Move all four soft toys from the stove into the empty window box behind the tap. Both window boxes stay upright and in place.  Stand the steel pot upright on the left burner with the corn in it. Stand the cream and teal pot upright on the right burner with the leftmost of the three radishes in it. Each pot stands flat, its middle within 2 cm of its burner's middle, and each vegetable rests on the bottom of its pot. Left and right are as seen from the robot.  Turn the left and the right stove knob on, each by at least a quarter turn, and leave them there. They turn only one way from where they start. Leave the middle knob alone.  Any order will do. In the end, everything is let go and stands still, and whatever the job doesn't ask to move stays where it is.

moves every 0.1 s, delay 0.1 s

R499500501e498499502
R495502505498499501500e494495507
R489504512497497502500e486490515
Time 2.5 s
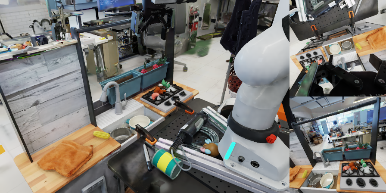C532 R506557421495599511413501451088e601474340

R481507521495495503500e477485526
R474511532492493504500e466480538
R468515543490493505500e455477551
R465522555489492505500e445477563
R464531567489493506500e438480573
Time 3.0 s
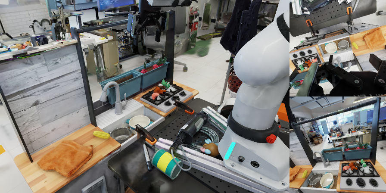C532 R501561429490599506416495446088e594470349

R467542577490493506500e433486582
R472553587491494505500e430495590
R479565594493494504500e429505595
R489576599495495503500e430517598
R500587602497495502500e432529599
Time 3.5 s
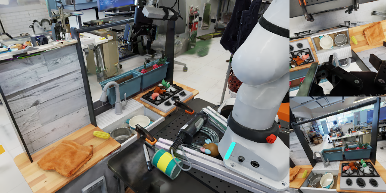C532 R494578456484599495421484441088e574467374

R512597602499495500500e436540597
R509571574499496500500e454534571
R517575571501496498500e459541567
R526578570502496497500e463547564
R540588573504495496500e465556566
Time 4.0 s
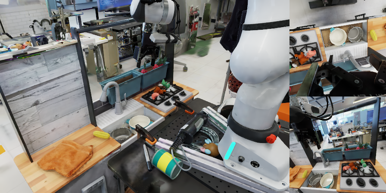C532 R501609485485599493424484437088e556478404

R553597571504494494500e467564566
R559599565504494493500e471568562
R557592556504493493500e476568554
R551580547504493493500e481563544
R543565539504494494500e486555534
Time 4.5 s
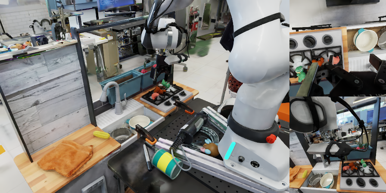C532 R521640503493600496426492433088e547495423

R533548531504495495500e490544525
R521531524503496497500e493531516
R509515518502497499500e496518509
R501505514
R498499511
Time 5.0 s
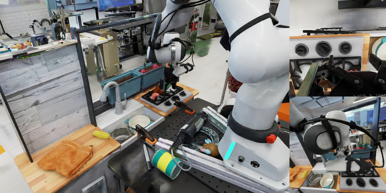C532 R535659511501600499430500428088e543510432

R498498509
R499499507
R500500505
R500501503
hold
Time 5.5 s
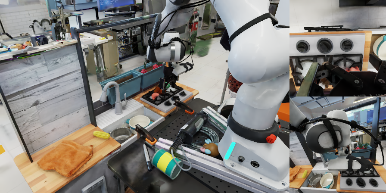C532 R535659513500600500431500428088e543511433

hold
hold
hold
hold
hold
R500506497500500500482
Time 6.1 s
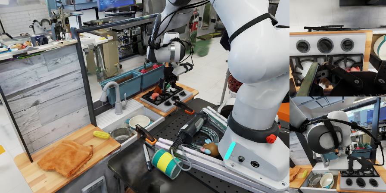C532 R535659514500600500431500428088e543512433

R501514496500500500482
R501522495500500500468
R501528495500500500479
R499530498501500500476
R498530500502500500483
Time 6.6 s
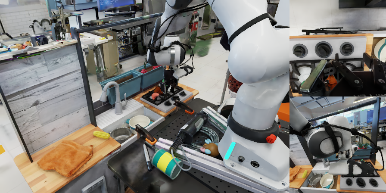C532 R536664511501600498431499428058e542514434

R498529502502500501493
R497528504
R497519505
R497512506
R497505505
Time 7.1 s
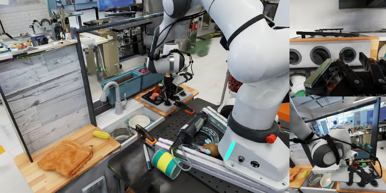C532 R536674510502600498431499428046e541521436

R496501505
R496500504502501501460
R496501503502501501460
R497501502501501501460
R499502500501501501467
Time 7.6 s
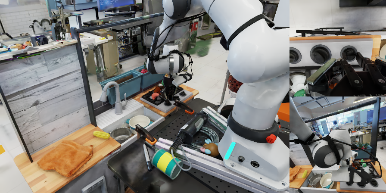C532 R535674512501600499431500428028e542522437

R500501500501501500477
R500501500501501500477
R501501499500500500477
hold
R501501499500477500490
R501501499500454500490
R501501499500435500490
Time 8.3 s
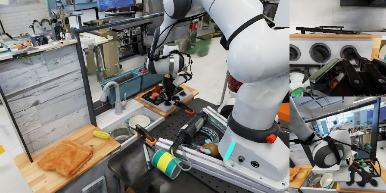C532 R535674512500600499436500423023e542522437

R500500500500500500490
R500500500500500500490
R500500500500504500490
hold
hold
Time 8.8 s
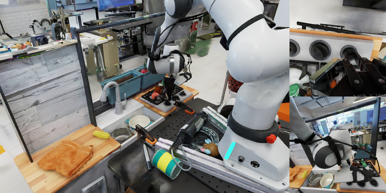C532 R535674512500600500441499419023e543522438

R500500500500494500490
R500499500500485500490
R501499500500477500490
R501499500500473499490
R501499499500471499490
R501499499500470499490
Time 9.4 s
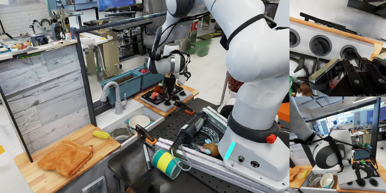C532 R535674513499600500455499411023e545522438

R502499499500470499490
R502499498500470499490
R502499498499470499490
R502499498499470499490
R502499497499470499490
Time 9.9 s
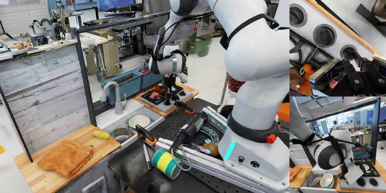C532 R535674513499600500493500400023e549521440

R502499497500470499490
R502499497500469499490
R502499497500469499490
R502499497500469499490
R502499497500470499490
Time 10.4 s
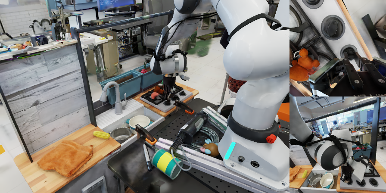C532 R535674514499600499529500404023e552521441

R502499497500470499490
R503499497500470499490
R503499497500469499490
R503499497500469499490
R503499497500469498490
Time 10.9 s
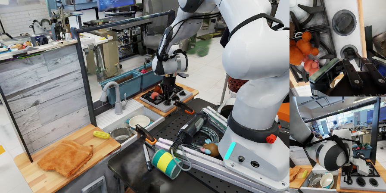C532 R535674514499600499561500421023e556521443

R503499497500469498490
R503499497500469498490
R503499497500469499490
R503499497500470499490
R503499497500470499490
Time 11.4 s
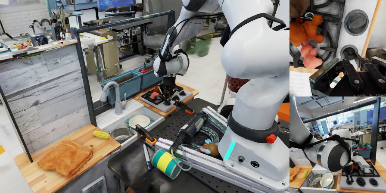C532 R534674514499600500586501448023e559521444

R503499497500478498490
R503499497500486498490
R503499497499492498490
R503499497499495498490
R503499497499496498521
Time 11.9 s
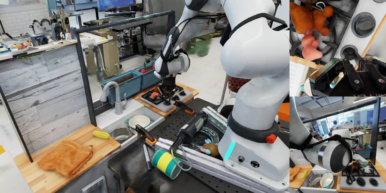C532 R534674514499600500594501466023e562521444

R503500497499497498521
R503499497499498498521
R503499497499499499513
R502493496499507499500
R501486497499516499500
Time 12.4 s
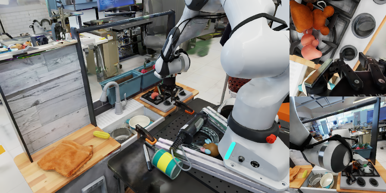C532 R535674514500600500595500469044e562521444

R501480497499523499500
R501474497499527499500
R503473498500528499500
R504474497500529499500
R507478497500529499500
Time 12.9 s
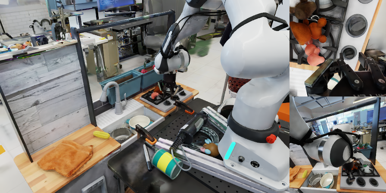C532 R535669516499600500584501446043e562518443

R509480497499530498500
R511484500499530498500
R513486502499530498500
R513489506500530499500
R514491509500530499500
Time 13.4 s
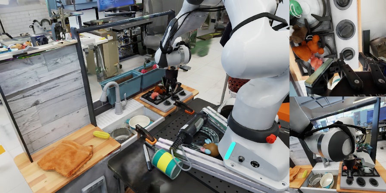C532 R538665518499600499561500421043e560515441

R514492512500530499500
R514493514500529499500
R513495516500529499500
R513497517500529499500
R513499518500530499500
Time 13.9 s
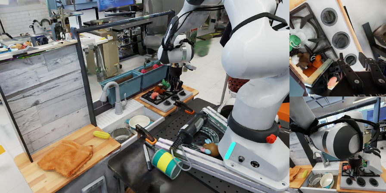C532 R545663522499600499531500405043e560515441

R512502519500530499500
R512503519500530498500
R512504520501529498500
R511504520501529499500
R511504521501529499500
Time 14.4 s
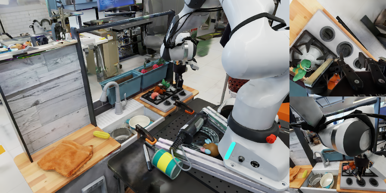C532 R551662527499600499498499400043e560517442

R512503521501530499500
R512503522501530499500
R512503522501529499500
R511503522501529499500
R511503521501528499500
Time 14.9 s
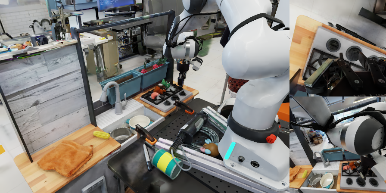C532 R557662533499600499464499407043e560521444

R509503519501525499500
R507503517500521499500
R503503513500515499500
R501503512501513499500
R501503512501513499500
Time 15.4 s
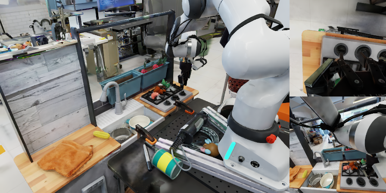C532 R562662537499600499442499418043e560525445

R502502512501514499500
R504502512501515499500
R503502512501513499500
R501502510501510499500
R499502508501506499500
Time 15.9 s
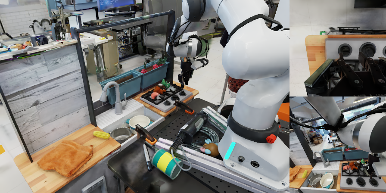C532 R564663539499600499432499427043e561527445

R497501506501505499500
R497501505501504499500
R497501505501503499500
R497501505501503499500
R497501504
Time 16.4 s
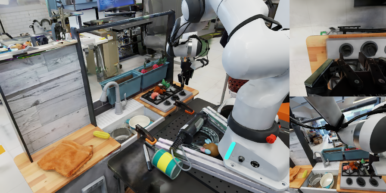C532 R564663540499600499430499428043e560527446

R498501503
hold
hold
R502500500
hold
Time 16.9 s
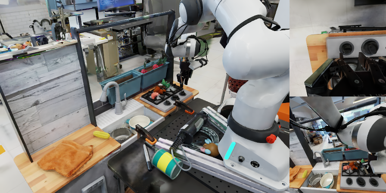C532 R563663541500600500429500430043e558529446

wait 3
R500508499
R500516499499499501500
R500523499
R500527500
R499528502
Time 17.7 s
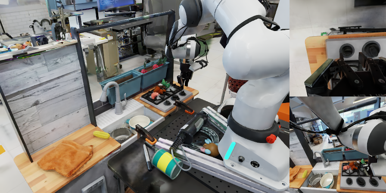C532 R563667540501600499429500430043e558531446

R498526504
R498518505
R498511506
R498505507
R497501506
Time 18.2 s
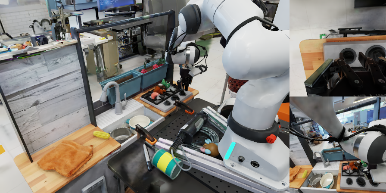C532 R564674539501600498429499430043e559537447

R497501505502499502460
R497501504502499502460
R499501503501499502460
R500501502501499501470
R499502501500499501480
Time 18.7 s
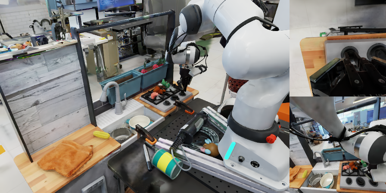C532 R564674541500600499429499430014e559538447

R497502499500499500490
R496503497
R498503497
R499503497500475499500
R499502497500452499500
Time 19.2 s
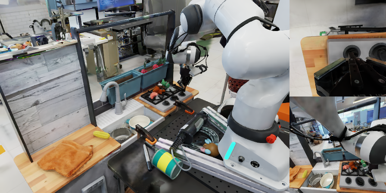C532 R563674542499600500431499428000e561538448

R499502497500435500500
R500502496499427500500
R500503494499424500500
R502503493499422500500
R503503492499422500500
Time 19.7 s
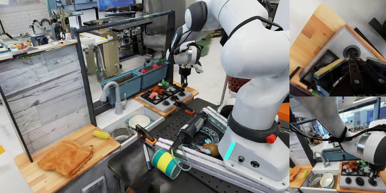C532 R562674543499600501507501400000e566537449

R505503491499421499500
R506502490499421499500
R508502490499421498500
R508503490499444498500
R507503490499468498500
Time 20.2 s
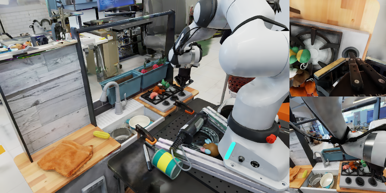C532 R562674543498600501587502451000e573537449

R504502490499485498500
R503502491499492498500
R502502491499496498540
R503502491499497499540
R502502491498499499540e507496500
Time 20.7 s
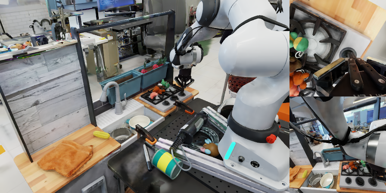C532 R563674543499600501595501469007e576537450

R500503490498499499531e507497500
R498496491498508501522
R497490492498517503512
R498482494498523504500
R500475497498527505500
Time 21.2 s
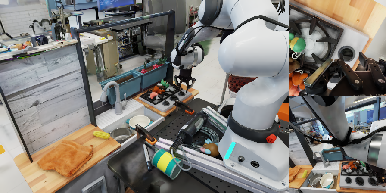C532 R563674542497600500593502463044e578536449

R500469498499529505500
R500467498498529505500
R498467497498529505500
R497469497498529506500
R496471497498529506500
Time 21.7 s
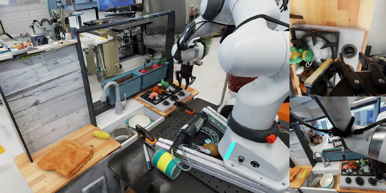C532 R561668544491600501575507434044e579532449

R496473498498529506500
R495474500499530505500
R493475501499530505500
R492476503499530505500
R490477504499529505500
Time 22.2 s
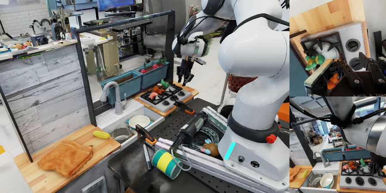C532 R559661545484599504547511413044e579528448

R488479505499529505505
R487480506499529505505
R486482507499529504505
R486482508499529504500
R486483509499529504500
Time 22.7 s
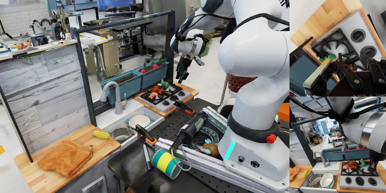C532 R553658548478597509514512402049e577526447

R487483510499529503500
R489483511499529503500
R489483512499530503500
R489482513499530503500
R488482513499529504500
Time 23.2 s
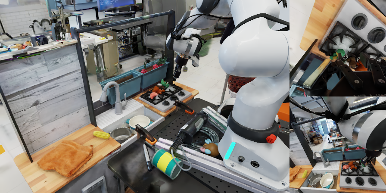C532 R547655552475596515479510403050e573525447

R489482513499528503500
R491483513500525503500
R493484513500521502500
R496486510500515501500
R498487510500513501505
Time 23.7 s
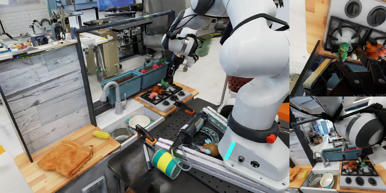C532 R542653555476595521451507413050e568525446

R498487510501513501505
R497487511501514501500
R495487511501515501500
R496487510500512501500
R498488509501509500500
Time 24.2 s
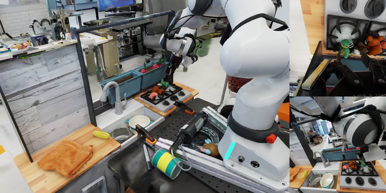C532 R540652556476594524439505421055e566525446

R500489508501506499500
R502490507501504499500
R502491506501503499500
R502491506
R501492505
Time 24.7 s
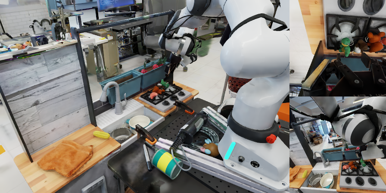C532 R539651557477594525435504424055e564525446

R500494503
R500496501
R500498499
R501500498
R501501498
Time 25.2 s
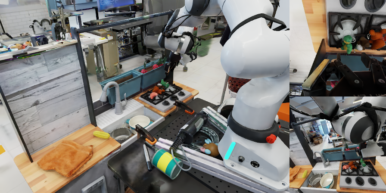C532 R539649559478594527434506425055e563525445

R501501497
R500501497
R500501497
R500501497
R500501498
R501501498
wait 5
R498510503
R495521506
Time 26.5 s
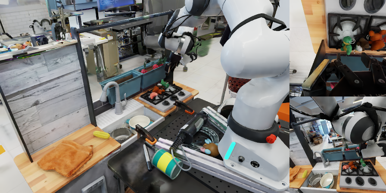C532 R540649558478594526434505425055e563525445

R492531510
R490539514
R488542519501501500500
R487542521
R486540522
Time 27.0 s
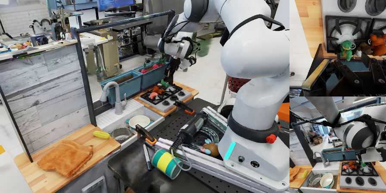C532 R539656558478595524434504425055e563530447

R487537522
R488536522
R489535522
R492527519
R494519516503500498500
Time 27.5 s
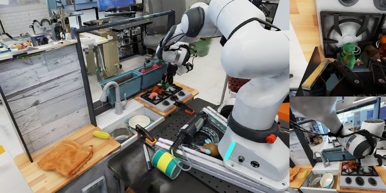C532 R536668561477594524433502426055e562545448

R496512513503500498500
R497507511
R498506510502500498460
R498506508502500498460
R498505508502500498460
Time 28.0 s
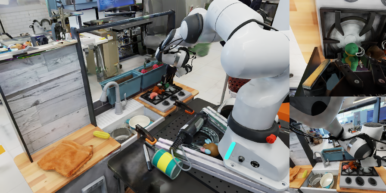C532 R535671563477594525433503426052e562550448

R498502508502500499460
R498498508502500499469
R500498505501500500478
R501498503500500500478
R501498501500500500478
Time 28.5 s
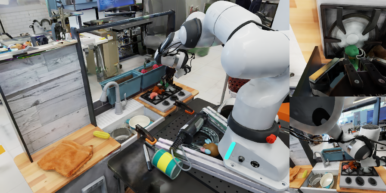C532 R534673565479594526433506426022e561554448

R501487497
R502478493
R503464488
R504453483
R505444478
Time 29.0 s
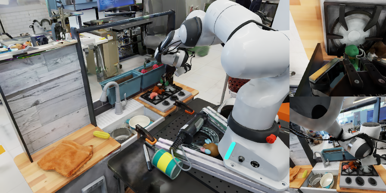C532 R534669566479594527433506426022e561551448

R505440472
R504454472
R502470473
R501485475
R500494477
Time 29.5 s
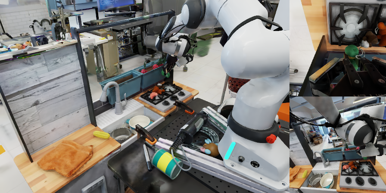C532 R536654565479594527433506426022e561535447

R500496481
R499495484
R499496484
R500500483
R502507483497499501490
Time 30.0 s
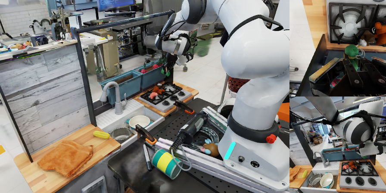C532 R535650564479593529433508426022e561531447

R503512485497500500490
R503512489
R502509495
R501504500
R500500503
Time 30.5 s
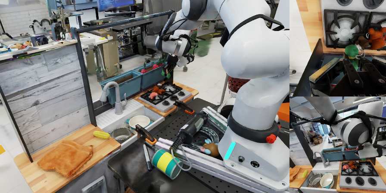C532 R536652559479594526434506425021e561528446

R500499504
R500499504
R499499504
R499499504
R499500504
R499500503
R499501502
R499502501
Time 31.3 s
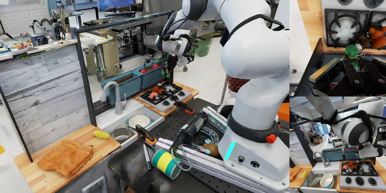C532 R536652560479594527433506426021e561528446

R500503500
R500503500
R500503500
R492498491
R484493482
R476487472499500501490
R473481464
R473476458
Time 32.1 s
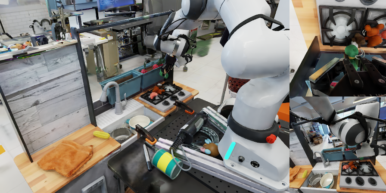C532 R531651557477594526434504425021e560527445

R474473455500502499490
R476472453500503499490
R478473452500503499490
R479473451499503499490
R480473451499503499490
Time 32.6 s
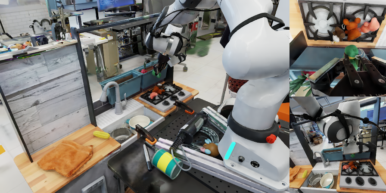C532 R518645547475593526434504425021e555517440

R481473452500503499490
R481473452500503499490
R480474453500503499490
R479474454500503499490
R477476457500503499490
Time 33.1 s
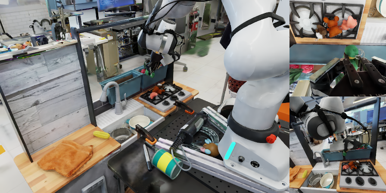C532 R508639535475593526434503425021e551508434

R475478459500504499490
R473481464500504499490
R472483468501504498490
R470486473501503498490
R469489477501503499490
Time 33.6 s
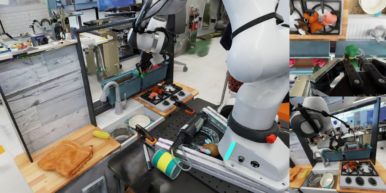C532 R493633523474593525433501426021e544502427

R468491481501503499490
R467492485502503499490
R465493489502503499490
R462495492502503499490
R460498494502503499490
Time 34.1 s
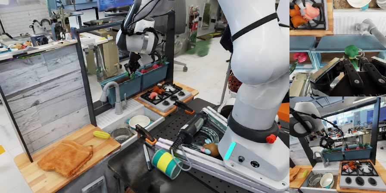C532 R477631516473593525432500427021e536502421

R459501495501502498490
R459503496501502498490
R459503497501502498490
R460507498501502498490
R461512498501502498490
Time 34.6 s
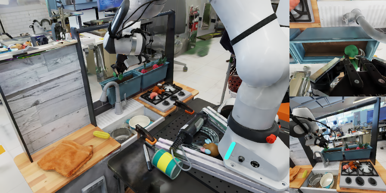C532 R461631512472593526431499428021e528506418

R471522501501502498490
R480531503502501498490
R490536506502501497490
R495537508502501497490
R496525508502502498490
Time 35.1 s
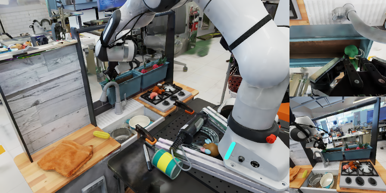C532 R451640510473593524431499428020e522514417

R497514508503502499490
R497504508503501500490
R498498507503501500490
R499497506503501500517
R500497506503501499517
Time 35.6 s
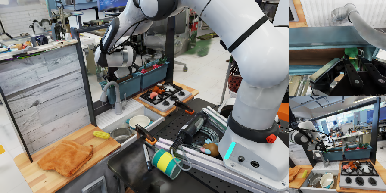C532 R450645510474593525431499428020e520519418

R500498505502501499517
R501500503502501499509
R505485498
R509469493
R521462487
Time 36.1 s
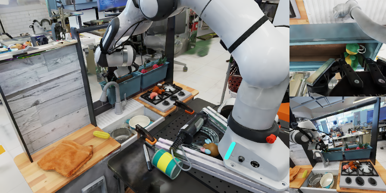C532 R450643513474593528430501429037e521518418

R533458481
R547469476497499499500
R557481474497498498500
R561492475496497499500
R561498476496497500500
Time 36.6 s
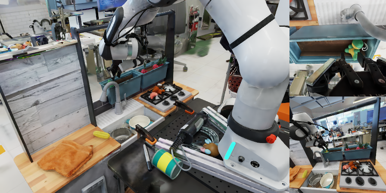C532 R459634512475592530429503430037e525509416

R558500483496497500500
R555499489497497501500
R549498498497497501504
R544499505497496501500
R541500510497496501506
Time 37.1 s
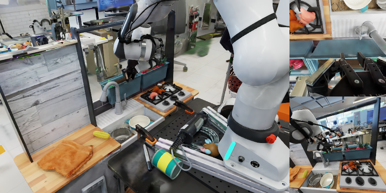C532 R479638514476593528429503429040e534504422

R538501513498496502500
R536504514497497502500
R535506516497497502500
R533508518497497502500
R530510521497496502500
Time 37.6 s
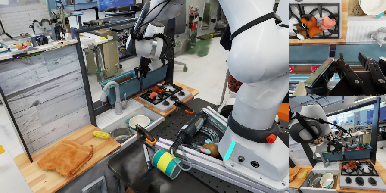C532 R496639522477593527430503429044e543505428

R529510523497496502507
R528511525497496502507
R528511526497496503507
R527511526497496503500
R527511527497496503500
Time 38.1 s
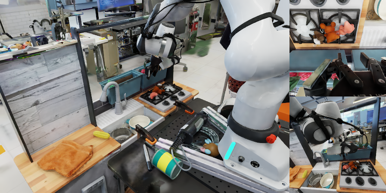C532 R510643532477594526431503428052e550509434

R527511528498496503500
R525510526498496502505
R521509523498496502505
R516507519498496502500
R508505513498496502500
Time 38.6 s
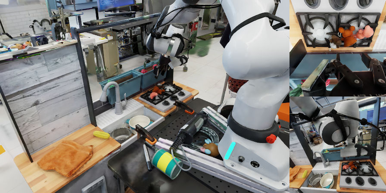C532 R523647543477594524431502428058e556515440

R506503510498496502500
R505503508499496502500
R505502507499496502500
R505502506498496502500
R504502505498496502500
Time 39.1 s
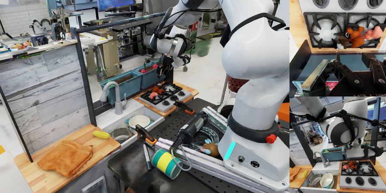C532 R527649547476594524431502427058e558518442

R504501505498496502500
R504501505498496502500
R504501504498496502500
R502500502499496502500
R499499500499496501500
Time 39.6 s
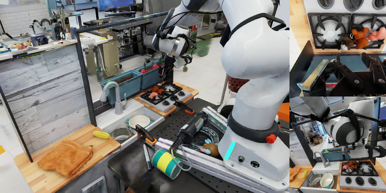C532 R530650550476594524432501427058e560520443

R497499499499496502500
R496498498499497502500
R496498498498497502500
R496498497498497502500
R496498498499497502500
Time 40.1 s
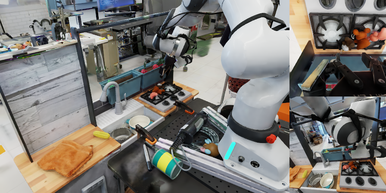C532 R530650550476594524432501426058e560521444

R498498499
hold
hold
hold
hold
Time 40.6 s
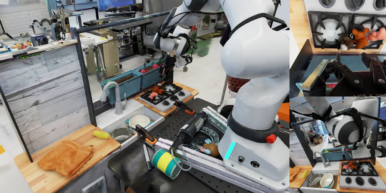C532 R530650550474594522434499425058e561521444

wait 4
R497510501500503500500
R495520503500505500500
R492531506500507500500
R490538509500508499500
R490540512501508499500
R491538515502507499500
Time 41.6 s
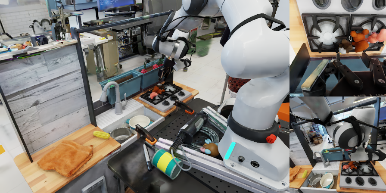C532 R528655549474594521432497426058e560525445

R492535517503506499500
R493532517503505499500
R493531518503504498500
R493530517503503498500
R495523514503503498500
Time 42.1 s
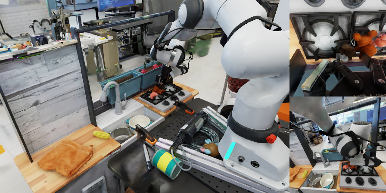C532 R525668551474594521429497429058e558537447

R497517511502502498500
R498513507501502498500
R499510504501502498500
R499508502501502498460
R499508501500502498460
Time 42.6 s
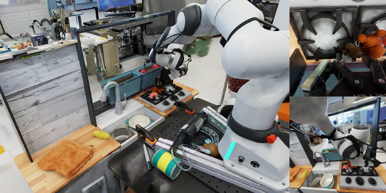C532 R524671554474594523429498430056e557543447

R500507501500502498460
R500504502501501499460
R500502501501501500465
R501501501500500500467
R501501501500500500467
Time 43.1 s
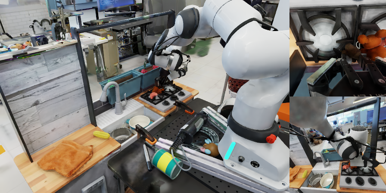C532 R523672554476594524428499431033e556545447

R501501500500500500467
R502490497
R503480494
R504466490
R505453486
R506440481
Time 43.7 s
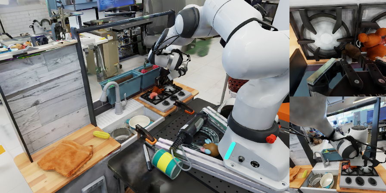C532 R524670555476594524428500431033e556543447

R507433477
R507447476
R506463476
R506479477
R505489480
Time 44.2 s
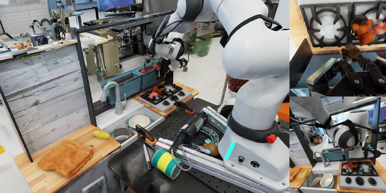C532 R524655554476594525427500431033e556529445

R504491483
R503490486
R502490488
R502493488
R502499489
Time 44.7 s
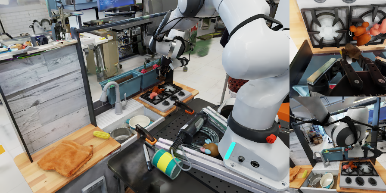C532 R525652552476594525427500431032e557525444

R502503491
R501505495
R500505499
R498503502
R498501503
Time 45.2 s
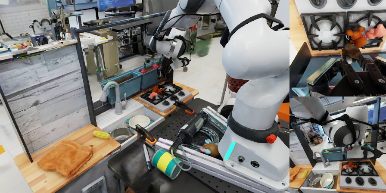C532 R526652548476594523428499431033e557522443

R498501504
R498501504
R498501504
R498501504
R499501504
R499501504
R499502503
R500502502
R500503502
R500503501
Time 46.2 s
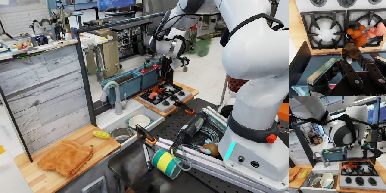C532 R525652549476594524428499431032e557522443

R500502501
hold
hold
hold
hold
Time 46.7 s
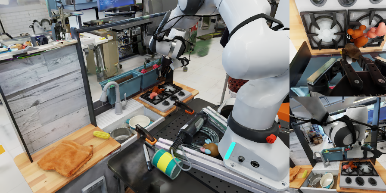C532 R525653549476594524428499431032e556523443

hold
R494491492
R487482485501500501490
R481473478
R478465471
R478460465501500500490
R479458462
R480460460501500500490
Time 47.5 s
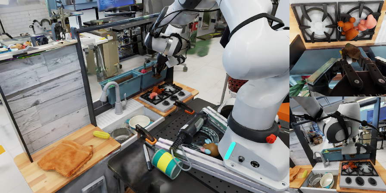C532 R517645546473593526429499430032e554517440

R481462459
R479466459501501499490
R476469460
R472473462501501499490
R470477465501501499490
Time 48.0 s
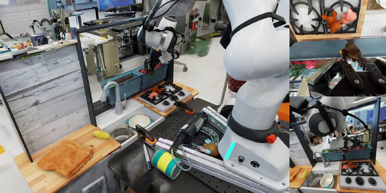C532 R505634537472592527429499429032e551507434

R470483469502501499490
R469487473
R468491476502501499490
R467493478
R467494480
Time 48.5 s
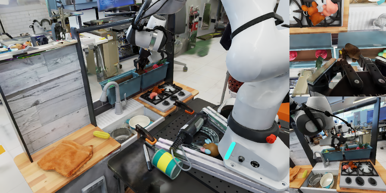C532 R489630530470591529430499429032e544504429

R466496483502501499490
R464496486503501499490
R463497489503501499490
R461499491503501499490
R460501492503501499490
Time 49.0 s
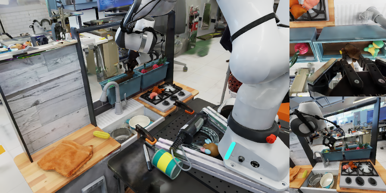C532 R474629523469590529430499428032e537504424

R461507494504501499490
R462513495504501499490
R472523499504501499490
R481531502503501498490
R490535506503501498490
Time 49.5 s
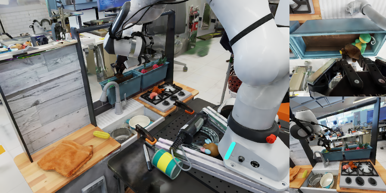C532 R459632518467589531430499428032e529510422

R495536508503501498490
R497524508
R497513506
R497503505
R497498504
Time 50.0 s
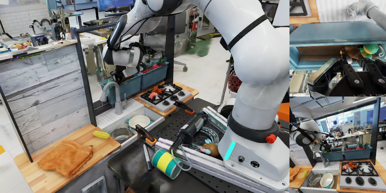C532 R458643519469590532430501429032e526518424

R498497503501500500516
R499498502501500500516
R500499501501500499516
R500500500501500499509
R504486496
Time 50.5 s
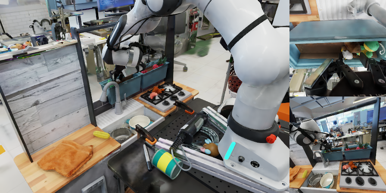C532 R457642520469589532430501429048e526518424

R509471493
R520464488500499499500
R532461483499497499500
R545471478498495498500
R554482476497492498500
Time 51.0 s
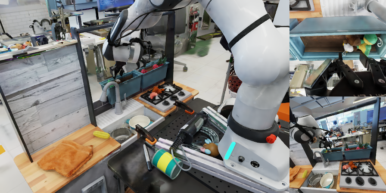C532 R459635521468588534430502429048e528513423

R557491476496491498500
R557496477497490498500
R555498482497490498500
R551499485498489498500
R548500493498489499500
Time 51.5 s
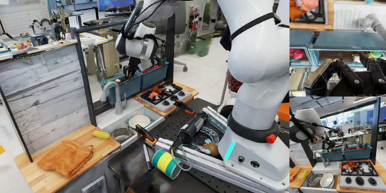C532 R478635519468590529435502424048e541505427

R545502499498489499500
R542503505498490499506
R539506508497489499506
R536508510497489499507
R533511513497489499500
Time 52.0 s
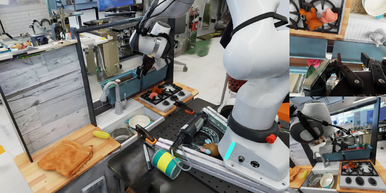C532 R495638523467591525443502418054e552504433

R532512516498489500500
R530514519498489500500
R530514521498489501505
R529514522498489501505
R518510516498491501500
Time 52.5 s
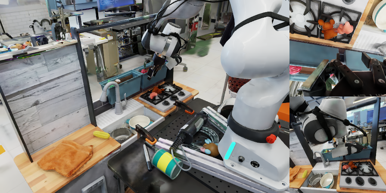C532 R510643530467592521451502413059e560508438

R515509515498491501500
R512507513498491501500
R513507512498491501500
R510505509499493501500
R510504508499494501500
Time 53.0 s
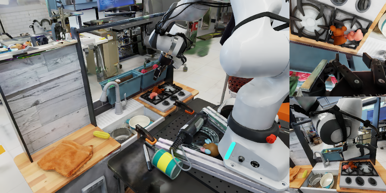C532 R517646535467593517456501410061e565512441

R508504506499494501500
R506503506499494501500
R506502505499494501500
R506502505499495501500
R506502504498495501500
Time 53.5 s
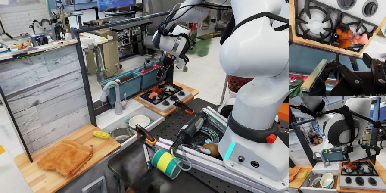C532 R522648539466593516459501409061e567515443

R506502504498495501500
R506502504499495501500
R504501502499495501500
R502500500499495501500
R499499499499496501500
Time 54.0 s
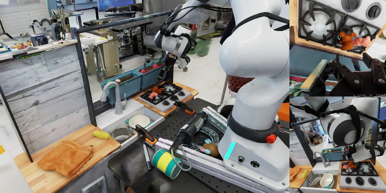C532 R524649540466593515460500408061e568517444

R498498498499496501500
R498498498499496501500
R498498498499496501500
R499498499499497501500
hold
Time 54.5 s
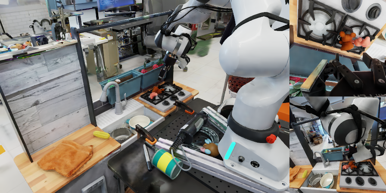C532 R524649540465593514463500407061e569517444

hold
hold
R498500499
R498500499
hold
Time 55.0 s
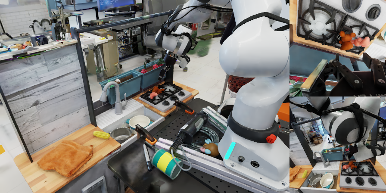C532 R524649540465593513464499407061e569517444

hold
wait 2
R496511501500500500505
R492521503500500500505
R488531505
R486537508
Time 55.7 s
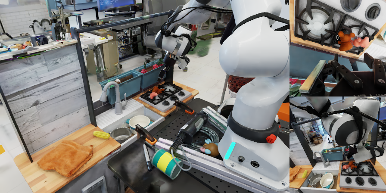C532 R523652540464593512464498407066e569519445

R485538510
R484536511
R485533512503501498500
R486531513503501498500
R487529513503501498500
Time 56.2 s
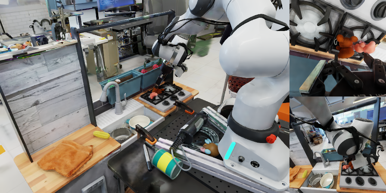C532 R519664540463592510465496406066e567530447

R488529513503501498500
R492521512503502498500
R495513511503502497500
R498506510502502497500
R499502509502502497500
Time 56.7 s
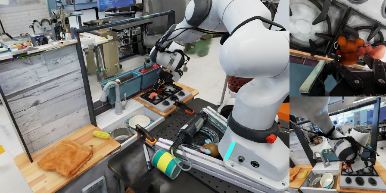C532 R515672541462592511465497406066e565538449

R500501507502502497460
R500502505501502497460
R499502503501501498460
R499502502501501498460
R500502501501500499460
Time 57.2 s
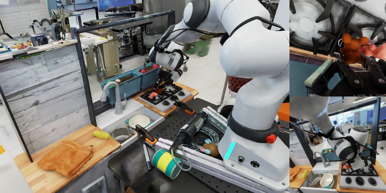C532 R515672543464593512464499407042e563539448

R501502500500500500460
R502502500500500500460
R502501500500500500460
R503491497
R503480494
R504466490
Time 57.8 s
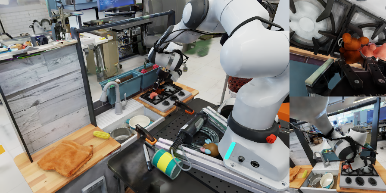C532 R515672543465593513464499407040e562540448

R506453486
R507441481
R509434476
R508447475
R507463475497500501490
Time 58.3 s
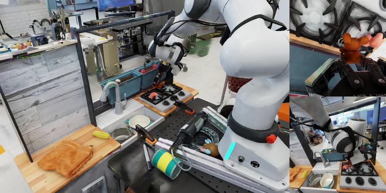C532 R515660544466593516464502407040e563530447

R506479475497500501490
R504488478496500501490
R503491481497500502490
R502490484498500502490
R501490486
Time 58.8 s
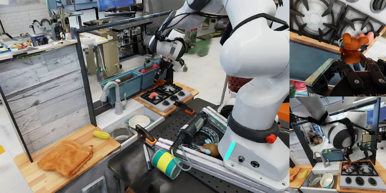C532 R517655541466593515463501407040e564523445

R501493487
R500498489
R500502492
R500504497
R500504500
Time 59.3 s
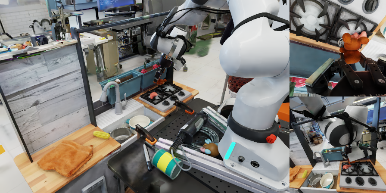C532 R517651538465593513463499407040e566518444

R499503503
R499502504
R499501504
R499502504
R499502504
R499502504
R499502504
R499502504
R499502503
R499502502
R499502501
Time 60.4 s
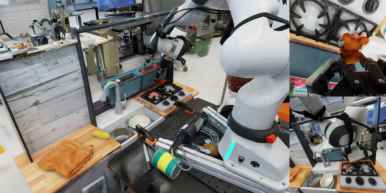C532 R517652538465593513464500407040e566519444

hold
hold
hold
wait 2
R494489494500502500490
R489479488500504500490
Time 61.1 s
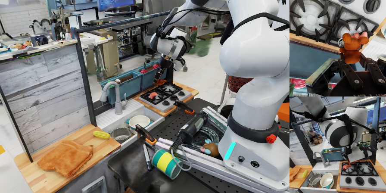C532 R517652538465593513464500407040e565519444

R484469482500506500490
R483460476500508500490
R483456470500509499490
R485454467500510499490
R484456466500510499490
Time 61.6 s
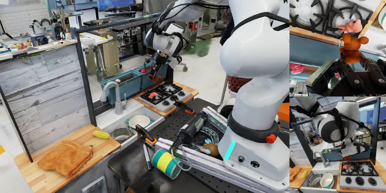C532 R509644536463591517458500409040e563513441

R483459467500510499490
R479464471500511499490
R476469475500511499490
R473476481500512498490
R470481486501512498490
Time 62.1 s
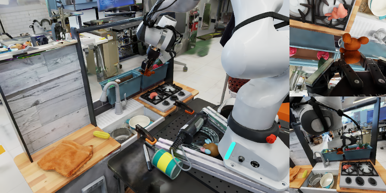C532 R497631530463590522449500414040e557504434

R468487492501511498490
R466491497501511499490
R465494502501510499490
R464496508501510500490
R462500511502510500490
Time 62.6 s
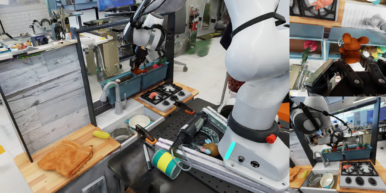C532 R482627527465590526440500420040e546503429

R461503513502510499490
R461510513502510499490
R462515513502509499490
R471524512501507499490
R481531512501505499490
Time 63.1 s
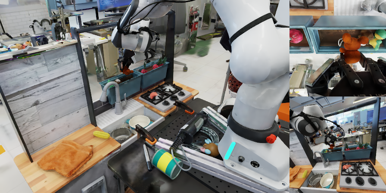C532 R467629529467589531432500427040e535510427

R491535512501503498490
R497536512501503498490
R499525511502502498490
R499514509502502499490
R499504508
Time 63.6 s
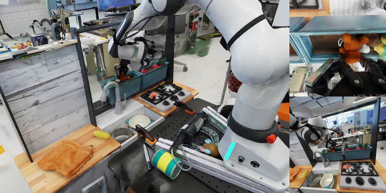C532 R463640530468590531431500428040e531520429

R500498506
R500497505502502499516
R501498504501502499516
R502500503501501499516
R502501502501501499510
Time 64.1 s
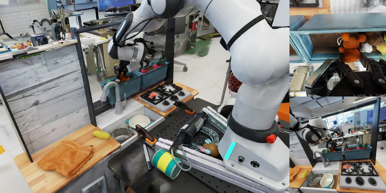C532 R462641532468589532430501429050e530522429

R506487497
R511473492
R521468486496506499500
R533466479492512500500
R543475473488517500500
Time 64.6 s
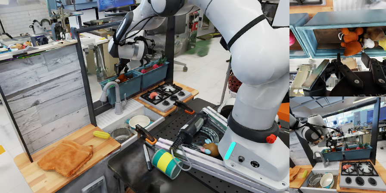C532 R464637533469589535427502431055e530519428

R548485469485520500500
R550493467483522501500
R549497466482523501500
R547499468482524502500
R545500469483524502500
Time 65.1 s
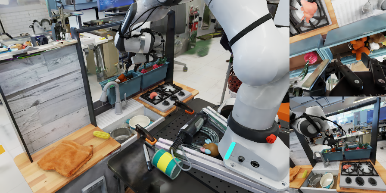C532 R479634530478593529412494453055e532510424

R543502472483524503500
R541504474483524503500
R539507478483524503505
R538510482483524503505
R536512485483524504507
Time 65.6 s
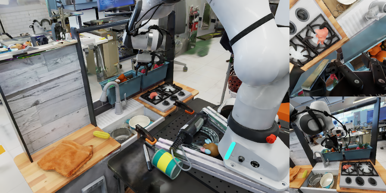C532 R495637527484597519402487484059e534508424

R535516489484524504500
R524514490488517504500
R521515493488516504500
R517514495489515504500
R515514497489515504500
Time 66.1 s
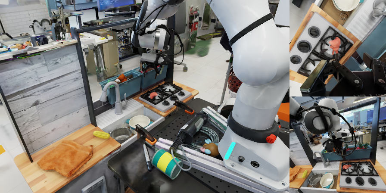C532 R507641525487599510402486511064e536509426

R510510498491510504500
R507509498492509504505
R505508497493508504505
R505508496493508504500
R505508496493507504500
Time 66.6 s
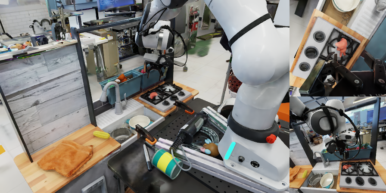C532 R513644526488599505404487525069e537511429

R505507496493507504500
R504507497493507505500
R504506497493507505500
R502505496494505505500
R499504496495503504500
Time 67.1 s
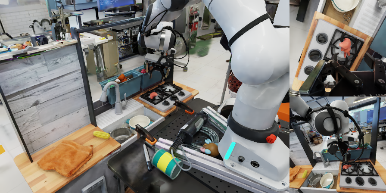C532 R516647526487599502406488533069e538513430

R497502495496502504500
R495501494496501504500
R495501494496501504500
R495501494496501504500
R497501496497501503500
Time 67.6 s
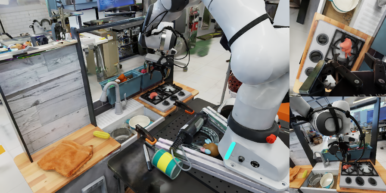C532 R516647526486599500407487535069e538514431

R498501497498500503500
R499501498
hold
hold
hold
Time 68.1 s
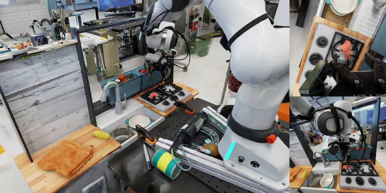C532 R516647525484599498408486537069e539514432

hold
hold
hold
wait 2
R499510501500496499500
R497522502500492498500
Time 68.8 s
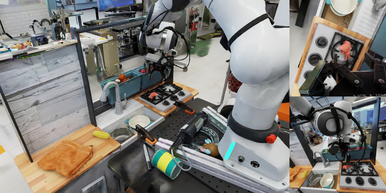C532 R516648525483599497408485535069e539515432

R496533504500489498500
R497541505500487497500
R498542506500489496500
R499541506500490496500
R498537506501493497500
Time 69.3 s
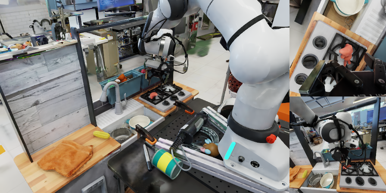C532 R514658525484599495404486524069e538522435

R498534506501495497500
R498532506501497497500
R499531506502498497500
R500523506502499498500
R501515507502499498500
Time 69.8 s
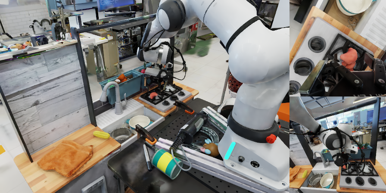C532 R512669524485599493403487520069e538531437

R501508507502499498500
R501503507502499498500
R501502505502499498460
R502503504502499498460
R502504503501500498460
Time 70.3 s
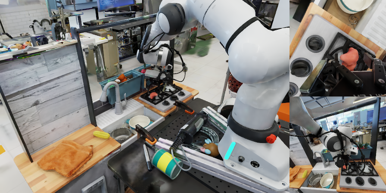C532 R512671525485599494403487520060e538534438

R502503502501500498460
R501502501501501499460
R501501501500501499465
R501500500500501500465
R501500500500501500465
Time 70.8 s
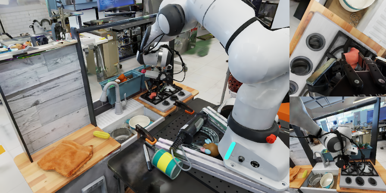C532 R512672526487599495402488519035e538535438

R502490497
R503479494
R504465490
R506452485
R508442480
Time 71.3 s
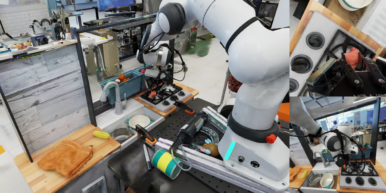C532 R512669527486599496403488519035e538532438

R510436475
R509450474
R508466474497499499490
R507481475497499498490
R508490478497499498490
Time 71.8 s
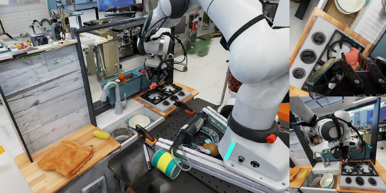C532 R513654526485599497403486520035e539520434

R507492481497499498490
R506491484
R505491486
R503492489
R502496493
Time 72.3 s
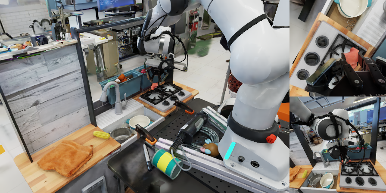C532 R514653522487599496403489520035e538517433

R501499496
hold
R500503501
R499502502
R499502503
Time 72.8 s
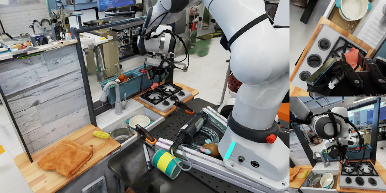C532 R515652520488599494403489520035e538515432

R499502503
R499502503
R499502503
R499502503
R499502503
R499502503
R499502503
R499502503
R499502503
R499502503
R499502503
R500501502
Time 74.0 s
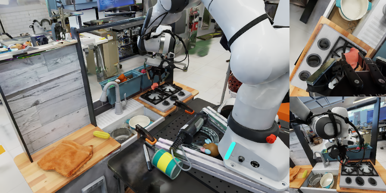C532 R515652520488599494402489519035e538515432

hold
hold
hold
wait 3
R494488494503497501490
R489476489507494502490
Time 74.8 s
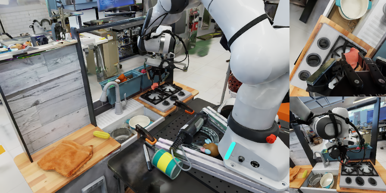C532 R515652521487599495402489519035e538515431

R484464484510491502490
R481455475511490503490
R478450471512489503490
R478449469513488503490
R476453476514486504490
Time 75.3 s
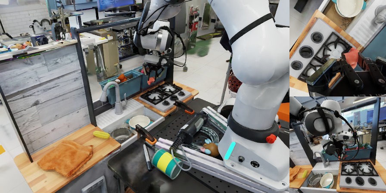C532 R508642521485599506401484506035e537508427

R473457483515485504490
R471467495515485503490
R470476505515486503490
R469486513514487503490
R469493520513488503490
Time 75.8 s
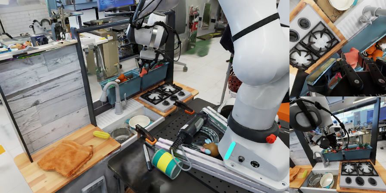C532 R496630521478595521403481485035e538500421

R468496528513488503490
R467499535513488503490
R465506537513489503490
R464512537513489503490
R471523529511492502490
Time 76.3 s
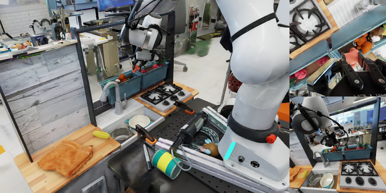C532 R485628530471590531407481467034e538505425

R477532521508494502490
R486537513506497501490
R490538508504498501490
R493525506503499501490
R493512505503500501490
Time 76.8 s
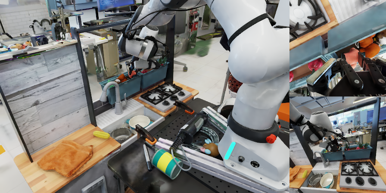C532 R480640535468588535410483461034e537516431

R493501505503500501490
R493496503
R493496502502499501516
R494497501502499501516
R496498500501500501516
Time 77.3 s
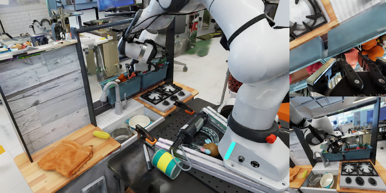C532 R479642536467587536410483460037e537519433

R498500500501500500510
R504486496
R509473492
R516468481498500498500
R524466469496499497500
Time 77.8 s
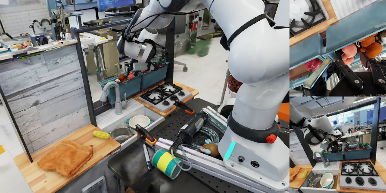C532 R478640537467586538410483460050e537518432

R532477458493499494500
R537488449491499492500
R537501445489499490500
R534508443489499490500
R530514444489500490500
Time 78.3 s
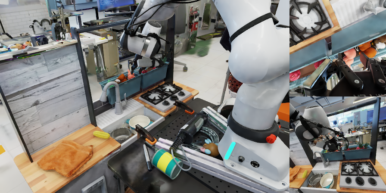C532 R486636528471590533410486459050e538508428

R528518446489501490500
R526520449489501490500
R525521451490501490500
R524522454490501490500
R524523455490501490500
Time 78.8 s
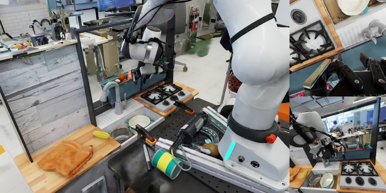C532 R492645513480595523409490459050e534506423

R524524456490501490500
R524526458491501490500
R524528459491501489500
R524529460491501489500
R519519471493501491500
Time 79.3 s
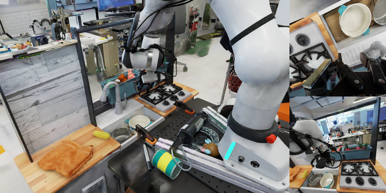C532 R497656499488598513409495459050e530507421

R518519476494501492491
R518518479494501492491
R518518480494502492493
R516513485495502493500
R514511488496502494486
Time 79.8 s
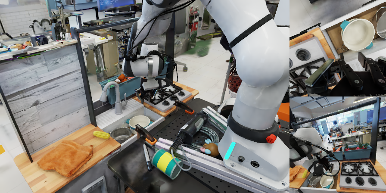C532 R501664492494600507409498459041e527511421

R512510491496501494486
R511509493496501494489
R510509494497502494500
R509509495497502495500
R509508495497502495500
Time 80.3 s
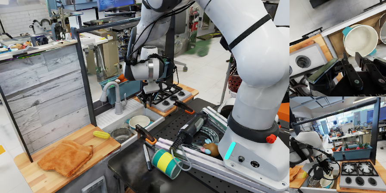C532 R503669489497600504409499458027e526514421

R509508496497502495500
R509507496497502495500
R508504497498502495500
R507501498498501495500
R506499498498501496500
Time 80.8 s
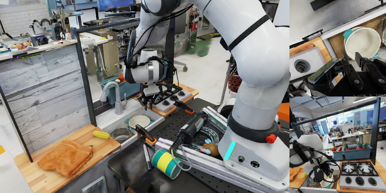C532 R504672488499600503409500458027e525516421

R506498499498502496500
R507498499498502496500
R507498498499502496500
R506498498499502497500
R503499498
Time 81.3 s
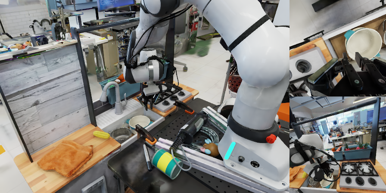C532 R505672488501600502409502459027e524516421

R502499498
R502500499
hold
hold
hold
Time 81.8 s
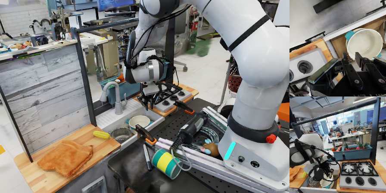C532 R505672488503600501408503460027e523517420

hold
R500510500
R499521500
R498532501
R495538504
R493540506
R492539508502501502500
R492537509
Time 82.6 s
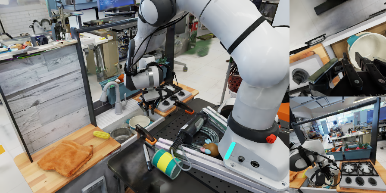C532 R507681486505600499409505459027e521524422

R492534509502501502500
R492533508501501503500
R492532508501501503500
R492524507502501503500
R492516508502502503500
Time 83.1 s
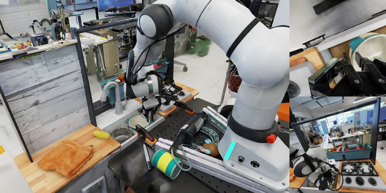C532 R507692486506600499409506458027e520534424

R492509507502502504500
R492504506502502504500
R493502505501502504472
R494502505501502504472
R495502504501501503476
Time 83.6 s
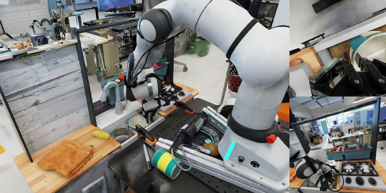C532 R506695487506600500409505459019e520537425

R497502502501501502486
R498502501501500501491
R498502501501500501491
R498502501501499501491
R498502501
R498493501
R498484502
R498471501
R498458501
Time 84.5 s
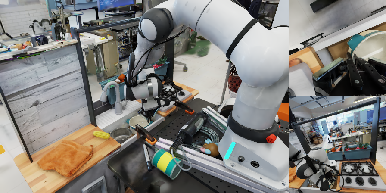C532 R505695488504600500408504460008e521536425

R498445501
R498435500
R498429498
R497426496
R497439494499500500490
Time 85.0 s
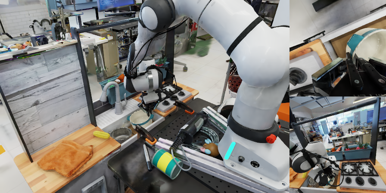C532 R506683490504600502409504460010e522527424

R496454492499500501490
R502473487498500499491
R508486485497500498491
R510492485497499497491
R508492487498499497491
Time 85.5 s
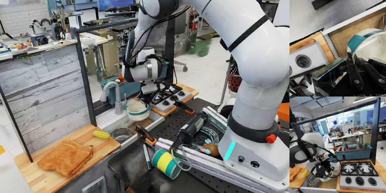C532 R503671491501600503408502460008e523517420

R505491490
R502491493
R501493496
R501496499
R501499501
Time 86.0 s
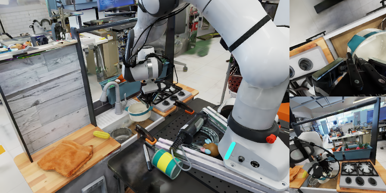C532 R504669488504600501409504459008e522515418

R501502502
R500503502
R499503502
R499503502
R499503502
R499503502
R499503502
R499503502
R499503502
R499503502
R499503502
R499502502
R498502503
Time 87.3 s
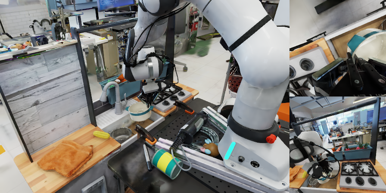C532 R505669488504600501409504459008e523515418

R498501502
R498501502
hold
hold
hold
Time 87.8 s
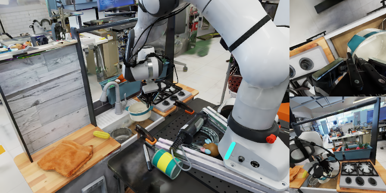C532 R505669488504600501409504459008e523515419

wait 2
R506487503501508501492
R511475507501515501492
R522468513502522502492
R530463515502525502492
R537467514501526502492
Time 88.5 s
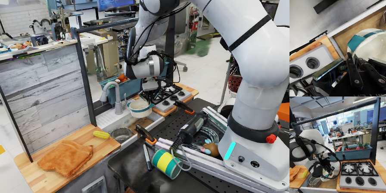C532 R508666493504600503404505472008e524514419

R541472512501526502492
R540478515501527503492
R538483518501527503492
R534486523501527503492
R530488527501527503492
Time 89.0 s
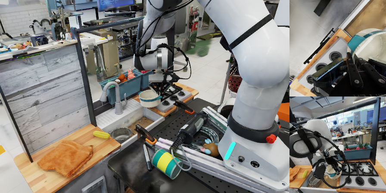C532 R521660502504600506400504501008e527511421

R524490533501526503492
R521494538501526503492
R519498542502525503492
R519502544502525503492
R519503545502525502492
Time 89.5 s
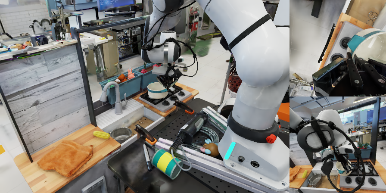C532 R533656515504600507407501536008e531513425

R519504546502525502492
R518503547503525502492
R517503547503525502492
R517503547503525502492
R517503548502525502492
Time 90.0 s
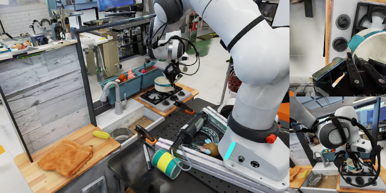C532 R542656531505599510423498563008e534522432

R516506546502523502492
R514510545502522502492
R507517533502515502492
R501522521502509502492
R495523512501504501492
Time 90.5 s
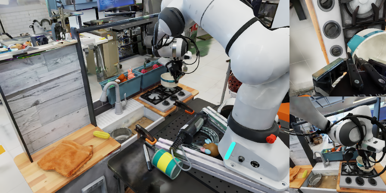C532 R550659544506599510442495581008e538532438

R492521507
R491513506
R492506506
R494501505
R495501504
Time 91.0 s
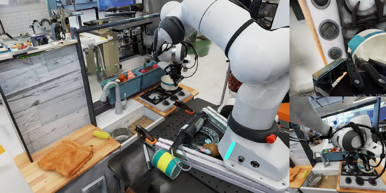C532 R550665546508599511443496582008e538539439

R495501503500501502520
R496501503500500502520
R498501501500500501519
R500500501500499500510
R501489499
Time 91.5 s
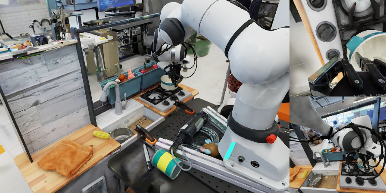C532 R548666547506599511445494583027e538540439

R502479497
R501469495
R499462492
R496456489501492500500
R495453485502484499500
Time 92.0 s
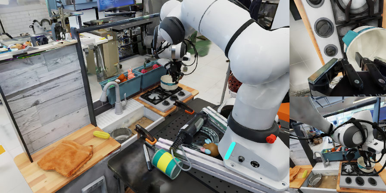C532 R549661549506599512444493583028e538538439

R495452483503478498500
R495451482505475497500
R496452481506474497500
R495454479506473496500
R492456478506472496500
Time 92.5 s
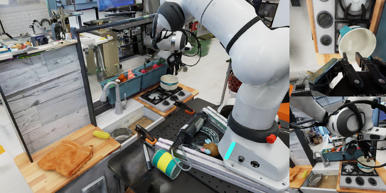C532 R547645551504598521424489564028e537525435

R489458477505472496500
R485461477505472497500
R482464478506471497500
R479467479506471497505
R476470479506471497505
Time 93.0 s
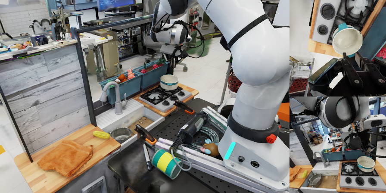C532 R543632551499596529407489535028e538514431

R473474481506471497506
R471476482506471497500
R468479484507471496506
R466481485507471496500
R463484485507471496507
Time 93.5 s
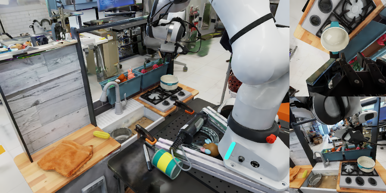C532 R532625550491593535400490501037e541507429

R462485485507471496500
R462485486508470496508
R462485487508470496500
R464484488508472496507
R468485490507475496500
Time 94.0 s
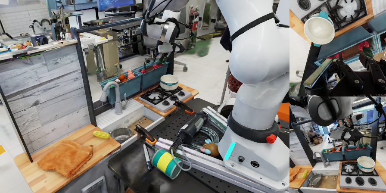C532 R518623549481590538406495467047e544504429

R472485491507479497500
R480487492505485497500
R483489493505487497500
R485489494504488497500
R485490494504488498500
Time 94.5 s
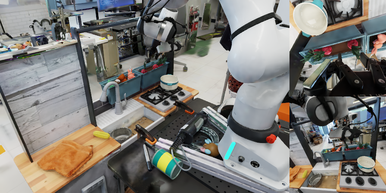C532 R510621548475589538414498449050e546504429

R485490494504489498500
R486490493504489498500
R486490493504490498500
R486490493504490498500
R488491493504492498500
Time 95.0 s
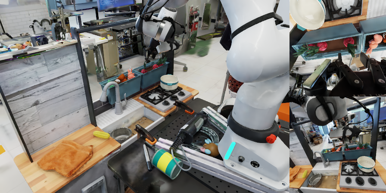C532 R506620548472588538420500441050e547504430

R491492494503494498500
R494492494503495498500
R495492494503496498500
R495493493502496498500
R495493493502497498500
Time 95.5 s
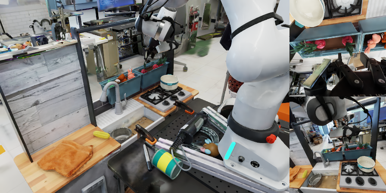C532 R505619548471588538422501438050e547504430

R496494493502498499500
R499495493
R502497493
R504499494
R503500496
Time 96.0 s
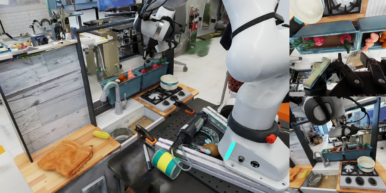C532 R503617548471587539423503436050e547502429

R502500498
hold
hold
hold
hold
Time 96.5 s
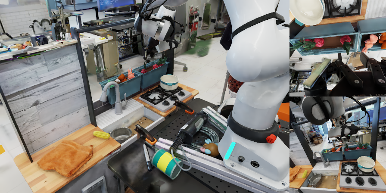C532 R504617546471588539423503436050e548502429

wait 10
R495513505500500500507
R491526508500500500507
R488537512500500500507
R486544517
R486544521
R486541523
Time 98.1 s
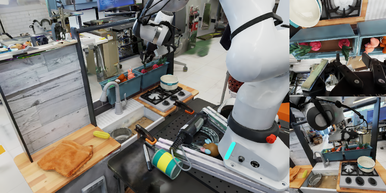C532 R501625547472588538424503435059e546507432

R487537524
R487535524
R490525520
R492516516
R494509512
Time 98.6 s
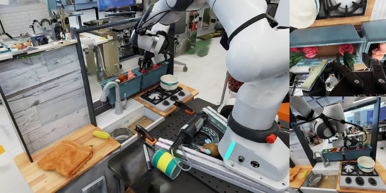C532 R498637552472588538424504435059e543518436

R495504509
R496503507500501501460
R497504505500501501460
R498505503499501500460
R499505502499501500460
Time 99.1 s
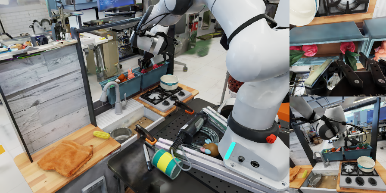C532 R497637554471587539424504435040e543521437

R499504501499500500465
R500502500499500500475
R501500499499500500485
R501500498499500500491
R502488498500500499491
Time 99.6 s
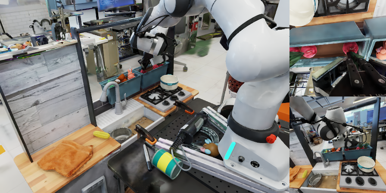C532 R497639555471587539423503436009e543522438

R502477497500500499491
R503465494
R503456491
R507455480
R512458468
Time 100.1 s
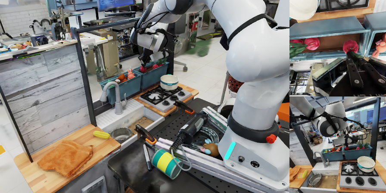C532 R496631557471587540423504436009e543519437

R513471467
R512482470
R510490476
R508494481
R506497485
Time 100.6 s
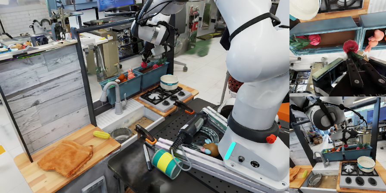C532 R498623552471587539423503436009e545510433

R506500488
R505504491
R504506495
R502505499
R500503502
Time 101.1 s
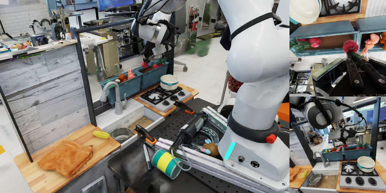C532 R500622548472588539423504436009e545506431

R498501503
R498500503
R498500503
R498500503
R498500503
R498500503
R498500503
R498500503
R498501502
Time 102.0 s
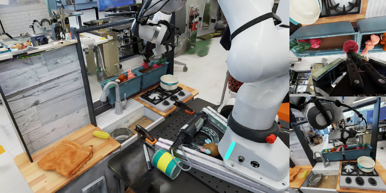C532 R500622548472588539423504436009e545506431

R498502502
R499502501
R499503501
R499503501
R499502501
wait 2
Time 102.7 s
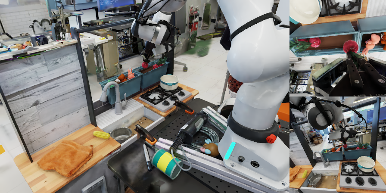C532 R500623549472588539423504436009e545507431

hold
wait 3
R513500495
R526499491498501499491
R539501489497502499491
R548502487497502498491
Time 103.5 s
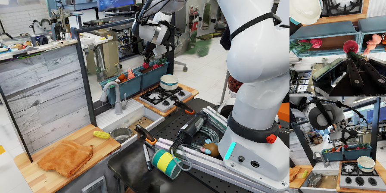C532 R502623549472588539423504437009e545507431

R550504490496502498491
R548505493496501498491
R543509499496501498491
R539512504496501498491
R537517509496501498491
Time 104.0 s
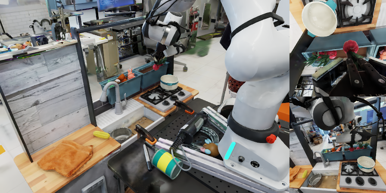C532 R518627550476590537421504439009e550507434

R536521514496501498491
R535523519497501497491
R535525522497501497491
R534527523497500497491
R533528524497500497491
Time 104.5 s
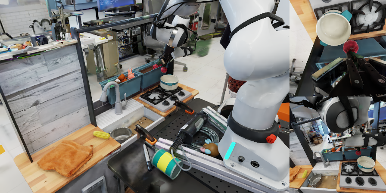C532 R531634555479592534419502442009e554512438

R528533521498500497491
R523538518
R515542513
R508544509
R504541507
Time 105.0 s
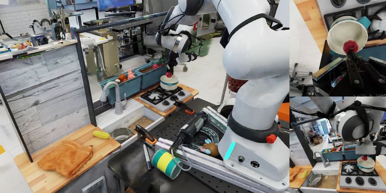C532 R540646560481593532418503443009e556523443

R502538507
R502532507
R503528508
R503518508
R503510508
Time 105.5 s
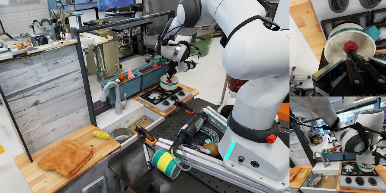C532 R540660559481593530418502442009e556533446

R503503507
R503500506
R503499505501500500537
R504499504501500500537
R504500503501499499536
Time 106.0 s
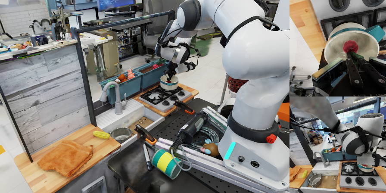C532 R540661561481593531418503443015e557536446

R503501502501499499526
R501502500500500500516
R500501500500500500506
hold
hold
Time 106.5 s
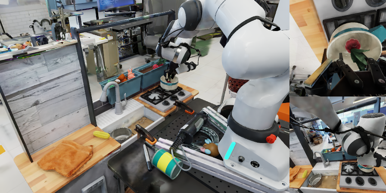C532 R541661561481593532419503442046e558536447

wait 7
R502491496
R504482493
R505473489
R507465484
R509455477
R511448470
R503453460497498499500
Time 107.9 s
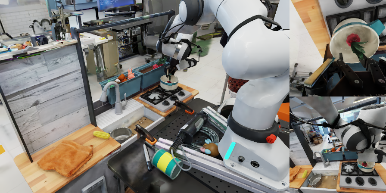C532 R541653562481592534418504443045e558530446

R495461451496497499500
R484477444496495498500
R476488441496494497500
R473495441496494497500
R473498442497494497500
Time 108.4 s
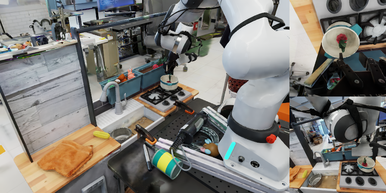C532 R537644551481593531421504439045e557516441

R475497444497494497500
R476496446497494497500
R477495447497495497500
R477494448497495497500
R477494448497495497500
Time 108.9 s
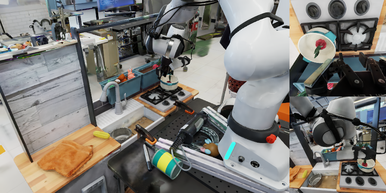C532 R525647536481594527426504433045e551511436

R477494448497495497500
R477494449498496497500
R477494449498496497500
R477494449498496497500
R478494449497496497500
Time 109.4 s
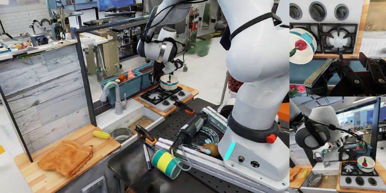C532 R513648522482596524432505427045e544507431

R478494450497497497500
R479494451497497497500
R481494452498497496500
R482494453498496496500
R483495453498496496500
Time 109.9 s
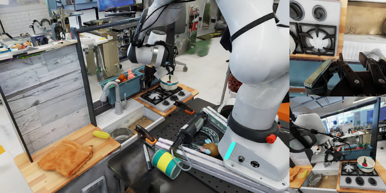C532 R500650507483597520437505422045e538505425

R483495454498496496500
R483494455498497496500
R483494455498497496500
R483494456498497496500
R483494456498496496500
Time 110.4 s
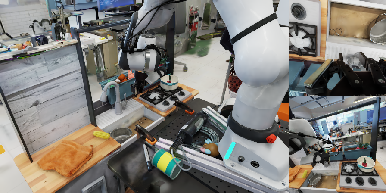C532 R488652493484597516443505418045e531504418

R484494456498496496500
R484494456498496496500
R484494456497497496500
R483494456497497496500
R483495456497496496500
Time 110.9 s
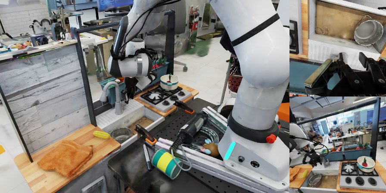C532 R477653479486598514450505414045e524503411

R483496457497496496500
R483497458496496496500
R483498460496496496500
R482499461496496496500
R479499463497496496500
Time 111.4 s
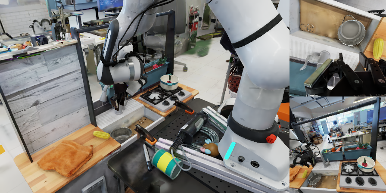C532 R465654464487599510457504410045e519503403

R477500465497495496506
R475501467497495496506
R476503470497496497508
R479504475497496497500
R483505481497497497500
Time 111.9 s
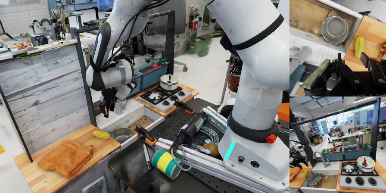C532 R454654451488599506464502407053e515504396

R491504488498499497500
R493503491498499497500
R495502491498499497500
R495502491498499497500
R495501491
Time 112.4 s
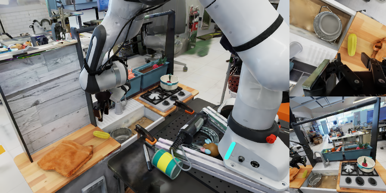C532 R449655446489599504469500405054e513506394

R496501491
R496501491
R497501492499500497500
R497501492
R500501495
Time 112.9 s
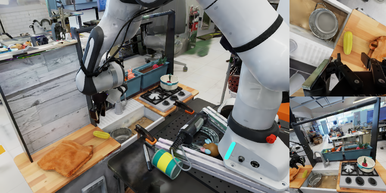C532 R445656443489599503470500405054e512507393

R502500497
R505500499
R505500500
R506500500
R505499500
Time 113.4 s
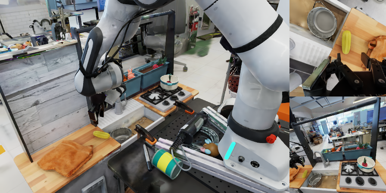C532 R444656442489599503471500404054e511507392

R504499499
R502499499
R501499499
hold
hold
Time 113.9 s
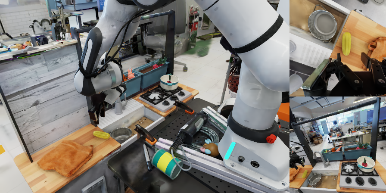C532 R445656442492600503470500405054e511508391

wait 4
R500511499
R499523499
R498534499
R495541500
R492543501
R491542503500501503500
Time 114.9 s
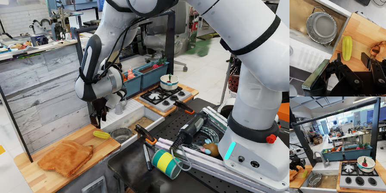C532 R446663441494600502470500405054e509512392

R490539504500502504500
R490536504500502504500
R489533504500502504500
R489532503500502504500
R490524503500502504500
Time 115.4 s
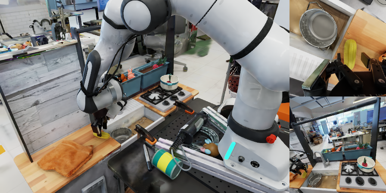C532 R446676441494600503470501404054e505522395

R491516502499502504500
R492509502499502504500
R492504502499502504500
R493502501499502504460
R495503500499502503460
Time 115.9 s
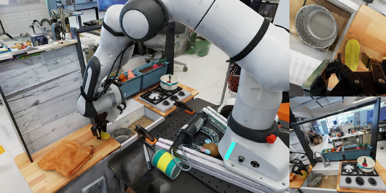C532 R445680442494600503470501404054e504527396

R497503500500501503460
R498503501500500502460
R499502500500499501468
R499502500501499501470
R499502500501499501470
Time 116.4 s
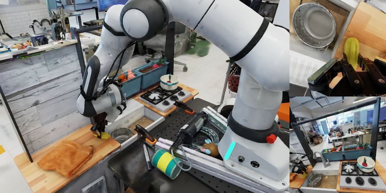C532 R444680442492600502468499405029e505527397

R499502500501499501470
R503487500
R507472500
R517455504
R529440506
R529447504
R526460500
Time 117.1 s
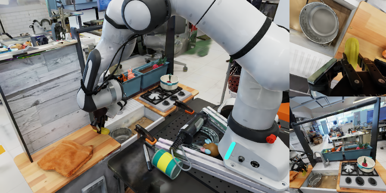C532 R444673445489599504468500405029e506522397

R522475494498499497490
R518486491498499497490
R516491491498499497490
R513492492499498497490
R511491493
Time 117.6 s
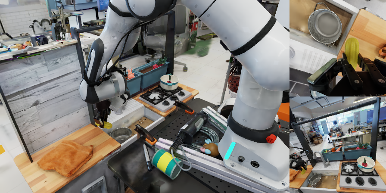C532 R447667446489599503468500405029e509515397

R507491496
R504493498
R501497500
hold
R499503501
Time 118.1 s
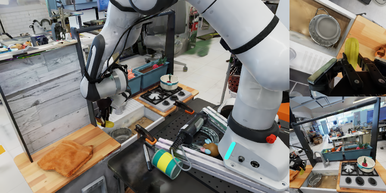C532 R450664444491600502469499405029e511511396

R499503502
R499503502
R499503502
R499503502
R498503501
R498503501
R498503501
R498503501
R498503502
R497502502
R497501502
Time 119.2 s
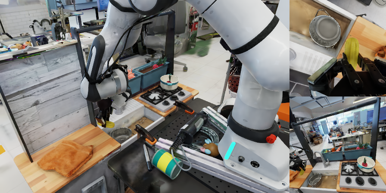C532 R451664444492600502470499405029e510512396

R497500502
R498500502
hold
hold
hold
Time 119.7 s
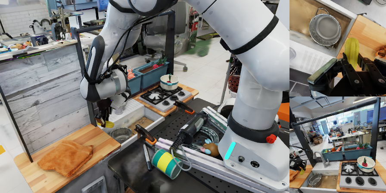C532 R450664444491600502470500405029e510512396

hold
R511506505498508498490
R521513510495515497490
R530519514493520495490
R535523515491522495490
R530525518491520496490
R525527519492518497490
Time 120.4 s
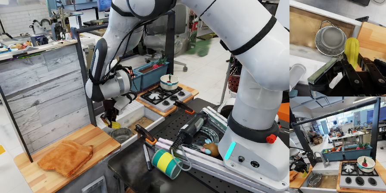C532 R459670449497600499453498412029e510515399

R516527519494513498490
R509527518495508499490
R503526516496505500490
R500526515497503501490
R498526512497502501490
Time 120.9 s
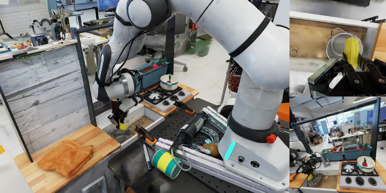C532 R467679457500600496442497419029e510523405

R498526509497502501490
R497526504497501502490
R497525500497501502490
R496524496497501502490
R495524495497501502490
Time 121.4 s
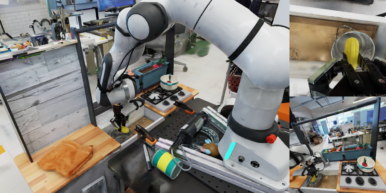C532 R468688461501600496441497419029e509531408

R495523494497501503490
R495524495497501503490
R495524495498501503490
R495524496498501503490
R495524496498501503490
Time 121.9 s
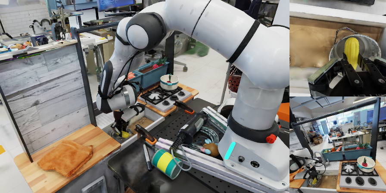C532 R468696460502600495441497419029e508538409

R495524496498501504490
R495517498498502504490
R495511498499502504490
R494505499499501503490
R494501498498501503490
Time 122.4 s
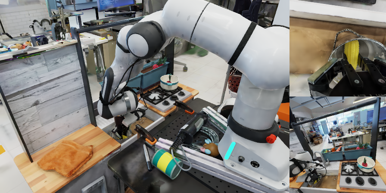C532 R469702459502600495441497419029e508544410

R494500498498501503514
R495500497498501503510
R496501497498500503510
R498501498
R498483502
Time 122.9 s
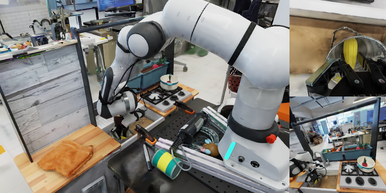C532 R467703459499600494441495420039e509544411

R498466505
R502448508500502499500
R508433509500504498500
R522433509498507496493
R533438507498511495493
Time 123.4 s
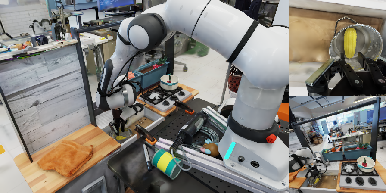C532 R465693464496600495440494420038e510538412

R541446506498514494491
R544453505498515494500
R535465500498512494500
R525474495498508495500
R515483489498505496500
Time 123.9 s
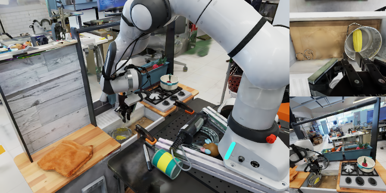C532 R474678471499600495430495429028e513525412

R511488488498503497500
R510490488499502497500
R509490489499502497500
R507490491499502498500
R505491494
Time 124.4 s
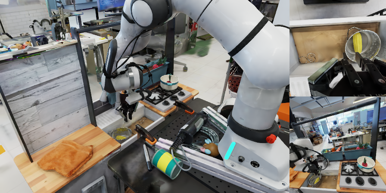C532 R476677469500600493428495431028e513522411

R503494498
R502497500
R501500502
R500502502
R499503501
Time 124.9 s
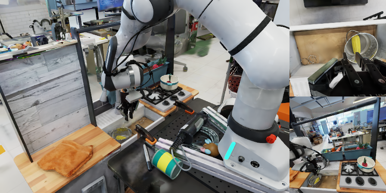C532 R478674467501600493427496432028e514519409

R499503501
R499503501
R499503501
R499503501
R499503501
R499503501
R499503501
R499503501
R498503502
R498502502
R497501502
R497501502
R498501502
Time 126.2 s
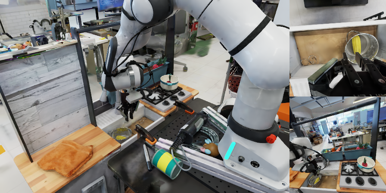C532 R478674467501600493427496431028e514520409

R499501502
hold
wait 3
R500510501
R500521502499500499500
R499531502
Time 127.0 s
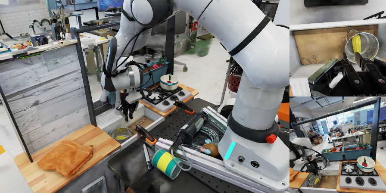C532 R477675468501600493428496431028e513521410

R498537503
R498538503
R497536504499500499500
R496533504
R495531504
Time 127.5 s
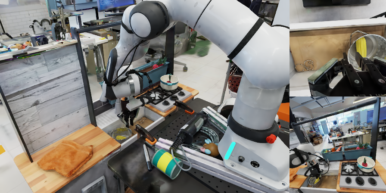C532 R478687468503600491428496431028e512531413

R495530503
R496529502
R497521502
R497513503
R496505503
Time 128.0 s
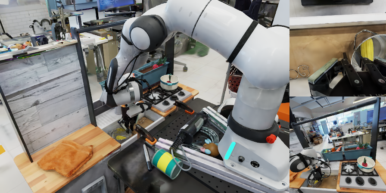C532 R478697468504599490429496430028e511540414

R496501503
R496500502501502501472
R498500501501502501472
R499500500501501500475
R500500499500501500485
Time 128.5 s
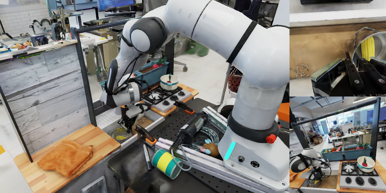C532 R477698469503600491428496431011e511541415

R500500499500500500493
R500500499500500500493
R501500499500500500493
R501500499
R502492498
R503483497
R504470497
R504457496
R504445496
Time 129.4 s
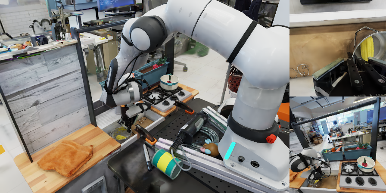C532 R477696469503600491428496431006e512539414

R504436496
R504430496
R505427495
R505442493
R505458493
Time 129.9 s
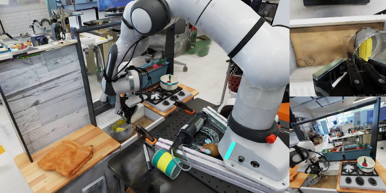C532 R477680470502600491428496430007e513527413

R505471492
R508482490
R511488489
R510490490
R507490491
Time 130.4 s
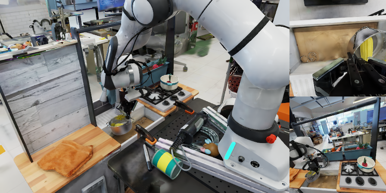C532 R476674470501600492428495431006e514520411

R504490494
R501493497
R501497499
hold
R500502501
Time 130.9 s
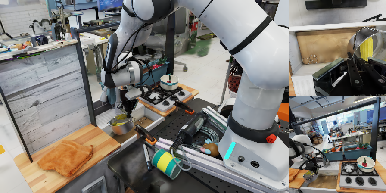C532 R478671467503600491428496431006e514517409

R499503502
R498503502
R498503502
R498503502
R498503502
R498503502
R498503502
R498503502
R498503502
R498503502
R498502502
R498502502
R499501501
hold
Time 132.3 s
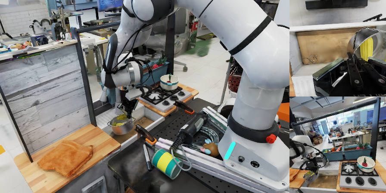C532 R478672468503600491428496431006e514518409

hold
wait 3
R502486502502508501493
R506471506503515501493
R514464512504521502493
R524458516505525501493
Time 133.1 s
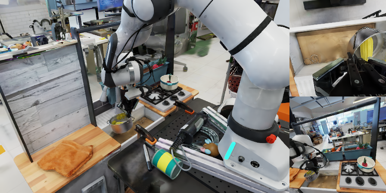C532 R478670470501600492423496437006e515517409

R535464517505526501493
R542472518505526501493
R545481518504526501493
R546486519504525501493
R545487520504525501493
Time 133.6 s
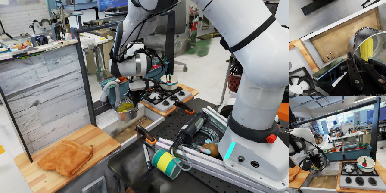C532 R488662480497600498407496463006e519511410

R544487521504525501493
R543486521504525501493
R542485522504525501493
R541485522504525501493
R541485522504524501493
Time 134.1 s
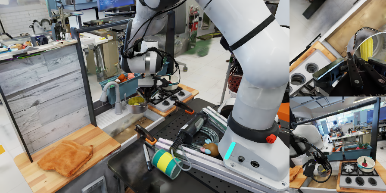C532 R503661491495600504400496492006e522510415

R540486523504525502493
R539487525505525502493
R536488528505526502493
R534489530505526501493
R528491535505526501493
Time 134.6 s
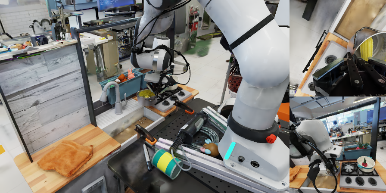C532 R517659501495599510403493522006e526510419

R522493541505526501493
R516497546505526501493
R511501549505525501493
R507507547504523501493
R505512545503521501493
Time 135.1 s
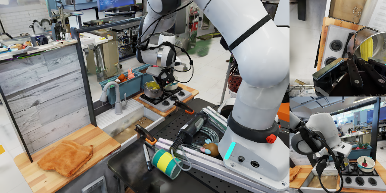C532 R525656514497599517413489549006e527513422

R503518532502515500493
R502523520501509500493
R501523511501505499493
R500521506
R499513505
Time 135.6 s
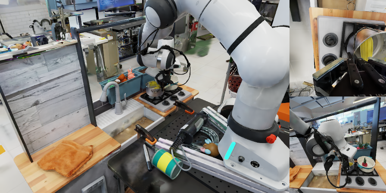C532 R526662524499598520423487562006e525523426

R499506505
R499502505
R500501504
R500501503501501500521
R500501503500501500521
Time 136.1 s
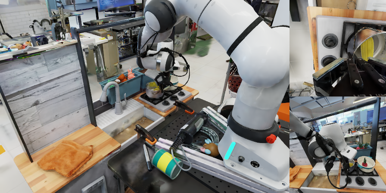C532 R526665525500598520423487563006e525526426

R500501502500501500521
R500501502500501500511
R501491499
R501481498
R502471496
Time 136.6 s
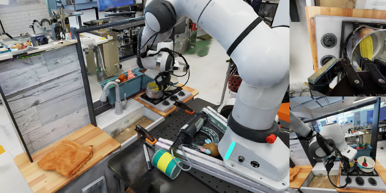C532 R526665526500598520424487564028e525526426

R502461494
R507453489499499499505
R512448482498499499505
R519449479497500499522
R525452478496500499517
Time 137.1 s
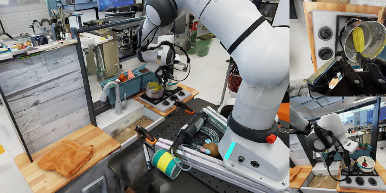C532 R527654529499597524424484563034e526520424

R529456478496499499533
R531460479496499500523
R530462480496498500538
R529463480496497500531
R520472480496497500522
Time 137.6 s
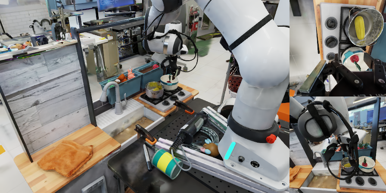C532 R537641529500597524426484565071e529510422

R512480480496497500512
R505488480496497500500
R502493481496497500500
R502494482496497500500
R502494483497497499500
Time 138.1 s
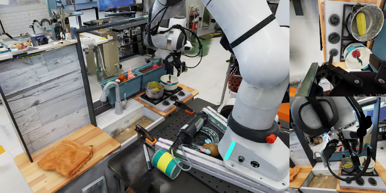C532 R540637528500597523426485565088e531505421

R502493485497497500500
R501493489
R500495494
R501497498
hold
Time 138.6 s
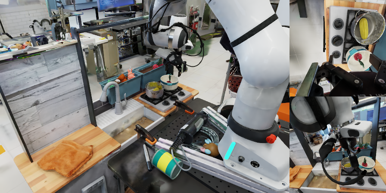C532 R540635524499598520424487563088e532502419

R501502502
R500502503
R500502503
R500502503
R500502503
R500502503
R500502503
R500502503
R500502503
R500502503
R500502503
R500501503
R500501503
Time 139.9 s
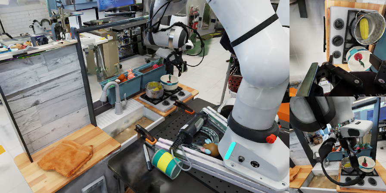C532 R541635524499598520424487563088e533502419

R500500502
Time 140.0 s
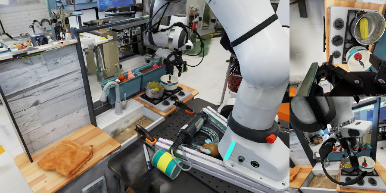C532 R540635524499598520424487563088e532502419

done
